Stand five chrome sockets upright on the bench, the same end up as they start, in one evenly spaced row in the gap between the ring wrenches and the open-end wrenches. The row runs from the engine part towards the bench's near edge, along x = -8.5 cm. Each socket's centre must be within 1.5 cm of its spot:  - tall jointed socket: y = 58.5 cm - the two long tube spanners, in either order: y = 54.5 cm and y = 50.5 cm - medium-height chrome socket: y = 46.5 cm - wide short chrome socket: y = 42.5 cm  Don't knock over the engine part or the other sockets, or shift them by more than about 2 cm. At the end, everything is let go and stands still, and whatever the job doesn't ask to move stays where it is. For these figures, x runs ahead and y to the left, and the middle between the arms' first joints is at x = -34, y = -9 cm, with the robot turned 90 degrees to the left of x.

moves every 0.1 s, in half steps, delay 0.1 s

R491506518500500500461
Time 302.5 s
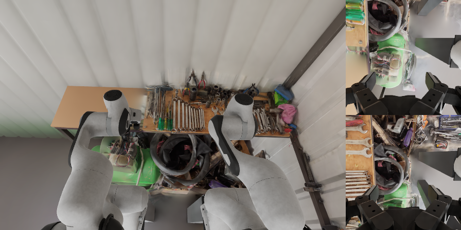C559 R575724355501600500499500400085e574642236 L449727355502600498502498400085e449641238

R482514535498500501461
R468524558497496499465
R457534576495492498481
R455536577495492498500
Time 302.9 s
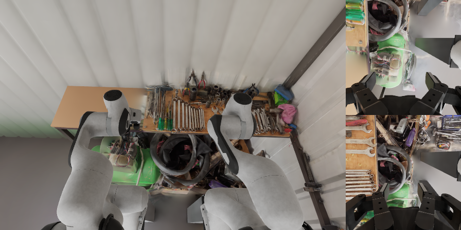C559 R573725359502600503502503400046e574640240 L449727355502600498502498400085e449641238

R451540583492486497500
R449540589494482496500
R449540593493478495500
R461532572496482495500
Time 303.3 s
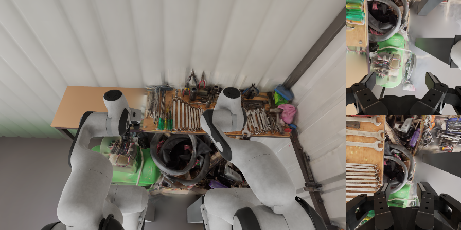C559 R566730370504600503509502400047e573636252 L449727355502600498502498400085e449641238

R466534572495476494500
R468534577496470491500
R465534584497466490500
R459538591499462489500
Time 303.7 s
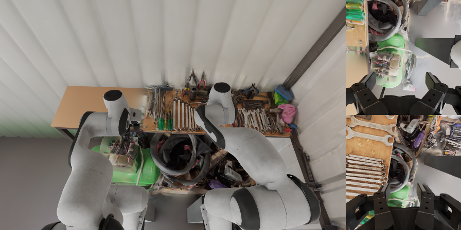C559 R561733380506600503520501402047e573634265 L449727355502600498502498400085e449641238

R455542595499458489500
R459540586497462490500
R459540586499460489500
R458540589499458489500
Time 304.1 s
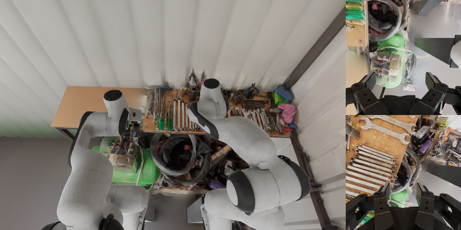C559 R554738391510599506538501407047e571634277 L449727355502600498502498400085e449641238

R466534576500464491500
R463536580500462491500
R461538585502458490500
R467534574502464490500
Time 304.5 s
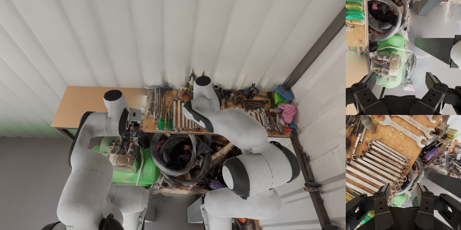C559 R549741401513599510554501416047e570635288 L449727355502600498502498400085e449641238

R464536577502462490500
R459538582504458489500
R467534569503464492500
R463536575504462494500
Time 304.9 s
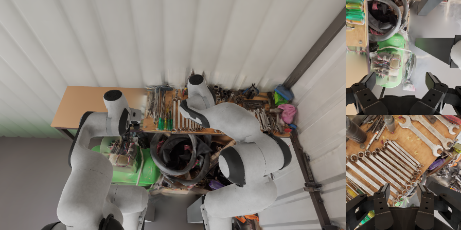C559 R544745411515598515568501427047e568637297 L449727355502600498502498400085e449641238

R461538581505460491500
R468534571504464494500
R461536576505462493500
R458540583505460493500
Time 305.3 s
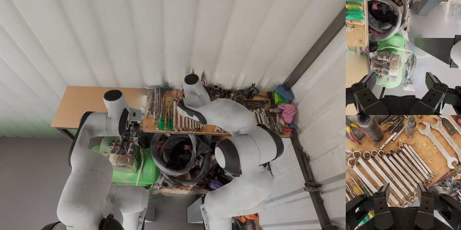C559 R539748420515597521580501439047e567641305 L449727355502600498502498400085e449641238

R464536573505464493500
R460538579505464493500
R458540584505462493500
R462536578506464495500
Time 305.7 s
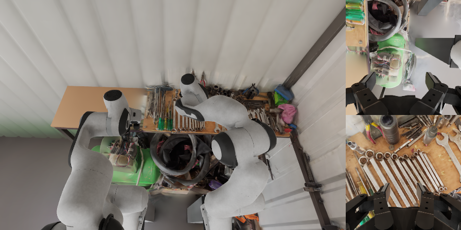C559 R534752430513595527589501454047e566645313 L449727355502600498502498400085e449641238

R458540583506464495500
R456542588506462495500
R457542585506464495500
R453544591507464497500
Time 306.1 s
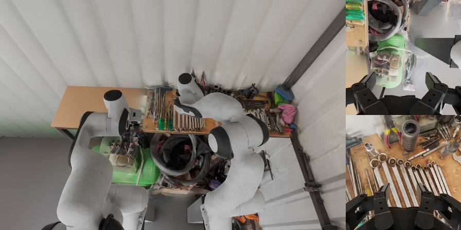C559 R529756440510594533595501470047e564650321 L449727355502600498502498400085e449641238

R453546596507464497500
R454544593507466497500
R456544592505470497500
R459542586505474497500
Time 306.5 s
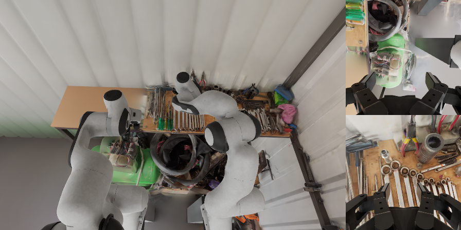C559 R523760451505593537599500485047e563658329 L449727355502600498502498400085e449641238

R464536577505476497500
R469534570505480497500
R475530559504484498500
R480526550504488498500
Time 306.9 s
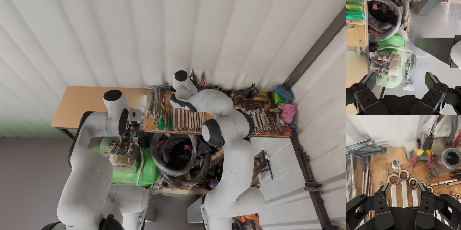C559 R519764460502592539600500494047e562665335 L449727355502600498502498400085e449641238

R482522542502490499500
R485520534502490499500
R488518530502492499500
R491520528501494497500
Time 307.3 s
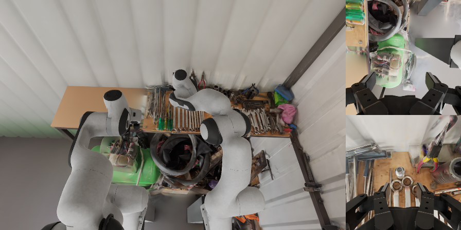C559 R517765464501592540600501497047e561669338 L449727355502600498502498400085e449641238

R491522528
R493522528
R492520521
R494518516
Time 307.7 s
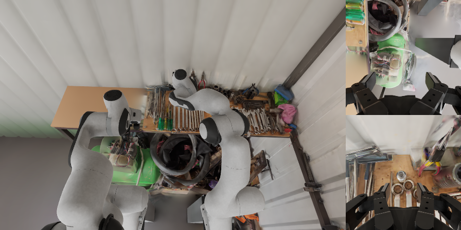C559 R516767467500591541600501497047e561671340 L449727355502600498502498400085e449641238

R496514511
R497512508
R497512508
R496510506
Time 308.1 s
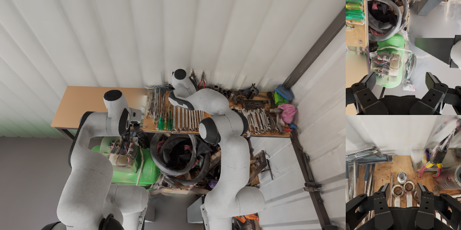C559 R516767467501591541600500498047e561673341 L449727355502600498502498400085e449641238

R496510506
R497506504
hold
hold
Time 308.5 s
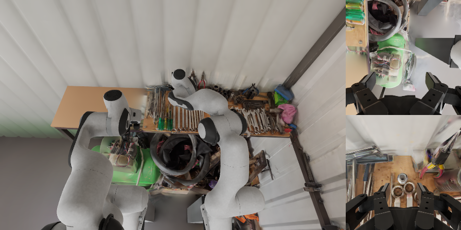C559 R516769468501591540600499499047e560675342 L449727355502600498502498400085e449641238

R502496499
R501496497
R501498497
R503498496
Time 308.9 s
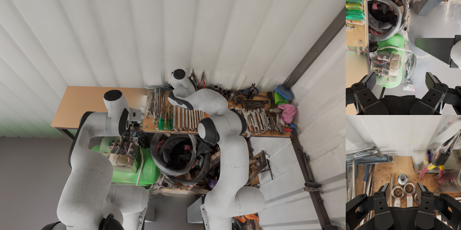C559 R516768469501591541600499499047e560675342 L449727355502600498502498400085e449641238

R503498496
R503498496
R503498496
R503498496
R503498496
R503498496
R503498496
R503498496
R503498496
R503498496
R503498496
R503500496
R500500496
R500502496
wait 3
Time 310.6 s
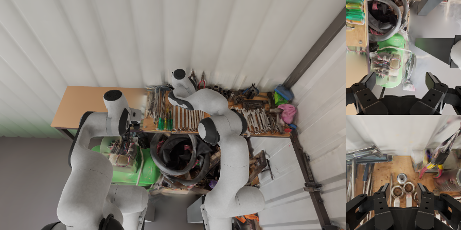C559 R516769468501592540600499499047e560674342 L449727355502600498502498400085e449641238

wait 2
R498512510
R497526517
R497542526
R496554533
R494552538
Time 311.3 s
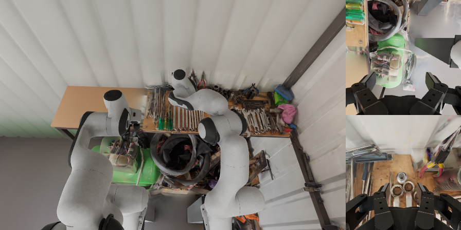C559 R516771467501592539600499499047e560676342 L449727355502600498502498400085e449641238

R494548543
R494542543
R493536541
R491528537
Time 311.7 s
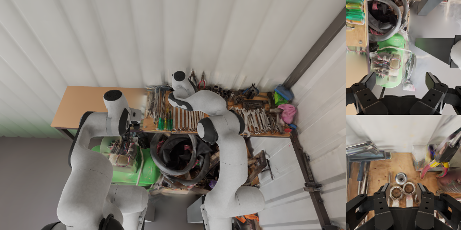C559 R516777469501592538600500498047e560680344 L449727355502600498502498400085e449641238

R493526537
R492526535
R491526533
R491524533
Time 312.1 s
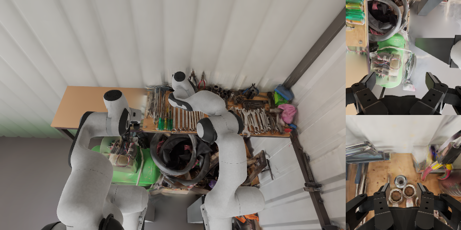C559 R516779471501592538600500498047e560683346 L449727355502600498502498400085e449641238

R491524531
R491518528
R491516527
R490512525
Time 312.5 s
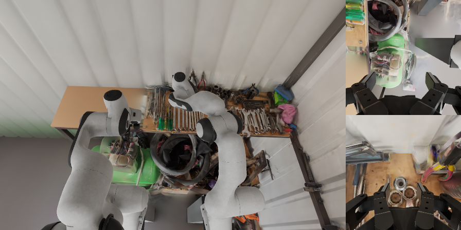C559 R517781472501592538600500498047e560684346 L449727355502600498502498400085e449641238

R490510525
R490510525
R490510525
R491510522
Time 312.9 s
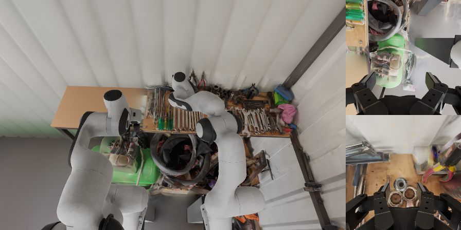C559 R516781472501592538600500499047e559686347 L449727355502600498502498400085e449641238

R494504520
R496498515
R501492511
R504490503
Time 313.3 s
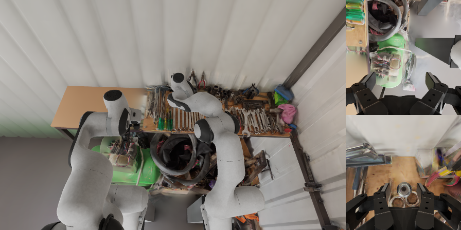C559 R515783475501592540600499499047e558689348 L449727355502600498502498400085e449641238

R504492498
R505496496
R504498494
R503500492
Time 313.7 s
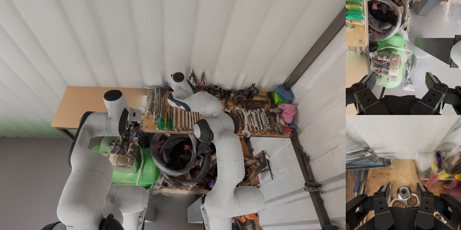C559 R515782476501591541600499499047e558689348 L449727355502600498502498400085e449641238

R503500492
R503500492
R503500492
R503500492
R504498494
R502498495
R503496496
R503496496
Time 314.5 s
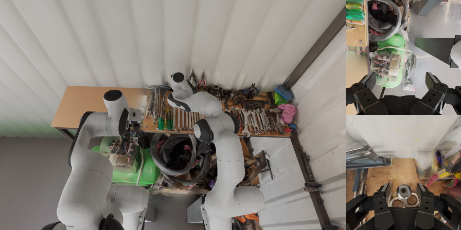C559 R515782475501591540600499499047e558689348 L449727355502600498502498400085e449641238

hold
hold
hold
hold
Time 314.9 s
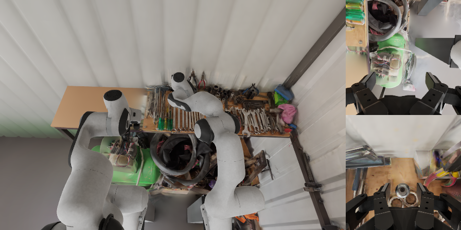C559 R516782475501592540600499499047e558688347 L449727355502600498502498400085e449641238

hold
R496502502501500502460
R496500502501500502460
R496500502501500502460
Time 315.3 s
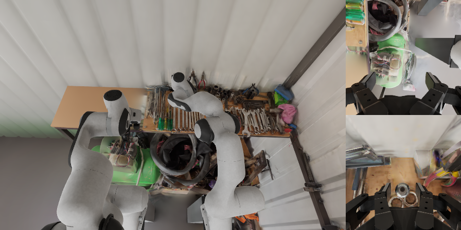C559 R516782475501591540600499499028e558688347 L449727355502600498502498400085e449641238

R498500501501500502472
R498502501500500500478
R498502501500500500478
R498502501500500500478
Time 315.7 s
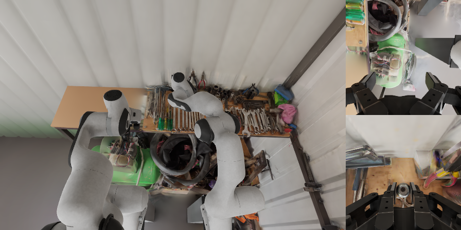C559 R515782475501591541600499499022e559686347 L449727355502600498502498400085e449641238

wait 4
R499486498
R500470496
R516450481
R533430467
R555428449
R573430436
R582440425
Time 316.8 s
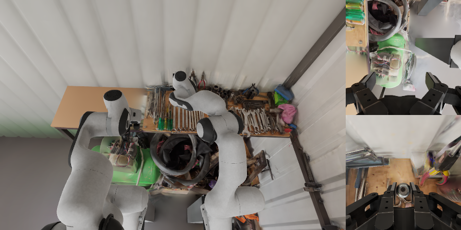C559 R520775472501591541600500499022e562679344 L449727355502600498502498400085e449641238

R585452419
R585460417
R583464418
R565468436
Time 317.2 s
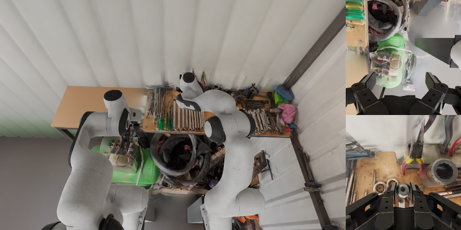C559 R532770462501591541600500498022e568667338 L449727355502600498502498400085e449641238

R566470439
R568472443
R578474440
R565476451
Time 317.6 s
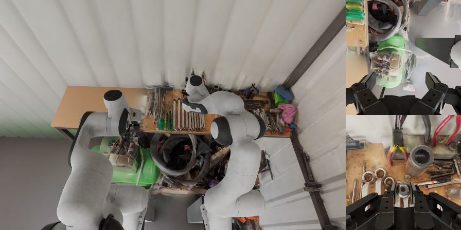C559 R541768455501591540600500499022e572660332 L449727355502600498502498400085e449641238

R571480450
R574484451
R582488449
R567488459
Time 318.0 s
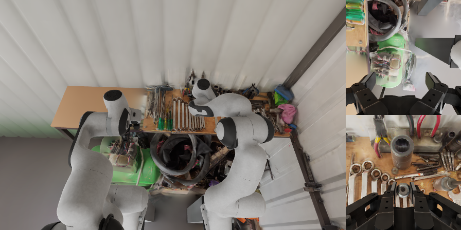C559 R552768448501591540600499499022e576655328 L449727355502600498502498400085e449641238

R573494463
R574500465
R579506466
R584516471
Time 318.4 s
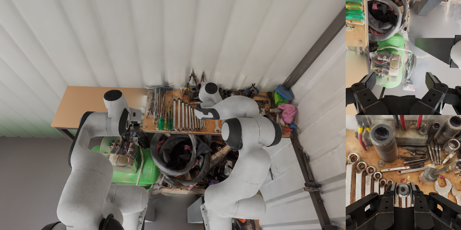C559 R563770443502592540600499499022e580653325 L449727355502600498502498400085e449641238

R581520474
R569518482
R551520491
R536522501
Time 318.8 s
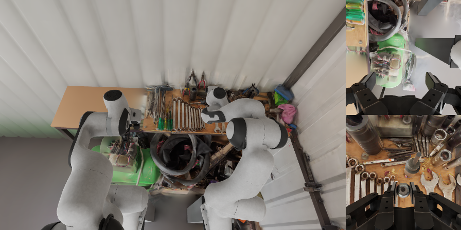C559 R574775439502592540600499499022e584653324 L449727355502600498502498400085e449641238

R524522508
R520524515
R519518516
R518516518
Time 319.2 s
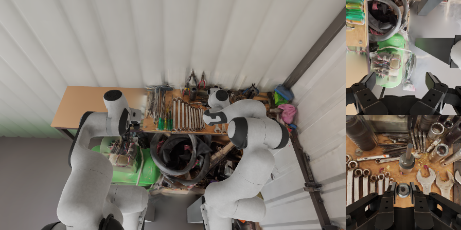C559 R575778438501592539600500499022e586654325 L449727355502600498502498400085e449641238

R515514522
R514514524
R513516527
R513512527
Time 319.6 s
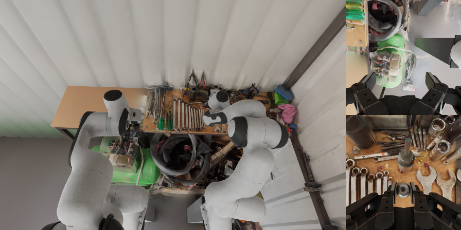C559 R576781437500592539600500499022e586655326 L449727355502600498502498400085e449641238

R511510528
R512508530
R511504528
R511504528
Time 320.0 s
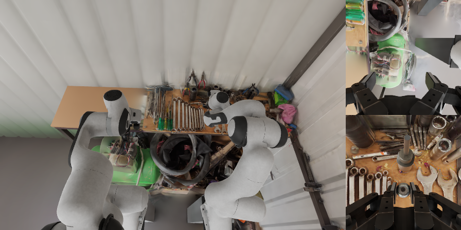C559 R576782438500592539600501499022e586656327 L449727355502600498502498400085e449641238

R510504526
R510504526
R510504526
R510504526
R509504524
R506504517
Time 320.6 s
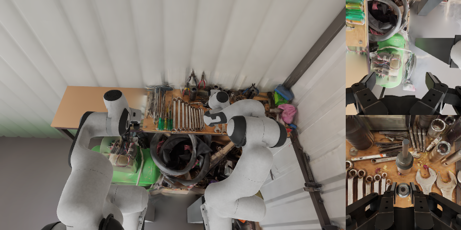C559 R577782440501591540600500499022e586657328 L449727355502600498502498400085e449641238

R503504507
R502504499
R502504495
R501504493
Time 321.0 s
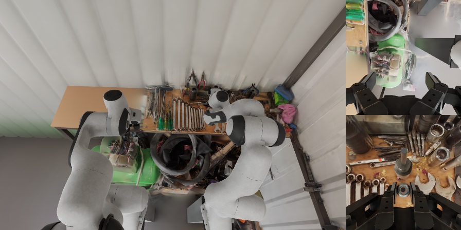C559 R577782442501591541600499499022e586658329 L449727355502600498502498400085e449641238

R501504493
R501504493
R499504494
R499504494
R499504494
R499504494
R499504494
R499504494
R499504494
R499504494498500501524
R499504494498500501524
R499504494498500501524
R500498500501500502514
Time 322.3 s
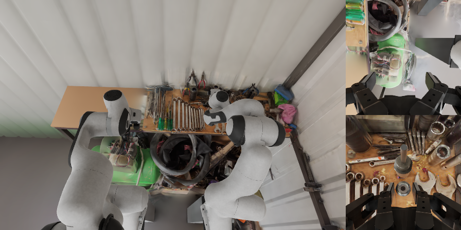C559 R577784440501592539600499499045e586658329 L449727355502600498502498400085e449641238

R502486508
R502480513
R502480513
R500482509
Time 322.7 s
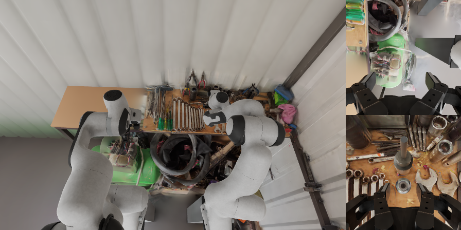C559 R577784440500592540600500499046e586658329 L449727355502600498502498400085e449641238

R500486504
R498490501
R497494499
hold
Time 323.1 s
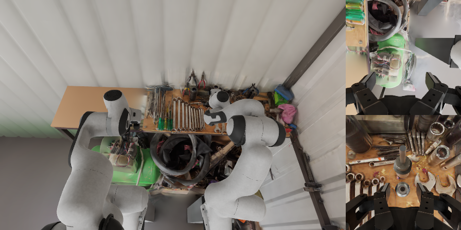C559 R577782441500591541600500499046e586658329 L449727355502600498502498400085e449641238

R500502496
R500504496
R500504496
R500504496
R500504496
R500502496
R501502497
hold
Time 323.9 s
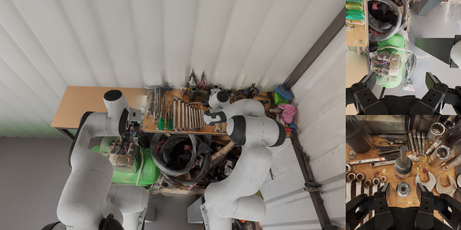C559 R577782441500591541600500499046e586657328 L449727355502600498502498400085e449641238

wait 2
R500478491
R500458482
R504430471
R511410464
R531410472
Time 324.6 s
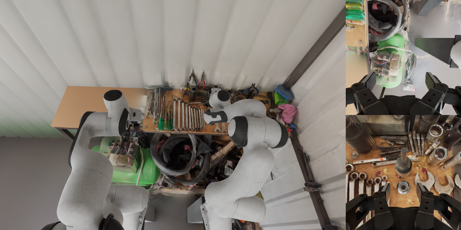C559 R577776440500591541600501499046e587654325 L449727355502600498502498400085e449641238

R548418484
R567442506
R577464523
R574482533
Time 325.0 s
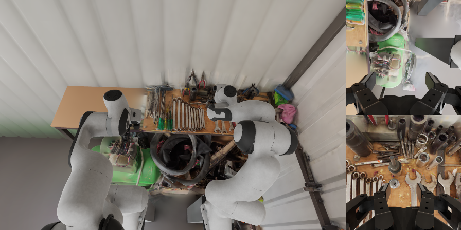C559 R586765438501591541600499499046e590649318 L449727355502600498502498400085e449641238

R572498548
R564508556
R554518561
R543526562
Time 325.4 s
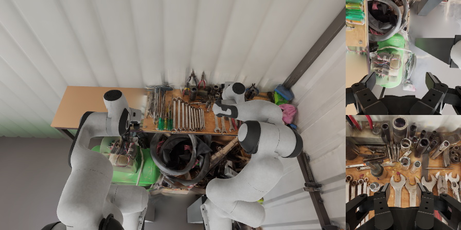C559 R597763441502592540600498499046e594650318 L449727355502600498502498400085e449641238

R534528557
R527528551
R522524545
R516518539
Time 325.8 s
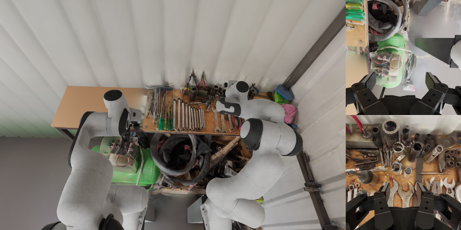C559 R602766446501592540600499499046e597654321 L449727355502600498502498400085e449641238

R513518536
R511518532
R511520532
R511524532
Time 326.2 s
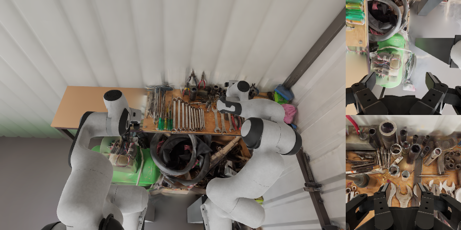C559 R603768448501592540600500499046e598656323 L449727355502600498502498400085e449641238

R510522531
R511518528
R509514524
R509512523
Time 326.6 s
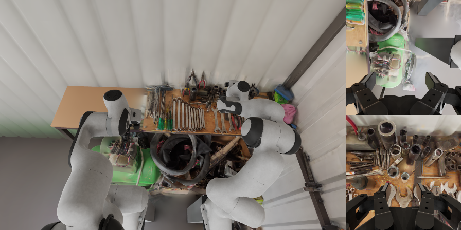C559 R604769449500592540600500499046e599657324 L449727355502600498502498400085e449641238

R508510521
R508510521
R507510519
R505508515
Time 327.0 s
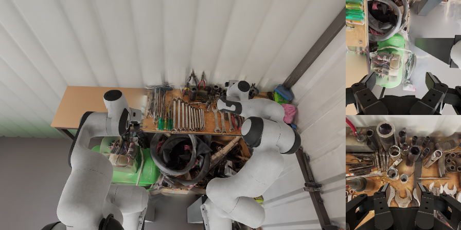C559 R605770450500591541600501499046e600658325 L449727355502600498502498400085e449641238

R501506511
R498502505
R496498500
R498496496
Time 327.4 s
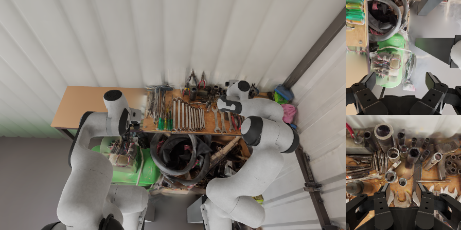C559 R605771452500591541600501499046e600660327 L449727355502600498502498400085e449641238

R500494496
R504496494
R504496494
R502496495
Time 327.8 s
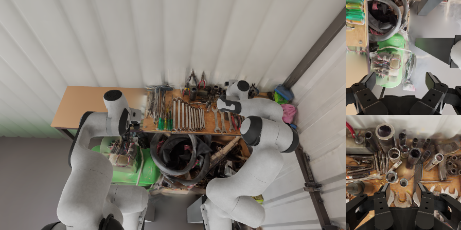C559 R605771452500591541600500500046e600660327 L449727355502600498502498400085e449641238

R500494496
R500494496
R500494496
R499496494
R499498494
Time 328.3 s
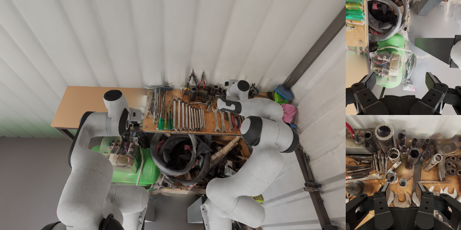C559 R605770452500591541600500500046e600660327 L449727355502600498502498400085e449641238

R499500494
R497502495
R497502495
R497502495
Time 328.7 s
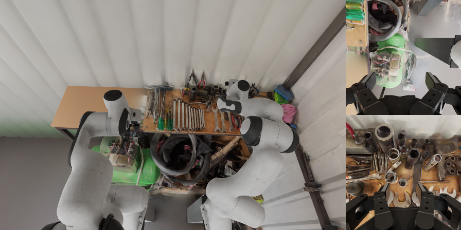C559 R605770452500591541600500500046e600660326 L449727355502600498502498400085e449641238

hold
hold
hold
hold
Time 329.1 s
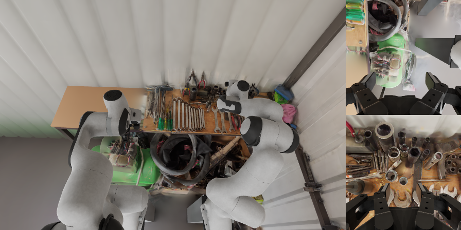C559 R605771451500591540600500499046e600659326 L449727355502600498502498400085e449641238

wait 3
R502514508
R502526513
R500528513
R501536520
R498538523
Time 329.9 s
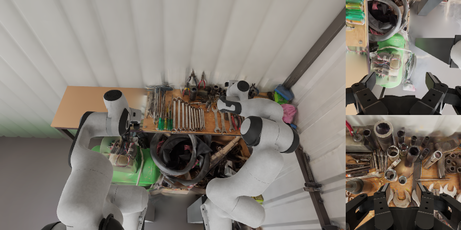C559 R605772451501592540600500499046e600660327 L449727355502600498502498400085e449641238

R498538528
R497534530
R498530532
R497530535
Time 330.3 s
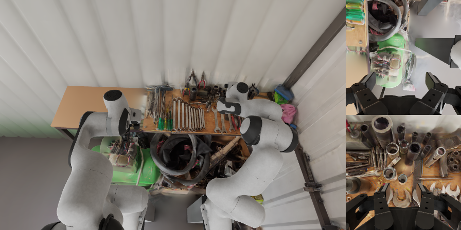C559 R605775451500592540600500499046e600661328 L449727355502600498502498400085e449641238

R499528536
R499528536
R499526536
R500522533
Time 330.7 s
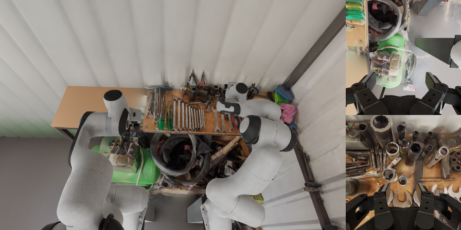C559 R605777452500592540600500499046e601663329 L449727355502600498502498400085e449641238

R499518529
R500516529
R500514527
R499514525
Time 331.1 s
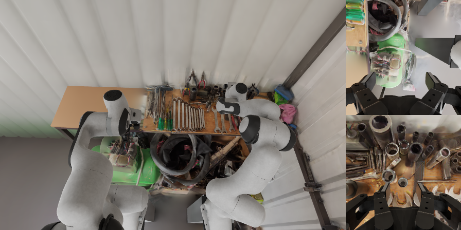C559 R605778453500592540600500499046e601664331 L449727355502600498502498400085e449641238

R498512519
R498506510
R502502504
R504496498
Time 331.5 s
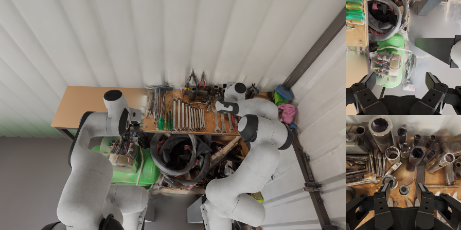C559 R604781456500591541600500499046e601667333 L449727355502600498502498400085e449641238

R502494495
R501494493
R499496494
R499496494
R499496494
R499496494
R499496494
R499496494
R499496494
R498496492
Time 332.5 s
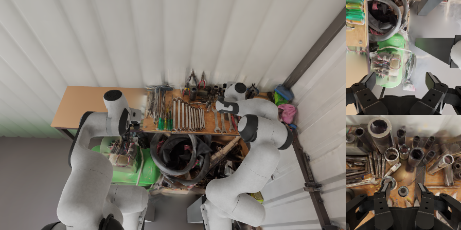C559 R605780456500591541600500499046e601667333 L449727355502600498502498400085e449641238

R498498492
R498500492
R500500496
hold
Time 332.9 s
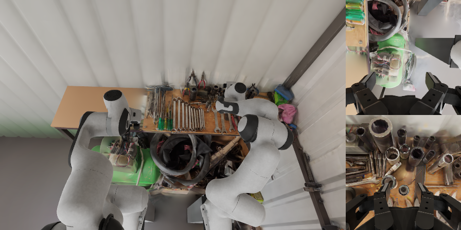C559 R604780456500591541600500499046e600666332 L449727355502600498502498400085e449641238

hold
hold
hold
hold
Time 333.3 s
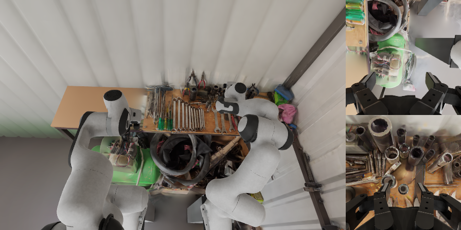C559 R605780455501591541600500499046e600666332 L449727355502600498502498400085e449641238

hold
hold
R498502501498500501460
R498502501498500501460
R498502501498500501460
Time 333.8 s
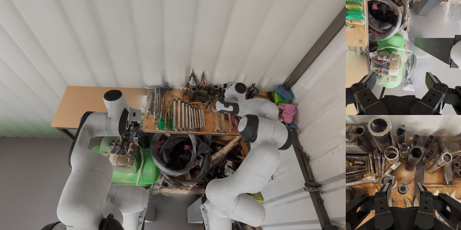C559 R605780455501591540600500499027e601666332 L449727355502600498502498400085e449641238

R499500503500500500473
R499500503500500500482
R499500503500500500482
R499500503500500500482
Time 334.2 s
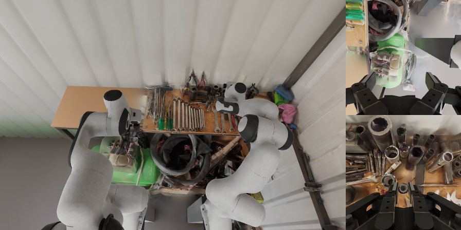C559 R605780455500592540600500499018e601666332 L449727355502600498502498400085e449641238

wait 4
R500486500
R500470496
R494452478
R490438460
R480436434
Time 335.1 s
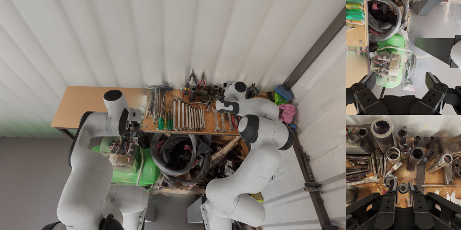C559 R604776455500591541600500500018e600663330 L449727355502600498502498400085e449641238

R468442411
R467454403
R458464398
R452470401
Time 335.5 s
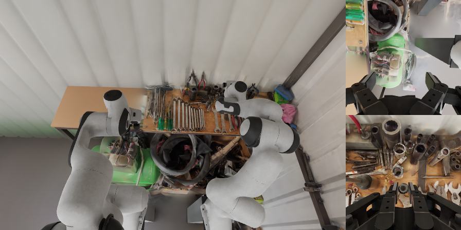C559 R599769446501592539600499500018e597656323 L449727355502600498502498400085e449641238

R456476413
R445490422
R436500431
R441504446
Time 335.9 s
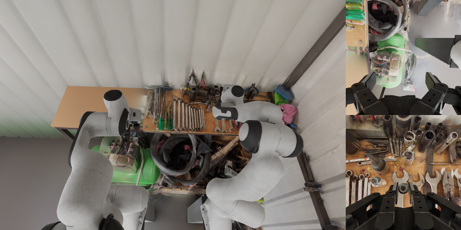C559 R591768435500592539600500500018e593649317 L449727355502600498502498400085e449641238

R436516460
R444520471
R456520481
R468524489
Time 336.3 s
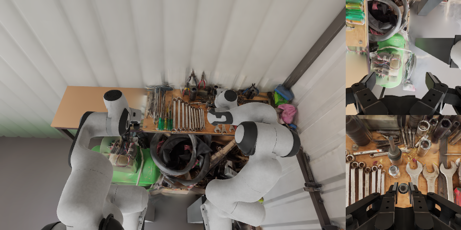C559 R581771430500592538600501499018e588648316 L449727355502600498502498400085e449641238

R480526496
R488528503
R494528505
R495528509
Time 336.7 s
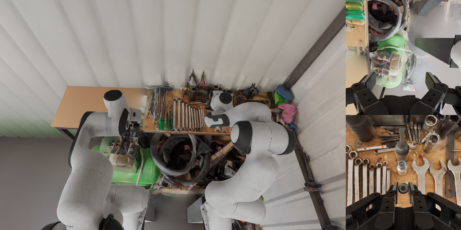C559 R577774429501592538600499499018e586648318 L449727355502600498502498400085e449641238

R499528512
R500526513
R502524517
R502518517
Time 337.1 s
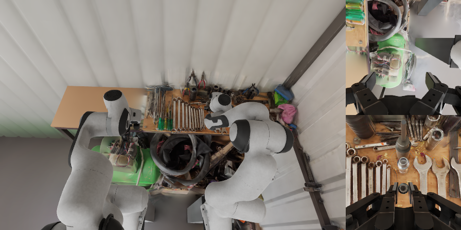C559 R577778428501592538600500499018e585650320 L449727355502600498502498400085e449641238

R501516520
R501514521
R501512520
R501508520
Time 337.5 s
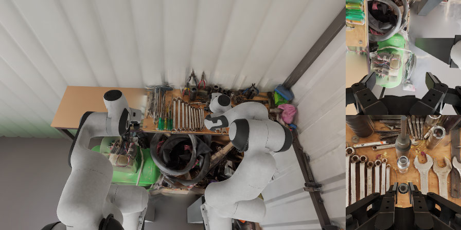C559 R577779429501592538600500499018e585651321 L449727355502600498502498400085e449641238

R500506518
R502506517
R502504517
R502506514
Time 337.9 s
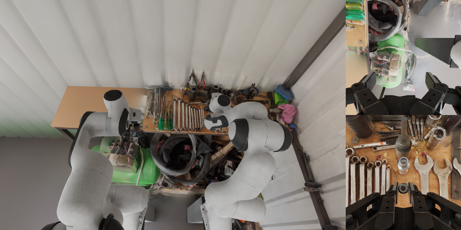C559 R577779430501592539600500499018e585651322 L449727355502600498502498400085e449641238

R501506511
R500504504
hold
R499504498
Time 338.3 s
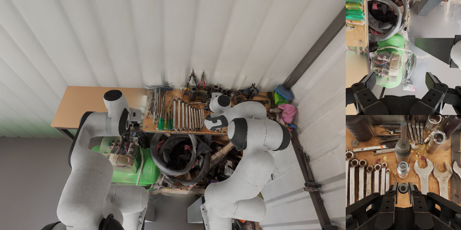C559 R577780432501591541600500499018e585652323 L449727355502600498502498400085e449641238

R500504496
R500504496
R500504496
R500504496
R500504496
R500504496
R500504496
R500504496
R500504496
R500504496498500501524
R500504496498500501524
R500504496498500501524
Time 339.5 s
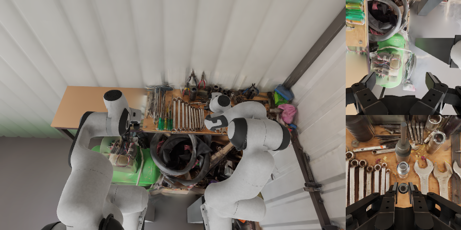C559 R577780431500591540600500499028e585652323 L449727355502600498502498400085e449641238

R499500498500500500514
R501490502
R503484505
R503482505
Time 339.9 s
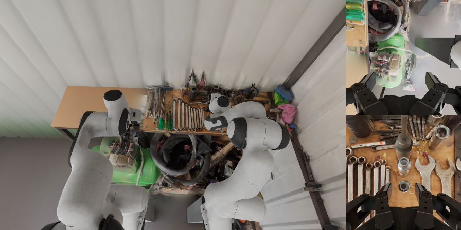C559 R577782431500592539600500499042e585653324 L449727355502600498502498400085e449641238

R502484504
R504486503
R503488501
R502492499
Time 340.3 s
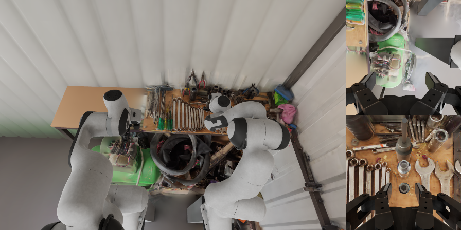C559 R577780432500591541600500499042e585652323 L449727355502600498502498400085e449641238

R503498496
R502502495
R501504493
R501504493
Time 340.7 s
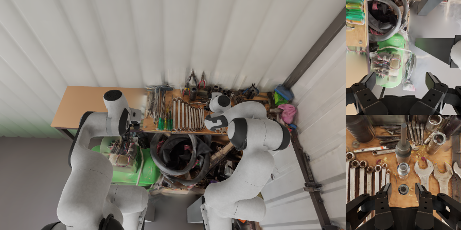C559 R577780432500591541600500499042e585652323 L449727355502600498502498400085e449641238

R499504494
R500504496
hold
hold
hold
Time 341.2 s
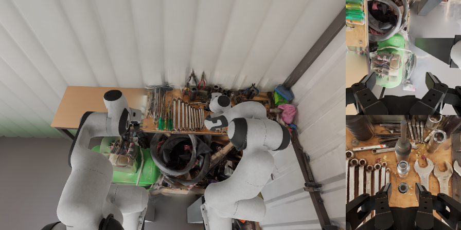C559 R577780431500591540600500499042e585651322 L449727355502600498502498400085e449641238

hold
R500480491
R501460484
R510440484
R517426485
R539430503
R556438520
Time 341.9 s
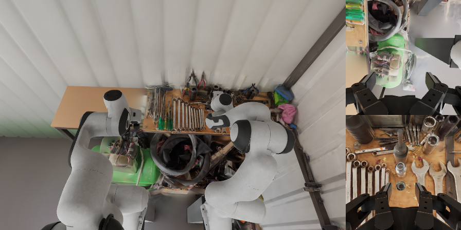C559 R580772430501591541600499498042e587648318 L449727355502600498502498400085e449641238

R549460523
R552474539
R553484555
R556484566
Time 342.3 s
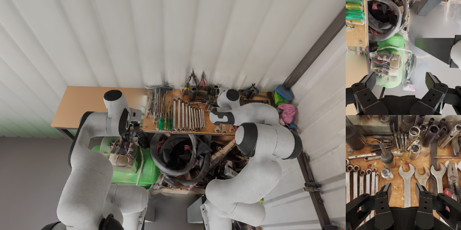C559 R590765432503591540600498497042e590647314 L449727355502600498502498400085e449641238

R562490579500496504500
R564500587501496506500
R566506591502496508500
R542512573502496508500
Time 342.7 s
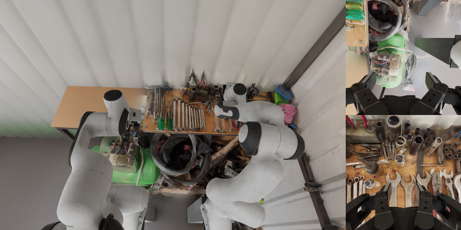C559 R601762440505592540600496497042e594649316 L449727355502600498502498400085e449641238

R543516575502494508500
R545518576500494509500
R549516579500494509500
R555516582502496508500
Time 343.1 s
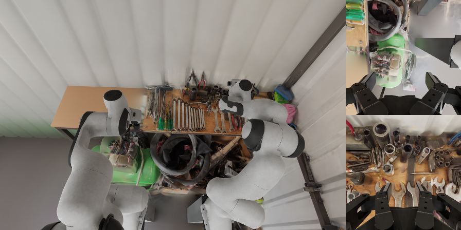C559 R609762447504592539600497497042e599654320 L449727355502600498502498400085e449641238

R554518580502496508500
R545520576502494508500
R536522567502494508500
R527522560503494507500
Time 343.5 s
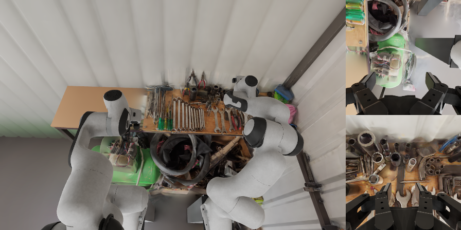C559 R618763454504592539600497497042e603659325 L449727355502600498502498400085e449641238

R521520552503494507500
R515518546503494507500
R510516540502496508500
R507516537501496506500
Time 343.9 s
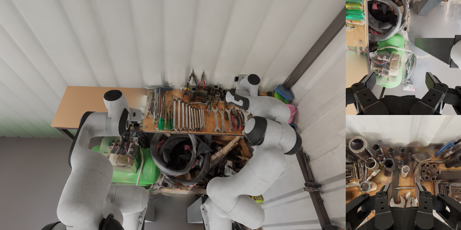C559 R622765458504592539600497497042e605663327 L449727355502600498502498400085e449641238

R504518536501496506500
R502520537503494505500
R502522537503494505500
R499522534503494505500
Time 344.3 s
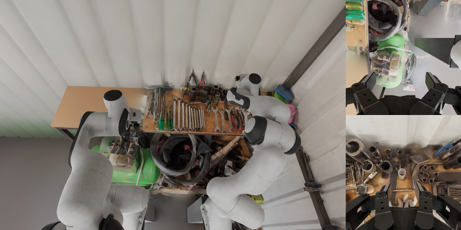C559 R624766460504592539600498496042e606665329 L449727355502600498502498400085e449641238

R496518529503494505500
R492514526503494505500
R492512524503494505500
R492510524503494505500
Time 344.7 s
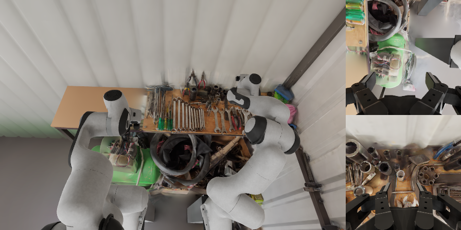C559 R624767460503592539600498497042e607667330 L449727355502600498502498400085e449641238

R491510522503494505500
R492510521502496504500
R493508517
R494506510
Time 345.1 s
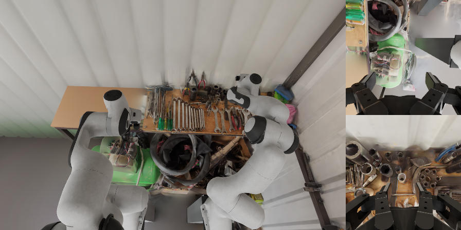C559 R624768463501592540600500499042e607669331 L449727355502600498502498400085e449641238

R497500504
hold
R505496496
R504496494
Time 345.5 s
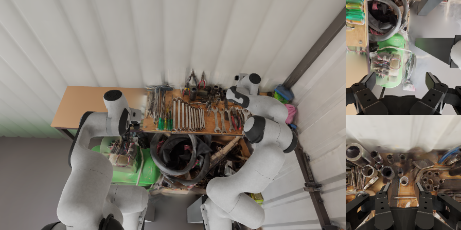C559 R623769464500591541600500499042e607670332 L449727355502600498502498400085e449641238

R504498494
R504498494
R502498495
R502498495
R501498493
R499498494
R499496494
R497496495
R497498495
R497500495
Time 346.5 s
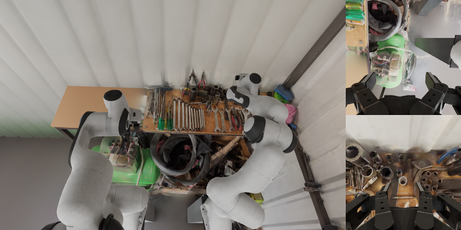C559 R624768464501591541600500499042e607670332 L449727355502600498502498400085e449641238

R497502495
R498502496
hold
hold
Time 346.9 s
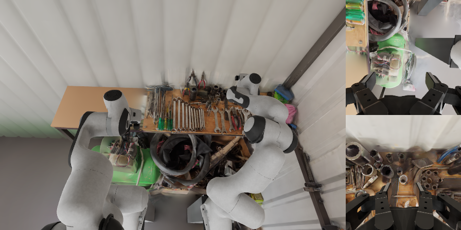C559 R623768463501592540600500499042e607669331 L449727355502600498502498400085e449641238

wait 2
R501512506
R502524513
R501538520
R499546525
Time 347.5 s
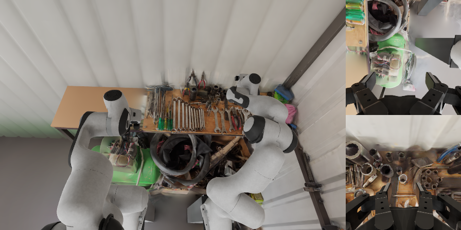C559 R623769463501592539600499499042e607670332 L449727355502600498502498400085e449641238

R500544529
R501542535
R505536538
R507532537
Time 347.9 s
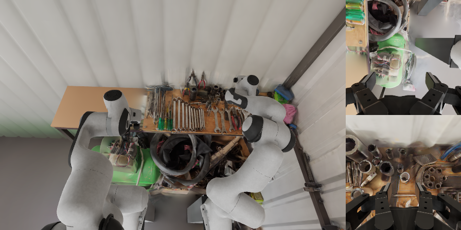C559 R623774463501592538600499499042e607672333 L449727355502600498502498400085e449641238

R506526535
R507526534
R507526534
R507524534
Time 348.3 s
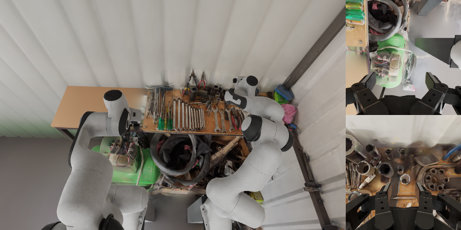C559 R623777464501592538600499499042e607674335 L449727355502600498502498400085e449641238

R507522532
R507522532
R506518531
R507516528
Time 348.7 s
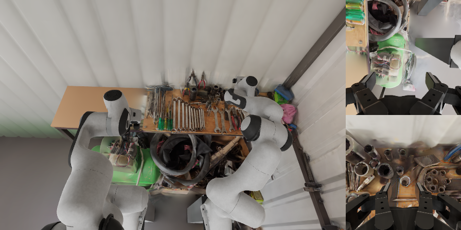C559 R623778465501592538600500499042e607675336 L449727355502600498502498400085e449641238

R506514526
R508512525
R508512525
R508512525
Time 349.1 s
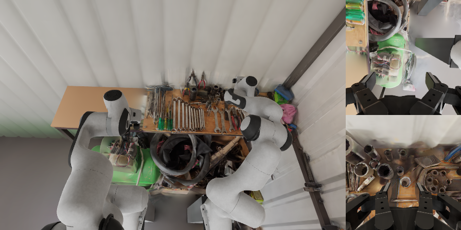C559 R623778466501592539600500499042e607676336 L449727355502600498502498400085e449641238

R506512522
R504510518
R503506510
R500500504
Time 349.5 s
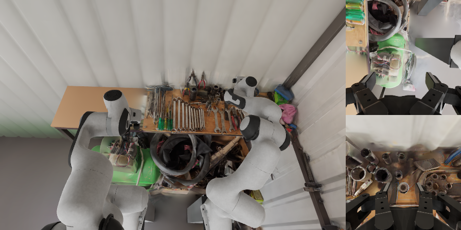C559 R624781468501592540600500499042e607679338 L449727355502600498502498400085e449641238

R498494501
R496492497
R496492495
R497496493
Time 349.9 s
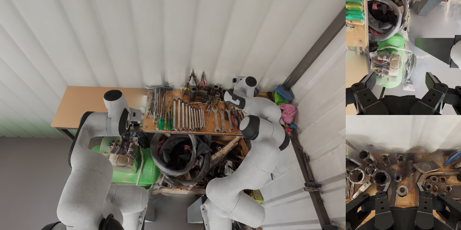C559 R624780469501591541600499499042e607680338 L449727355502600498502498400085e449641238

R498496492
R500496491
R500496491
R500496491
R500498491
R500498491
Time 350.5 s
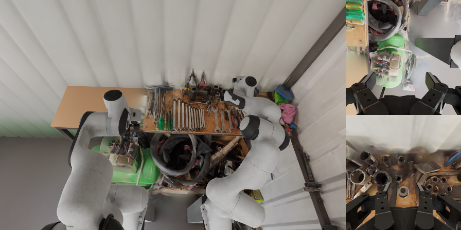C559 R623780469501591541600500499042e607680338 L449727355502600498502498400085e449641238

R500500491
R500500491
R499500494
hold
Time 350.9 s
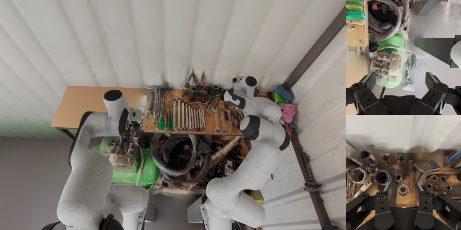C559 R624780468501591540600499499042e607679338 L449727355502600498502498400085e449641238

hold
hold
hold
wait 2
R501500502500500500460
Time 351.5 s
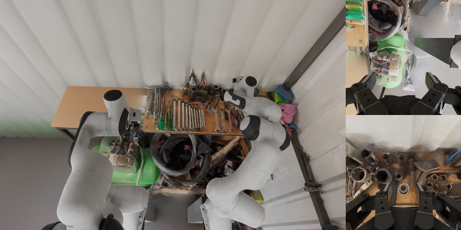C559 R623780468501592540600500499042e607679337 L449727355502600498502498400085e449641238

R501500502500500500460
R501500502500500500461
R501500502500500500477
R501500502500500500483
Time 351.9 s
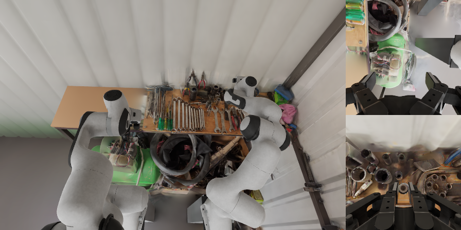C559 R623780468501592540600500499017e607679337 L449727355502600498502498400085e449641238

R501500502500500500483
R501500502500500500483
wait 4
R500486500
R500470496
R491454476
R481442456
R470444428
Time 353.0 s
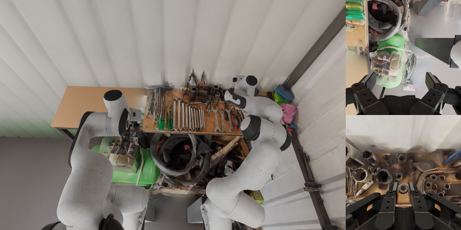C559 R623776467501592540600500499017e607675335 L449727355502600498502498400085e449641238

R460452408
R456460399
R453468394
R451472393
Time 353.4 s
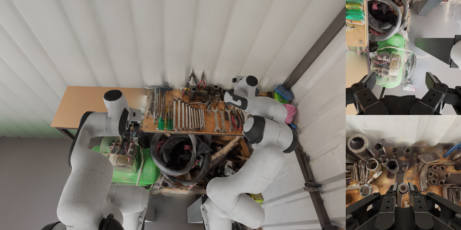C559 R617770457501592539600499499017e605665329 L449727355502600498502498400085e449641238

R449474394
R463478418
R459480420
R456480421
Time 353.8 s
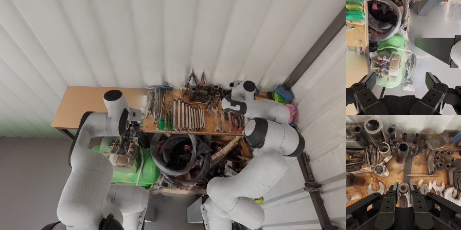C559 R611768445501592538600499500017e602656321 L449727355502600498502498400085e449641238

R447482417
R458484431
R452488432
R446490435505504502490
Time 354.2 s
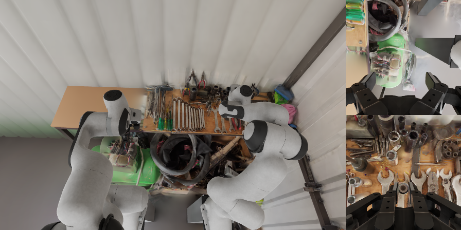C559 R603767435501592538600499500017e597650316 L449727355502600498502498400085e449641238

R437494433505504502490
R450494446
R443498450
R436500455
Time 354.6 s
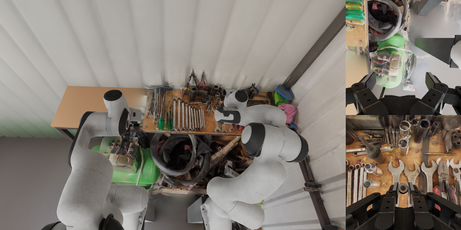C559 R595769427500592538600500500017e593647313 L449727355502600498502498400085e449641238

R434504459
R431512462
R436514469
R449512476
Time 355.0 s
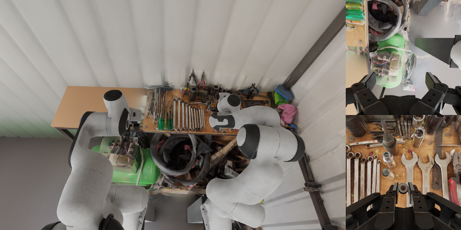C559 R583772422500592538600500500017e588645312 L449727355502600498502498400085e449641238

R462516485
R477516493
R487516500
R491516504
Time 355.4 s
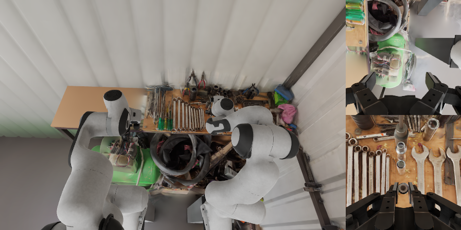C559 R578775419501592538600499499017e584645313 L449727355502600498502498400085e449641238

R494518510
R495520513
R498524514
R499524516
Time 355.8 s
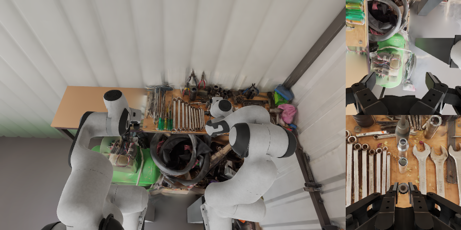C559 R577777419502592538600499499017e583646314 L449727355502600498502498400085e449641238

R500520518
R499516521
R500510522
R500506522
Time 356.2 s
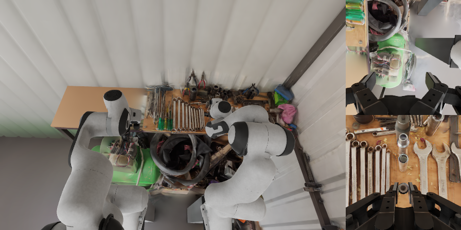C559 R577780418501592538600499499017e583647316 L449727355502600498502498400085e449641238

R500504522
R500504522
R500504522
R500504522
R500504518
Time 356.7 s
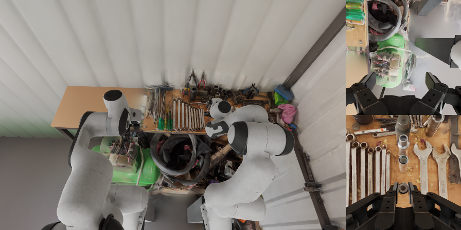C559 R577780419501592539600499499017e583647317 L449727355502600498502498400085e449641238

R500504513
R501504506
hold
R499504498
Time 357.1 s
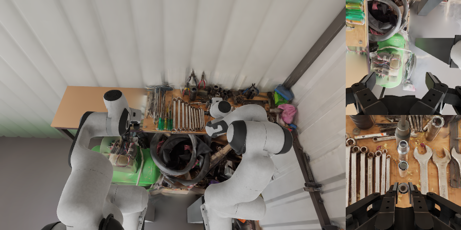C559 R577780422501591541600500499017e582648318 L449727355502600498502498400085e449641238

R500504496
R500504496
R500504496
R500504496
R500504496
R500504496
R500504496
R500504496
R500504496498500501524
R500504496498500501524
R500504496498500501524
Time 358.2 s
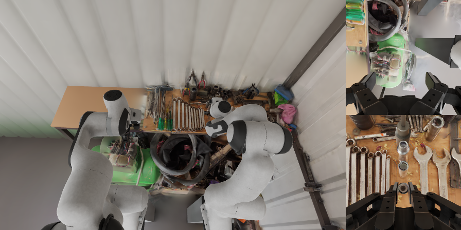C559 R577780421501591541600500499028e583648318 L449727355502600498502498400085e449641238

R499500498500500500513
R501490502
R502484504
R502482504
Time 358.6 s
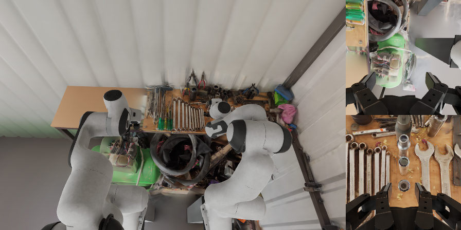C559 R577782421500592539600500499041e583649319 L449727355502600498502498400085e449641238

R502484504
R504486503
R503488501
R502492499
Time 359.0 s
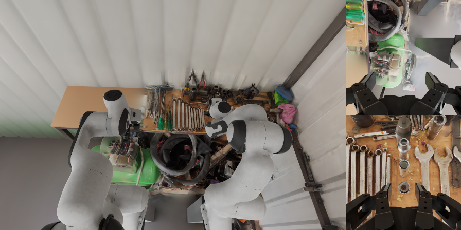C559 R577780422500591541600500499041e583648319 L449727355502600498502498400085e449641238

R503498496
R502502495
R501504493
R501504493
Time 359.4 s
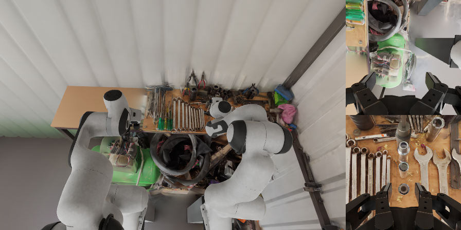C559 R577780422501591541600500499041e583648318 L449727355502600498502498400085e449641238

R501504493
R502504495
R500502496
hold
hold
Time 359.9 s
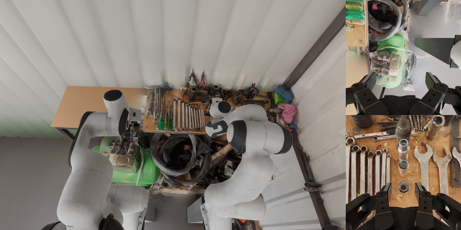C559 R577780421501591540600500499041e583648318 L449727355502600498502498400085e449641238

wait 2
R500476491
R500456482
R503434479
R505418478
R516422501500494500500
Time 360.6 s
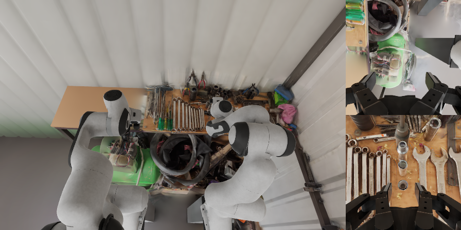C559 R577774420501591541600500497041e583645313 L449727355502600498502498400085e449641238

R526434523500490500500
R533458551498488501512
R538480575499486503512
R534492590499486503510
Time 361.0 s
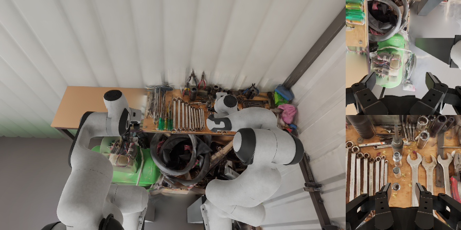C559 R583764422502591540600498501053e585642308 L449727355502600498502498400085e449641238

R532510604500484504500
R529528610499482507500
R529538615500482509500
R530550614501482511500
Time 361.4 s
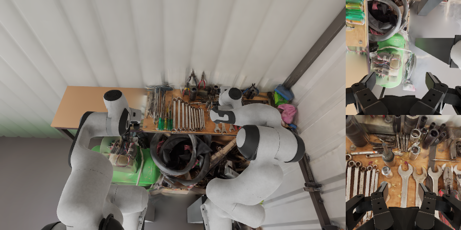C559 R590763433501592540600496507053e590646313 L449727355502600498502498400085e449641238

R530552608501484511500
R524552595500486509500
R517548583502488508500
R510540571502490508500
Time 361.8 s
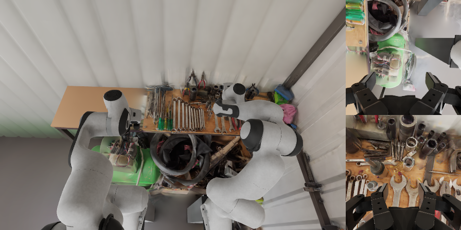C559 R596769444498592539599498511053e597654321 L449727355502600498502498400085e449641238

R506536559503490505500
R505530551502490504500
R503526543502492504500
R501524539502492504500
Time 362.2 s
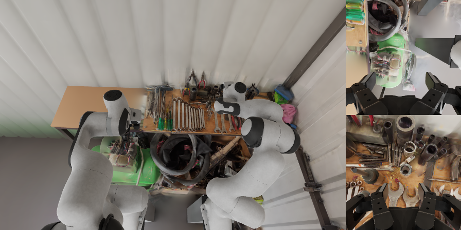C559 R597772448496592539599499513053e600659325 L449727355502600498502498400085e449641238

R499526536502494504500
R499528536502494504500
R499530536501492502500
R499528534501492502500
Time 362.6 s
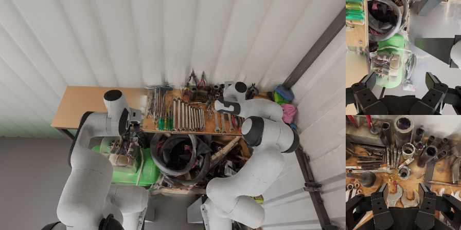C559 R598774450495592539599499513053e601661327 L449727355502600498502498400085e449641238

R497524530501492502500
R496520529503494501500
R494516525503494501500
R493514523503494501500
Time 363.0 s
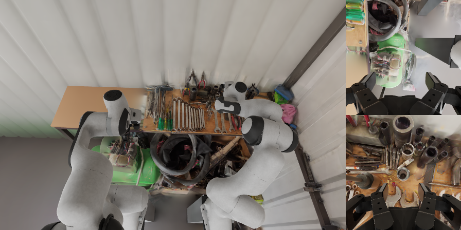C559 R598775451495592539599500514053e602662328 L449727355502600498502498400085e449641238

R493514523503494501500
R493514523
R495512518
R499508512
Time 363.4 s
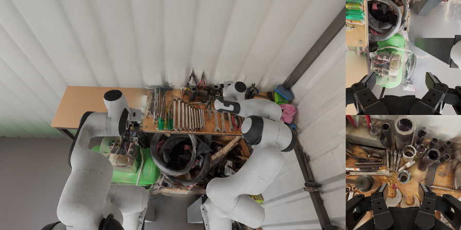C559 R597777454494592540599499516053e602664329 L449727355502600498502498400085e449641238

R500502504
R502496499
R501492497
R500492496
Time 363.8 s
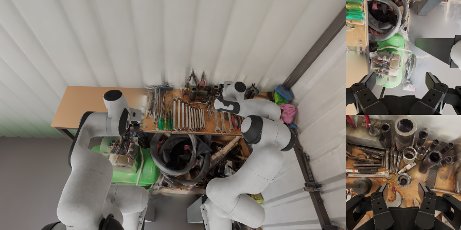C559 R598778455494592540599500517053e603666331 L449727355502600498502498400085e449641238

R499494494
R499494494
R499496494
R499496494
R499496494
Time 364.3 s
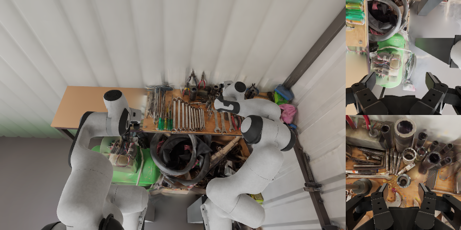C559 R598778455493591540599500517053e602665331 L449727355502600498502498400085e449641238

R498496492
R498498492
R498498492
R499500494
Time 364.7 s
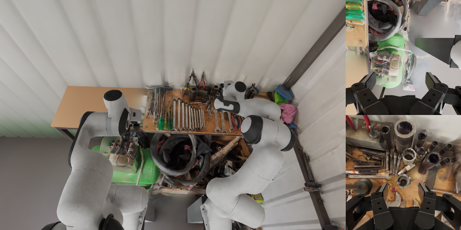C559 R598777455493591540599500517053e602665330 L449727355502600498502498400085e449641238

R500500496
hold
hold
hold
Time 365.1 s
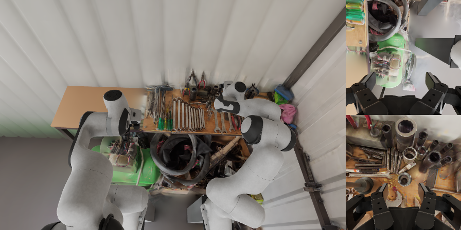C559 R598777454494591540599500517053e602665330 L449727355502600498502498400085e449641238

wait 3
R499512507
R497526512
R498538519
R494548525
R493546528
R494544534
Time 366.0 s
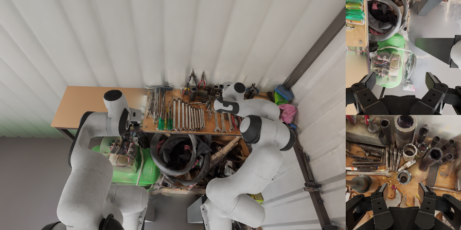C559 R597781453494592539599499517053e602666331 L449727355502600498502498400085e449641238

R497538535
R499534536
R499528534
R499528534
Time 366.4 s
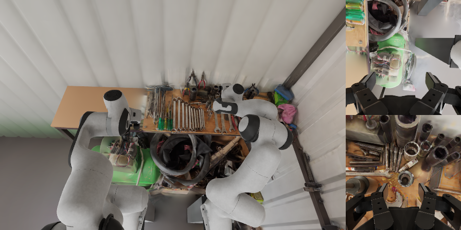C559 R597784455494592539599500517053e602668333 L449727355502600498502498400085e449641238

R499528534
R499526531
R499524529
R500524529
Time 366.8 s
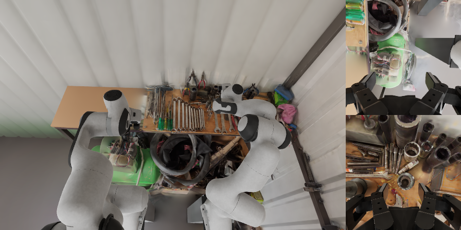C559 R597786456493592539599500517053e602670335 L449727355502600498502498400085e449641238

R500520527
R500518527
R501516524
R501514524
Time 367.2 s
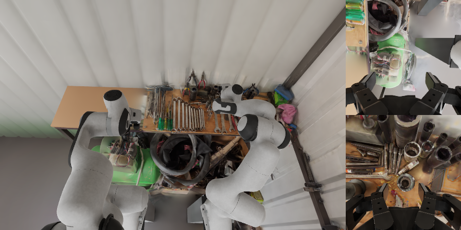C559 R597787456493592539599500517053e602671335 L449727355502600498502498400085e449641238

R501514524
R501514524
R501514520
R501512515
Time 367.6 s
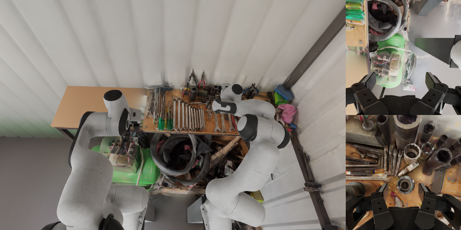C559 R597787458493592539599500517053e602672336 L449727355502600498502498400085e449641238

R500508509
R500502504
R500496500
R501492497
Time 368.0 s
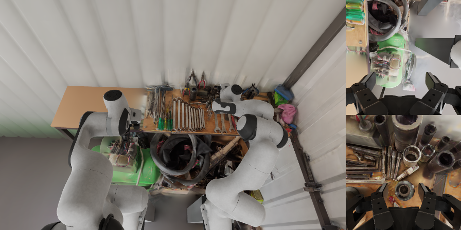C559 R597789460493591540599500517053e602675337 L449727355502600498502498400085e449641238

R500492496
R499494494
R499496494
R499496494
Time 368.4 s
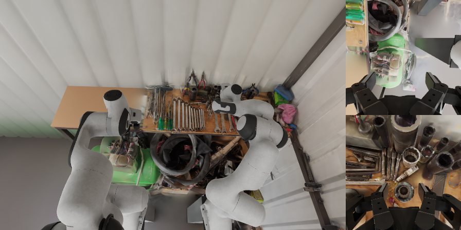C559 R597789460493591540599500516053e602675337 L449727355502600498502498400085e449641238

R499496494
R499496494
R499496494
R500496491
R500498491
R500500491
R501502493
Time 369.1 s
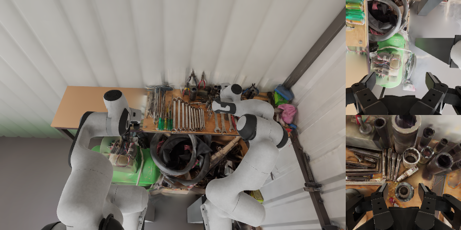C559 R597788460494591540599500517053e602674337 L449727355502600498502498400085e449641238

R502502495
R503502496
hold
hold
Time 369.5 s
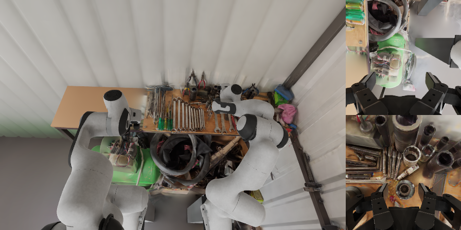C559 R597789459494591540599500517053e602674337 L449727355502600498502498400085e449641238

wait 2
R500498500500500500460
R500500500500500500460
R500500500500500500460
R500500500500500500466
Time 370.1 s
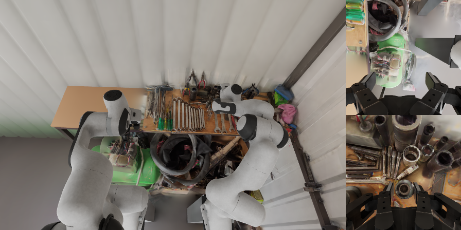C559 R597788459494592540599499517028e602674337 L449727355502600498502498400085e449641238

R498500501501500502472
R498500501501500502472
R498500501501500502472
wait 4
R499486498
R498472496
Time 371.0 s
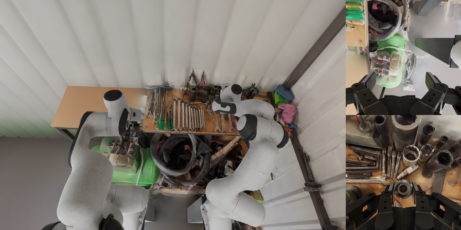C559 R597788459494592540599500516028e602673336 L449727355502600498502498400085e449641238

R499452480
R501434466
R504434438499502498490
R506440415499504498490
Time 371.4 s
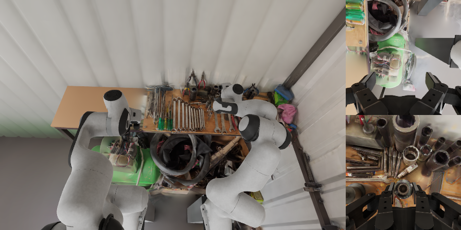C559 R597783456493591540599501516028e603669333 L449727355502600498502498400085e449641238

R504452412
R502464403500506500490
R500470402500508500490
R501472400503510501490
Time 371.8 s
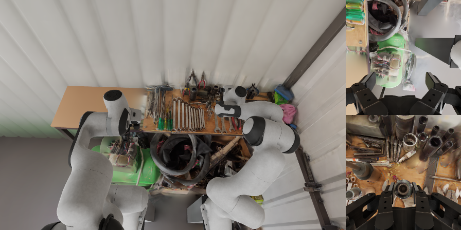C559 R598779443494592539599500514028e602660325 L449727355502600498502498400085e449641238

R498476428503508501490
R498474426503508501490
R497474424503508501490
R497474415504510500490
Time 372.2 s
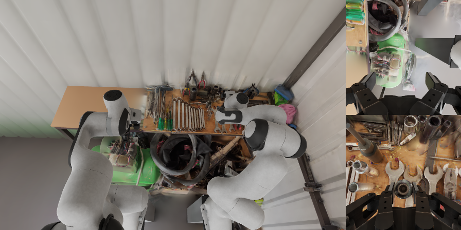C559 R598778431495592539599500511028e600653318 L449727355502600498502498400085e449641238

R495476407504510498490
R493476401504510498490
R489476412504510498490
R476478418504510498490
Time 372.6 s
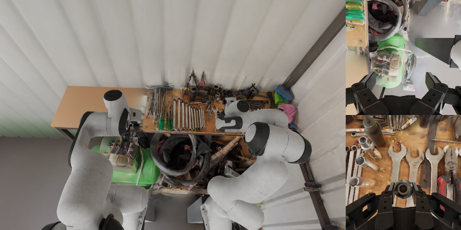C559 R597778417497592539600501507028e597647312 L449727355502600498502498400085e449641238

R464482424504510498490
R441492446504510498490
R423498468504510498490
R438494492505508497490
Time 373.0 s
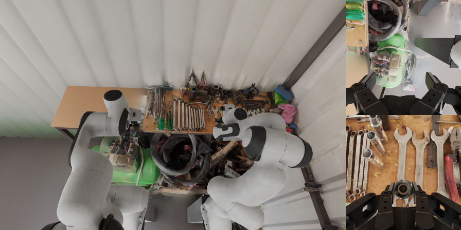C559 R590780405498592538600501503028e590644308 L449727355502600498502498400085e449641238

R437498517505506497490
R449500531505504497490
R457504536505504497490
R466512541506502499490
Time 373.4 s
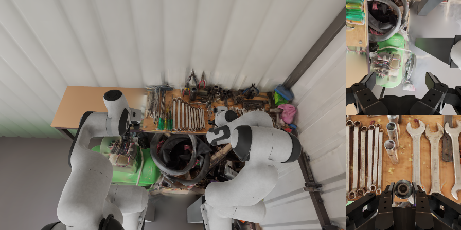C559 R581781404500593538600500500028e582643310 L449727355502600498502498400085e449641238

R476518543506502499490
R486524544506500499490
R493526546
R497520544
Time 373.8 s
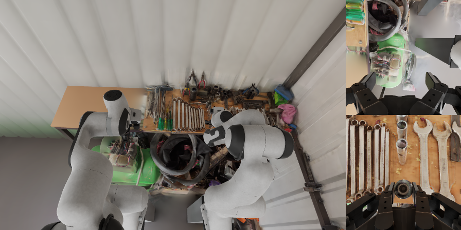C559 R577784405500592538600500499028e579644313 L449727355502600498502498400085e449641238

R497518546
R499516545
R499516545506502499490
R498516543
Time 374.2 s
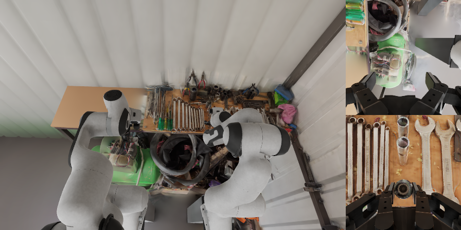C559 R577787406500592538600500499028e578646316 L449727355502600498502498400085e449641238

R499514540
R498512538
R498506538
R499504536
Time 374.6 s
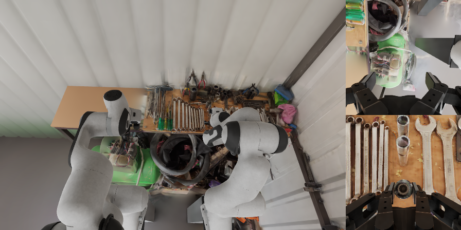C559 R577788407500592539600501499028e578647318 L449727355502600498502498400085e449641238

R499504536
R499504534
R499504534
R499504531
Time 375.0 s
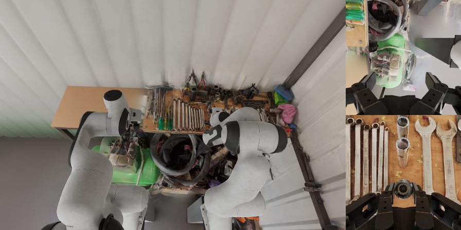C559 R577788408500592539600500499028e577648319 L449727355502600498502498400085e449641238

R500504522
R501504511
R503504501
R502504495
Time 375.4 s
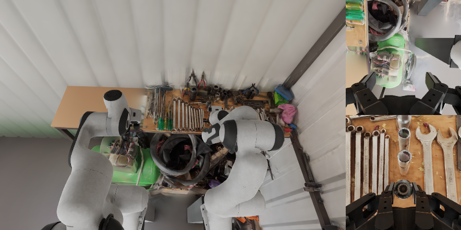C559 R576788412500591541600500499028e576649320 L449727355502600498502498400085e449641238

R503504492
R503504492
R503504492
R503504492
R503504492
R503504492
R503504492
R503504492
R503504492
R503504492
R501504493497500499524
R501504493497498499524
R501504493497498499524
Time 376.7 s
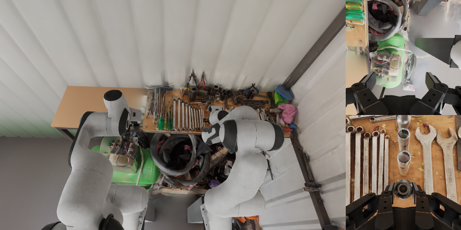C559 R577789412501591541600500498038e576649321 L449727355502600498502498400085e449641238

R501500497499498498515
R498492505
R498486510
R496486511
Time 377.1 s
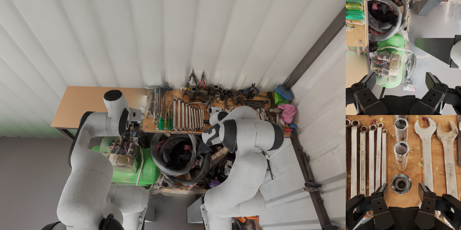C559 R577790410501592539600500498052e576650321 L449727355502600498502498400085e449641238

R495486509
R497488508
R498490505
R501492502
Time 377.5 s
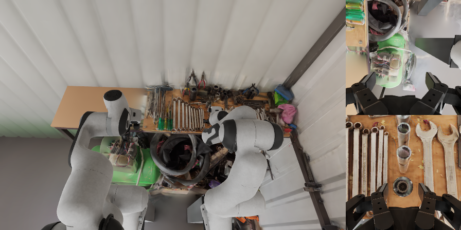C559 R577789411501591540600500499052e576650321 L449727355502600498502498400085e449641238

R502496499
hold
R500500496
R500502496
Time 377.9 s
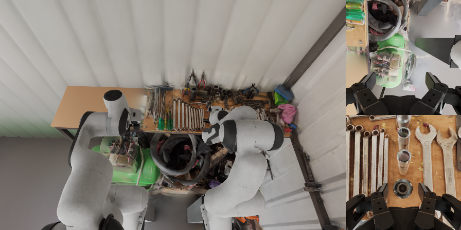C559 R577789411501591540600499499052e576649320 L449727355502600498502498400085e449641238

R500502496
R500502496
R500502496
R500502496
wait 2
R499480489
R499458480
R503430479
R508406479501502502500
R521396503501504502500
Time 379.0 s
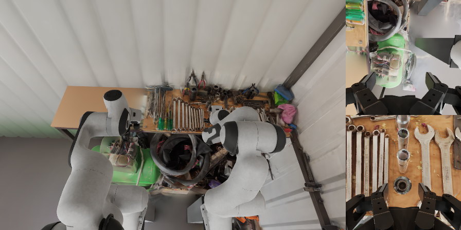C559 R577783410501592540600500499052e577646315 L449727355502600498502498400085e449641238

R539394526501506502500
R548412550500508500494
R551430569500510500494
R544446583501510502495
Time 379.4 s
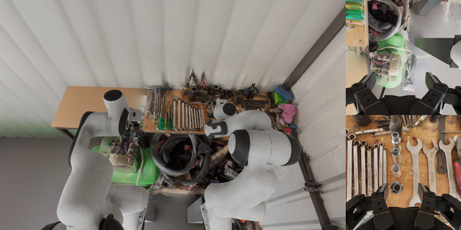C559 R583768413503592540600499495047e580640305 L449727355502600498502498400085e449641238

R527468571502508504500
R526476576502508504500
R527482585502508504500
R533482597500512504500
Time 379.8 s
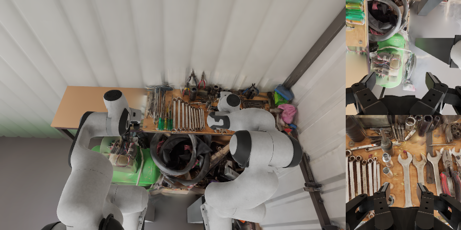C559 R587761421505591540600498492047e581640305 L449727355502600498502498400085e449641238

R528490586500510504500
R530496594501514506500
R531502601501516506500
R531502611501518506500
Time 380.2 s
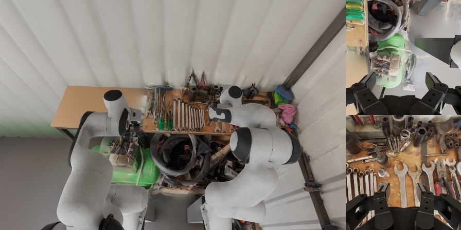C559 R592757431507592540599498488047e582643309 L449727355502600498502498400085e449641238

R524506595502514504500
R517518600502514504500
R511530606502514504500
R511536615501516502500
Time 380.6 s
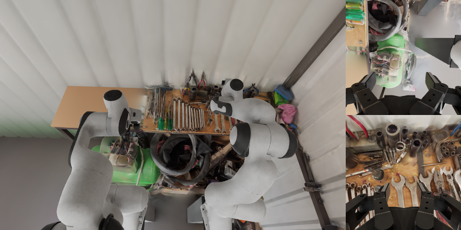C559 R594757441507592539599499483047e584647316 L449727355502600498502498400085e449641238

R509532598501512502500
R507546599503512501500
R506558597503512501500
R505566598502514499500
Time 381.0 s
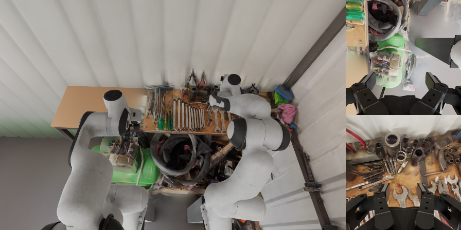C559 R595760452508592539598500479047e585654325 L449727355502600498502498400085e449641238

R505578593502514499500
R507582588502512499500
R510578575503510501500
R513570565504508500500
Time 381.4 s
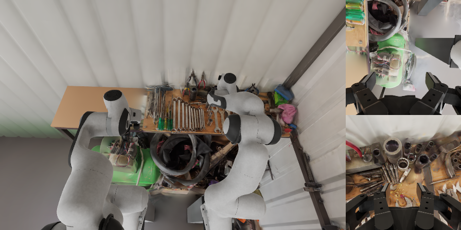C559 R594770461509592538597500476047e584662333 L449727355502600498502498400085e449641238

R515558555504508498500
R514546549504506498500
R512538543504506500500
R509530538504506500500
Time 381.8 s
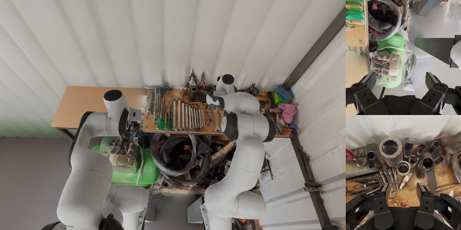C559 R595777465510592537597500475047e585669338 L449727355502600498502498400085e449641238

R509528533504506500500
R508528531504506500500
R508528531504506500500
R510530531504506500500
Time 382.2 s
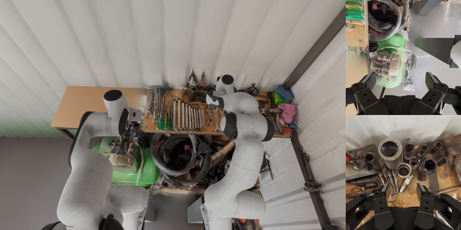C559 R595779466510592537597500475047e585671340 L449727355502600498502498400085e449641238

R509528529504506500500
R509524527504506500500
R508518525506506499500
R508514525506504499500
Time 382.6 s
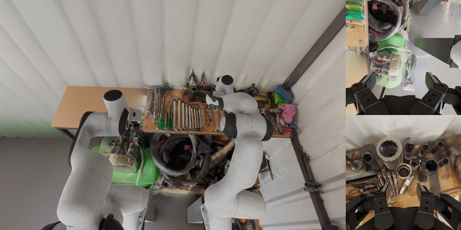C559 R595781467510592537597500475047e585673341 L449727355502600498502498400085e449641238

R507512523506504499500
R507512523506506499500
R508514521504504500500
R505512515
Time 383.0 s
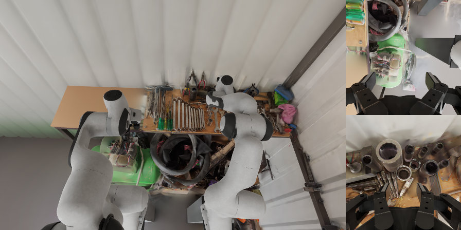C559 R596782469511592538596500474047e585674342 L449727355502600498502498400085e449641238

R503508510
R502502504
R500496500
R501494497
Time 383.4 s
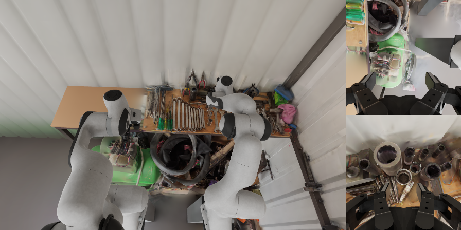C559 R596783471511591539596500473047e586676343 L449727355502600498502498400085e449641238

R500494496
R499496494
R499496494
R499496494
R499496494
R499496494
R499496494
R499496494
R499498494
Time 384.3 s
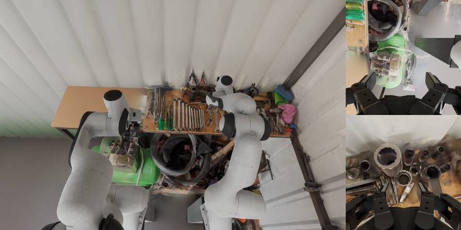C559 R596783471511591540596500473047e586676343 L449727355502600498502498400085e449641238

R498500492
R498502492
R499502494
R500500496
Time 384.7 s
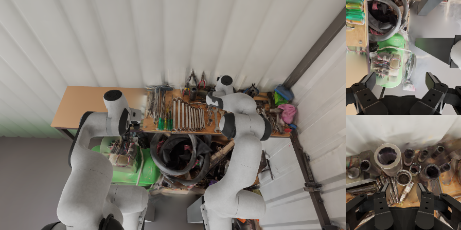C559 R596783470511591539596500473047e586676343 L449727355502600498502498400085e449641238

hold
hold
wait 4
R501516506500502500500
R502528513
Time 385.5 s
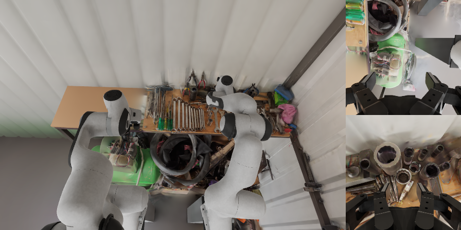C559 R596782470511592539596500473047e586676343 L449727355502600498502498400085e449641238

R502530514500504500500
R503536521502506499500
R506538526502508499500
R506538531504508498500
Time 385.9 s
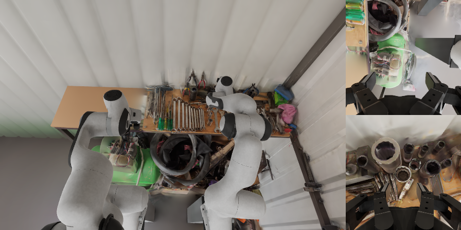C559 R596785469510592537596500472047e586677343 L449727355502600498502498400085e449641238

R507532534504508498500
R507530534503506496500
R506528535505504496500
R506528535505504496500
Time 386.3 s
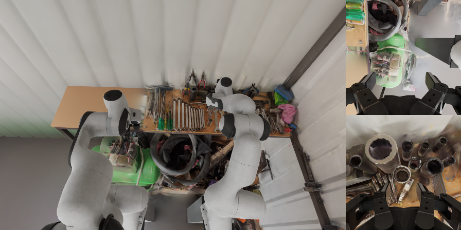C559 R597789470511592537595501470047e586679345 L449727355502600498502498400085e449641238

R504524531505504496500
R504522531505502496500
R504520531
R503516530
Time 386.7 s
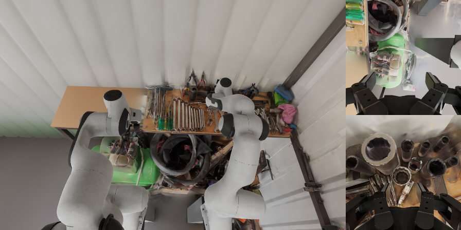C559 R597791471511592537595501470047e586681345 L449727355502600498502498400085e449641238

R503514530
R502512528
R501512526
R503512525
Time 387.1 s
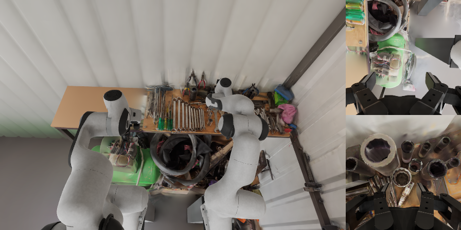C559 R597791471511592537595501470047e586682346 L449727355502600498502498400085e449641238

R502512523
R502510523
R501506520
R500502513
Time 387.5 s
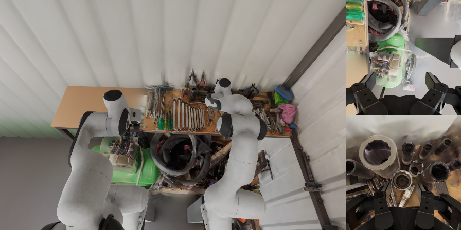C559 R597793474513592538595499470047e585684347 L449727355502600498502498400085e449641238

R502498508
R503494501
R504494498
R502496495
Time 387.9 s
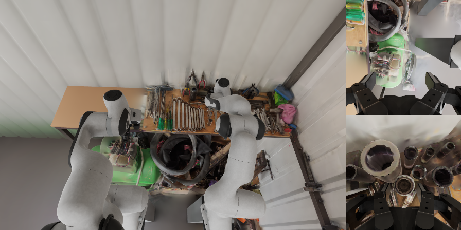C559 R597793475513591539595499469047e584686348 L449727355502600498502498400085e449641238

R499498494
R499498494
R499498494
R499498494
R499498494
R499498494
R499498494
R499498494
R499498494
R499496494
R498496496
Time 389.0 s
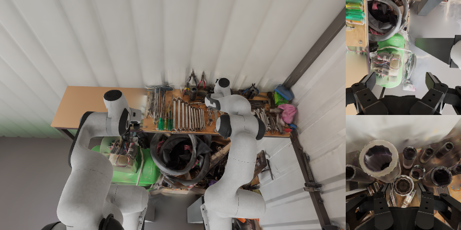C559 R598793475513591539595499469047e585686348 L449727355502600498502498400085e449641238

hold
hold
hold
hold
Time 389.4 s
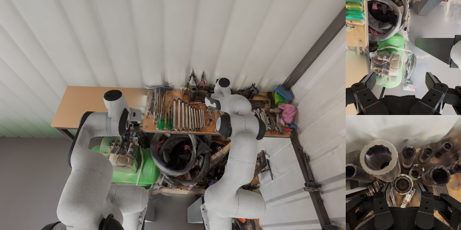C559 R598792474513591539595500469047e585685347 L449727355502600498502498400085e449641238

hold
hold
hold
R501502502500500500460
R501502502500500500460
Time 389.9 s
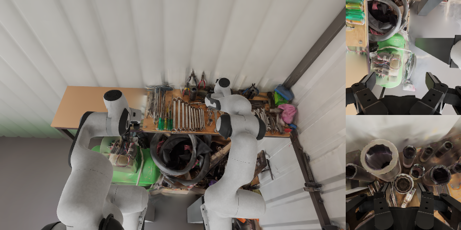C559 R597792474513591539595500469044e585685347 L449727355502600498502498400085e449641238

R501502502500500500460
R500502500500500500470
R501502502500500500470
R501502502500500500470
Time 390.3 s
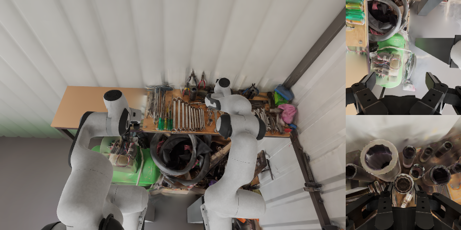C559 R598792474513591539595500469030e585685347 L449727355502600498502498400085e449641238

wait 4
R500488500
R498476496
R499448489
R499422480
R506408453
R512404423497496499490
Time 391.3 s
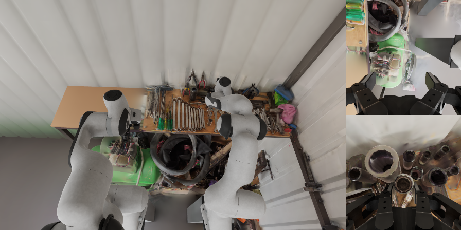C559 R598786474513591540595501469030e585680345 L449727355502600498502498400085e449641238

R518422398496494500490
R522440383496492500490
R522456379497490499490
R522468379499488498490
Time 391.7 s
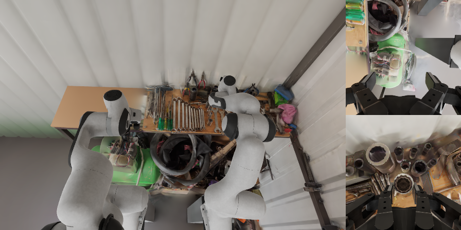C559 R601777463512591539595501470030e587668338 L449727355502600498502498400085e449641238

R520472380499486498490
R521474381499486498490
R515476411499488498490
R513474412501488497490
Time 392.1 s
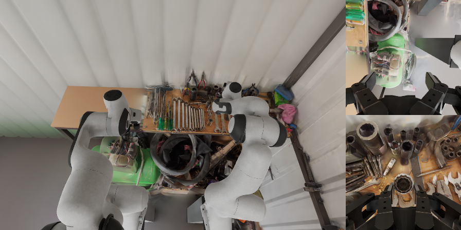C559 R604776448509592539597501474030e590659329 L449727355502600498502498400085e449641238

R512474410501488497490
R514476400501486497490
R512478419501490497490
R512478414501490497490
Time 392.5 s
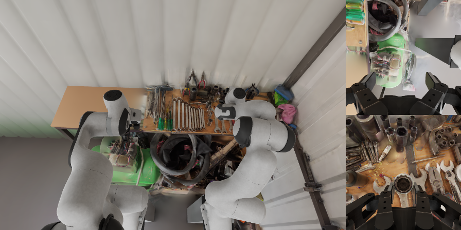C559 R606775437508592539598501478030e591653322 L449727355502600498502498400085e449641238

R508476410501488497490
R507478399501486497490
R506480420501490497490
R501478415501492497490
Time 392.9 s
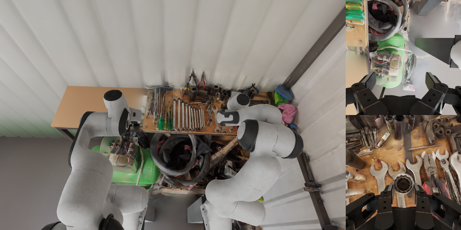C559 R607774426506592539599500484030e592648315 L449727355502600498502498400085e449641238

R493478412502492499490
R486478402502490499490
R473480398502488499490
R465480395501488497490
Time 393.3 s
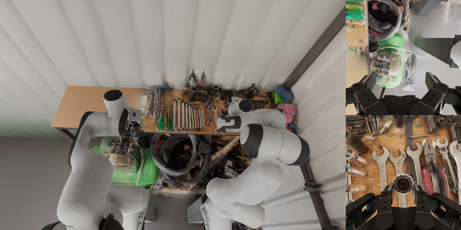C559 R604773415503592539599502488030e591644308 L449727355502600498502498400085e449641238

R456482399503490496490
R444484411502490495490
R436488422502492495490
R434492432501492493490
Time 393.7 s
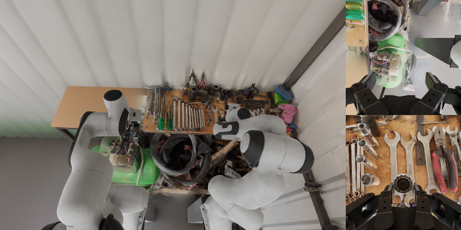C559 R594773402500592540600503493030e588640301 L449727355502600498502498400085e449641238

R430500447502492495490
R428508457502494495490
R441506470
R448524485
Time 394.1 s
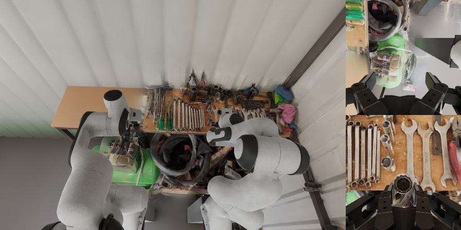C559 R583775395499592539600501499030e582638299 L449727355502600498502498400085e449641238

R454538497503500496490
R470532503e465514539
R480546510
R492556515
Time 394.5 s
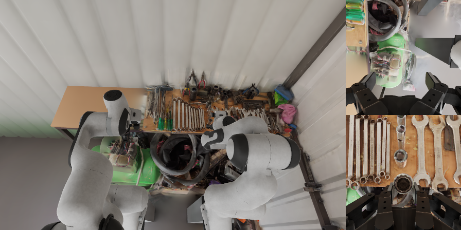C559 R576779394500592539600500500030e577640303 L449727355502600498502498400085e449641238

R507558519
R515546522
R516540528
R514532529
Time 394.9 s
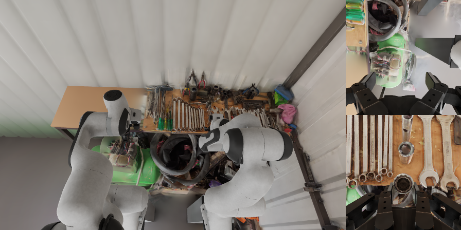C559 R575786394499592539600501499030e576643310 L449727355502600498502498400085e449641238

R511526528
R510524526
R511520523
R511520523
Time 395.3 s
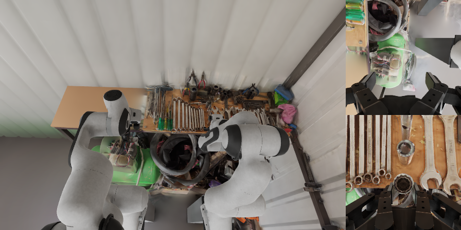C559 R575789395499592539600501499030e576645314 L449727355502600498502498400085e449641238

R511520523
R513516523
R512514521
R512512521
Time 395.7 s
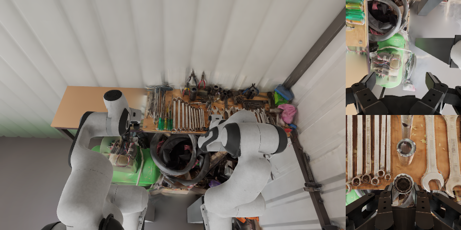C559 R575791396499592539600501499030e576646316 L449727355502600498502498400085e449641238

R511510519
R513506518
R512506516
R512506516
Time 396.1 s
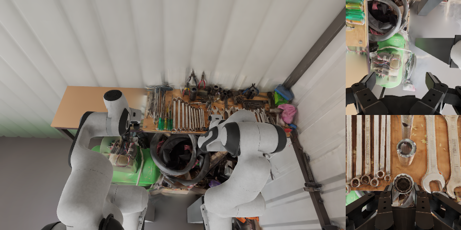C559 R575792396499592539600502499030e576647317 L449727355502600498502498400085e449641238

R512506516
R511506514
R507506510
R504506505
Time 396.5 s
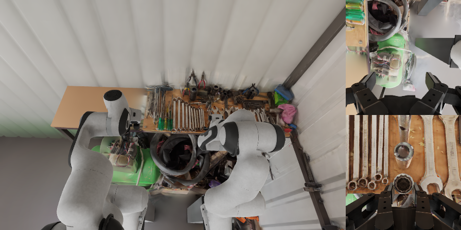C559 R576792398501592540600500499030e576647318 L449727355502600498502498400085e449641238

R502506499
R501506497
R500504496
R500504496
R500504496500500500520
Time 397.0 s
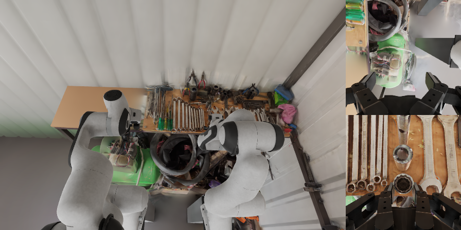C559 R577792399501591541600500499030e575648319 L449727355502600498502498400085e449641238

R500504496500500500520
R500504496500500500520
R501502497500500500512
R499496503
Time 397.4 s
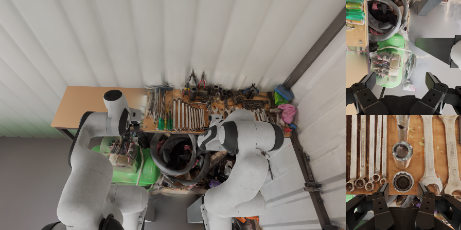C559 R577794398501592540600500499050e575648319 L449727355502600498502498400085e449641238

R500490504
R498488505
R499490503
R498492501
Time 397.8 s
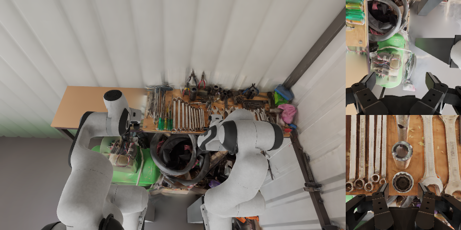C559 R577794399501591540600499499050e575649320 L449727355502600498502498400085e449641238

R499492498
R498492496
R498474487
R499454479
R499424461
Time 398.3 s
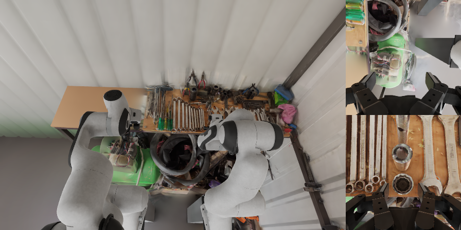C559 R577792400501591541600499499050e575647317 L449727355502600498502498400085e449641238

R499400443
R498382428
R499372419
R499378419
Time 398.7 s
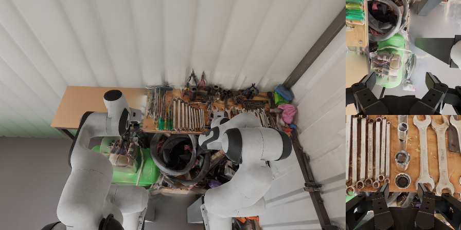C559 R577778395501591541600499499050e575640303 L449727355502600498502498400085e449641238

R498390421
R498410432
R500428440
R501456455
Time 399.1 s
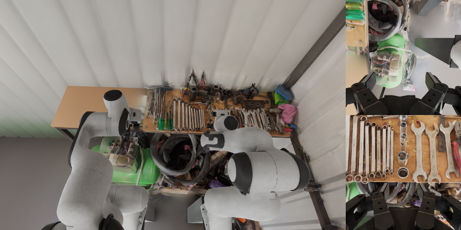C559 R576763388501591542600499499050e575634282 L449727355502600498502498400085e449641238

R501480466
R501498475
R502508481
R501510484
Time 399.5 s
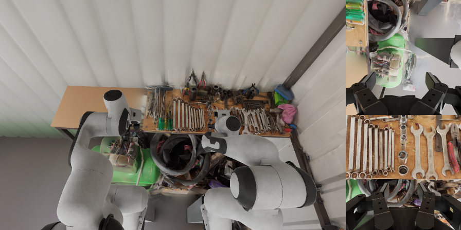C559 R576759385501591542600499499050e574633274 L449727355502600498502498400085e449641238

R502508486
R503506488
R503502492
R502498495
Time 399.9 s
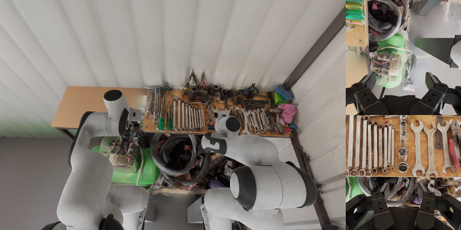C559 R577760384501591540600500499050e574633274 L449727355502600498502498400085e449641238

hold
R500496500
R500496500
hold
hold
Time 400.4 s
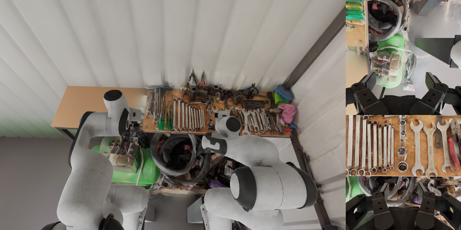C559 R577760384501591541600500499050e574633273 L449727355502600498502498400085e449641238

hold
hold
hold
hold
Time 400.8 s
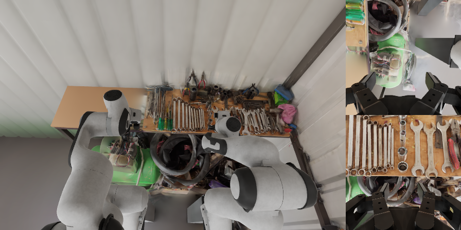C559 R577760383501591541600500499050e574633273 L449727355502600498502498400085e449641238

hold
hold
hold
hold
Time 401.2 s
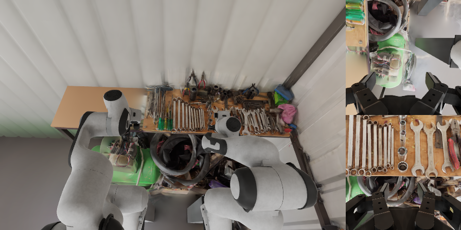C559 R577760383501591541600500499050e574633273 L449727355502600498502498400085e449641238

hold
hold
hold
hold
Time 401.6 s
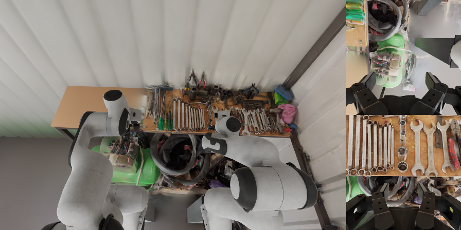C559 R577760383501591541600500499050e574633273 L449727355502600498502498400085e449641238

done
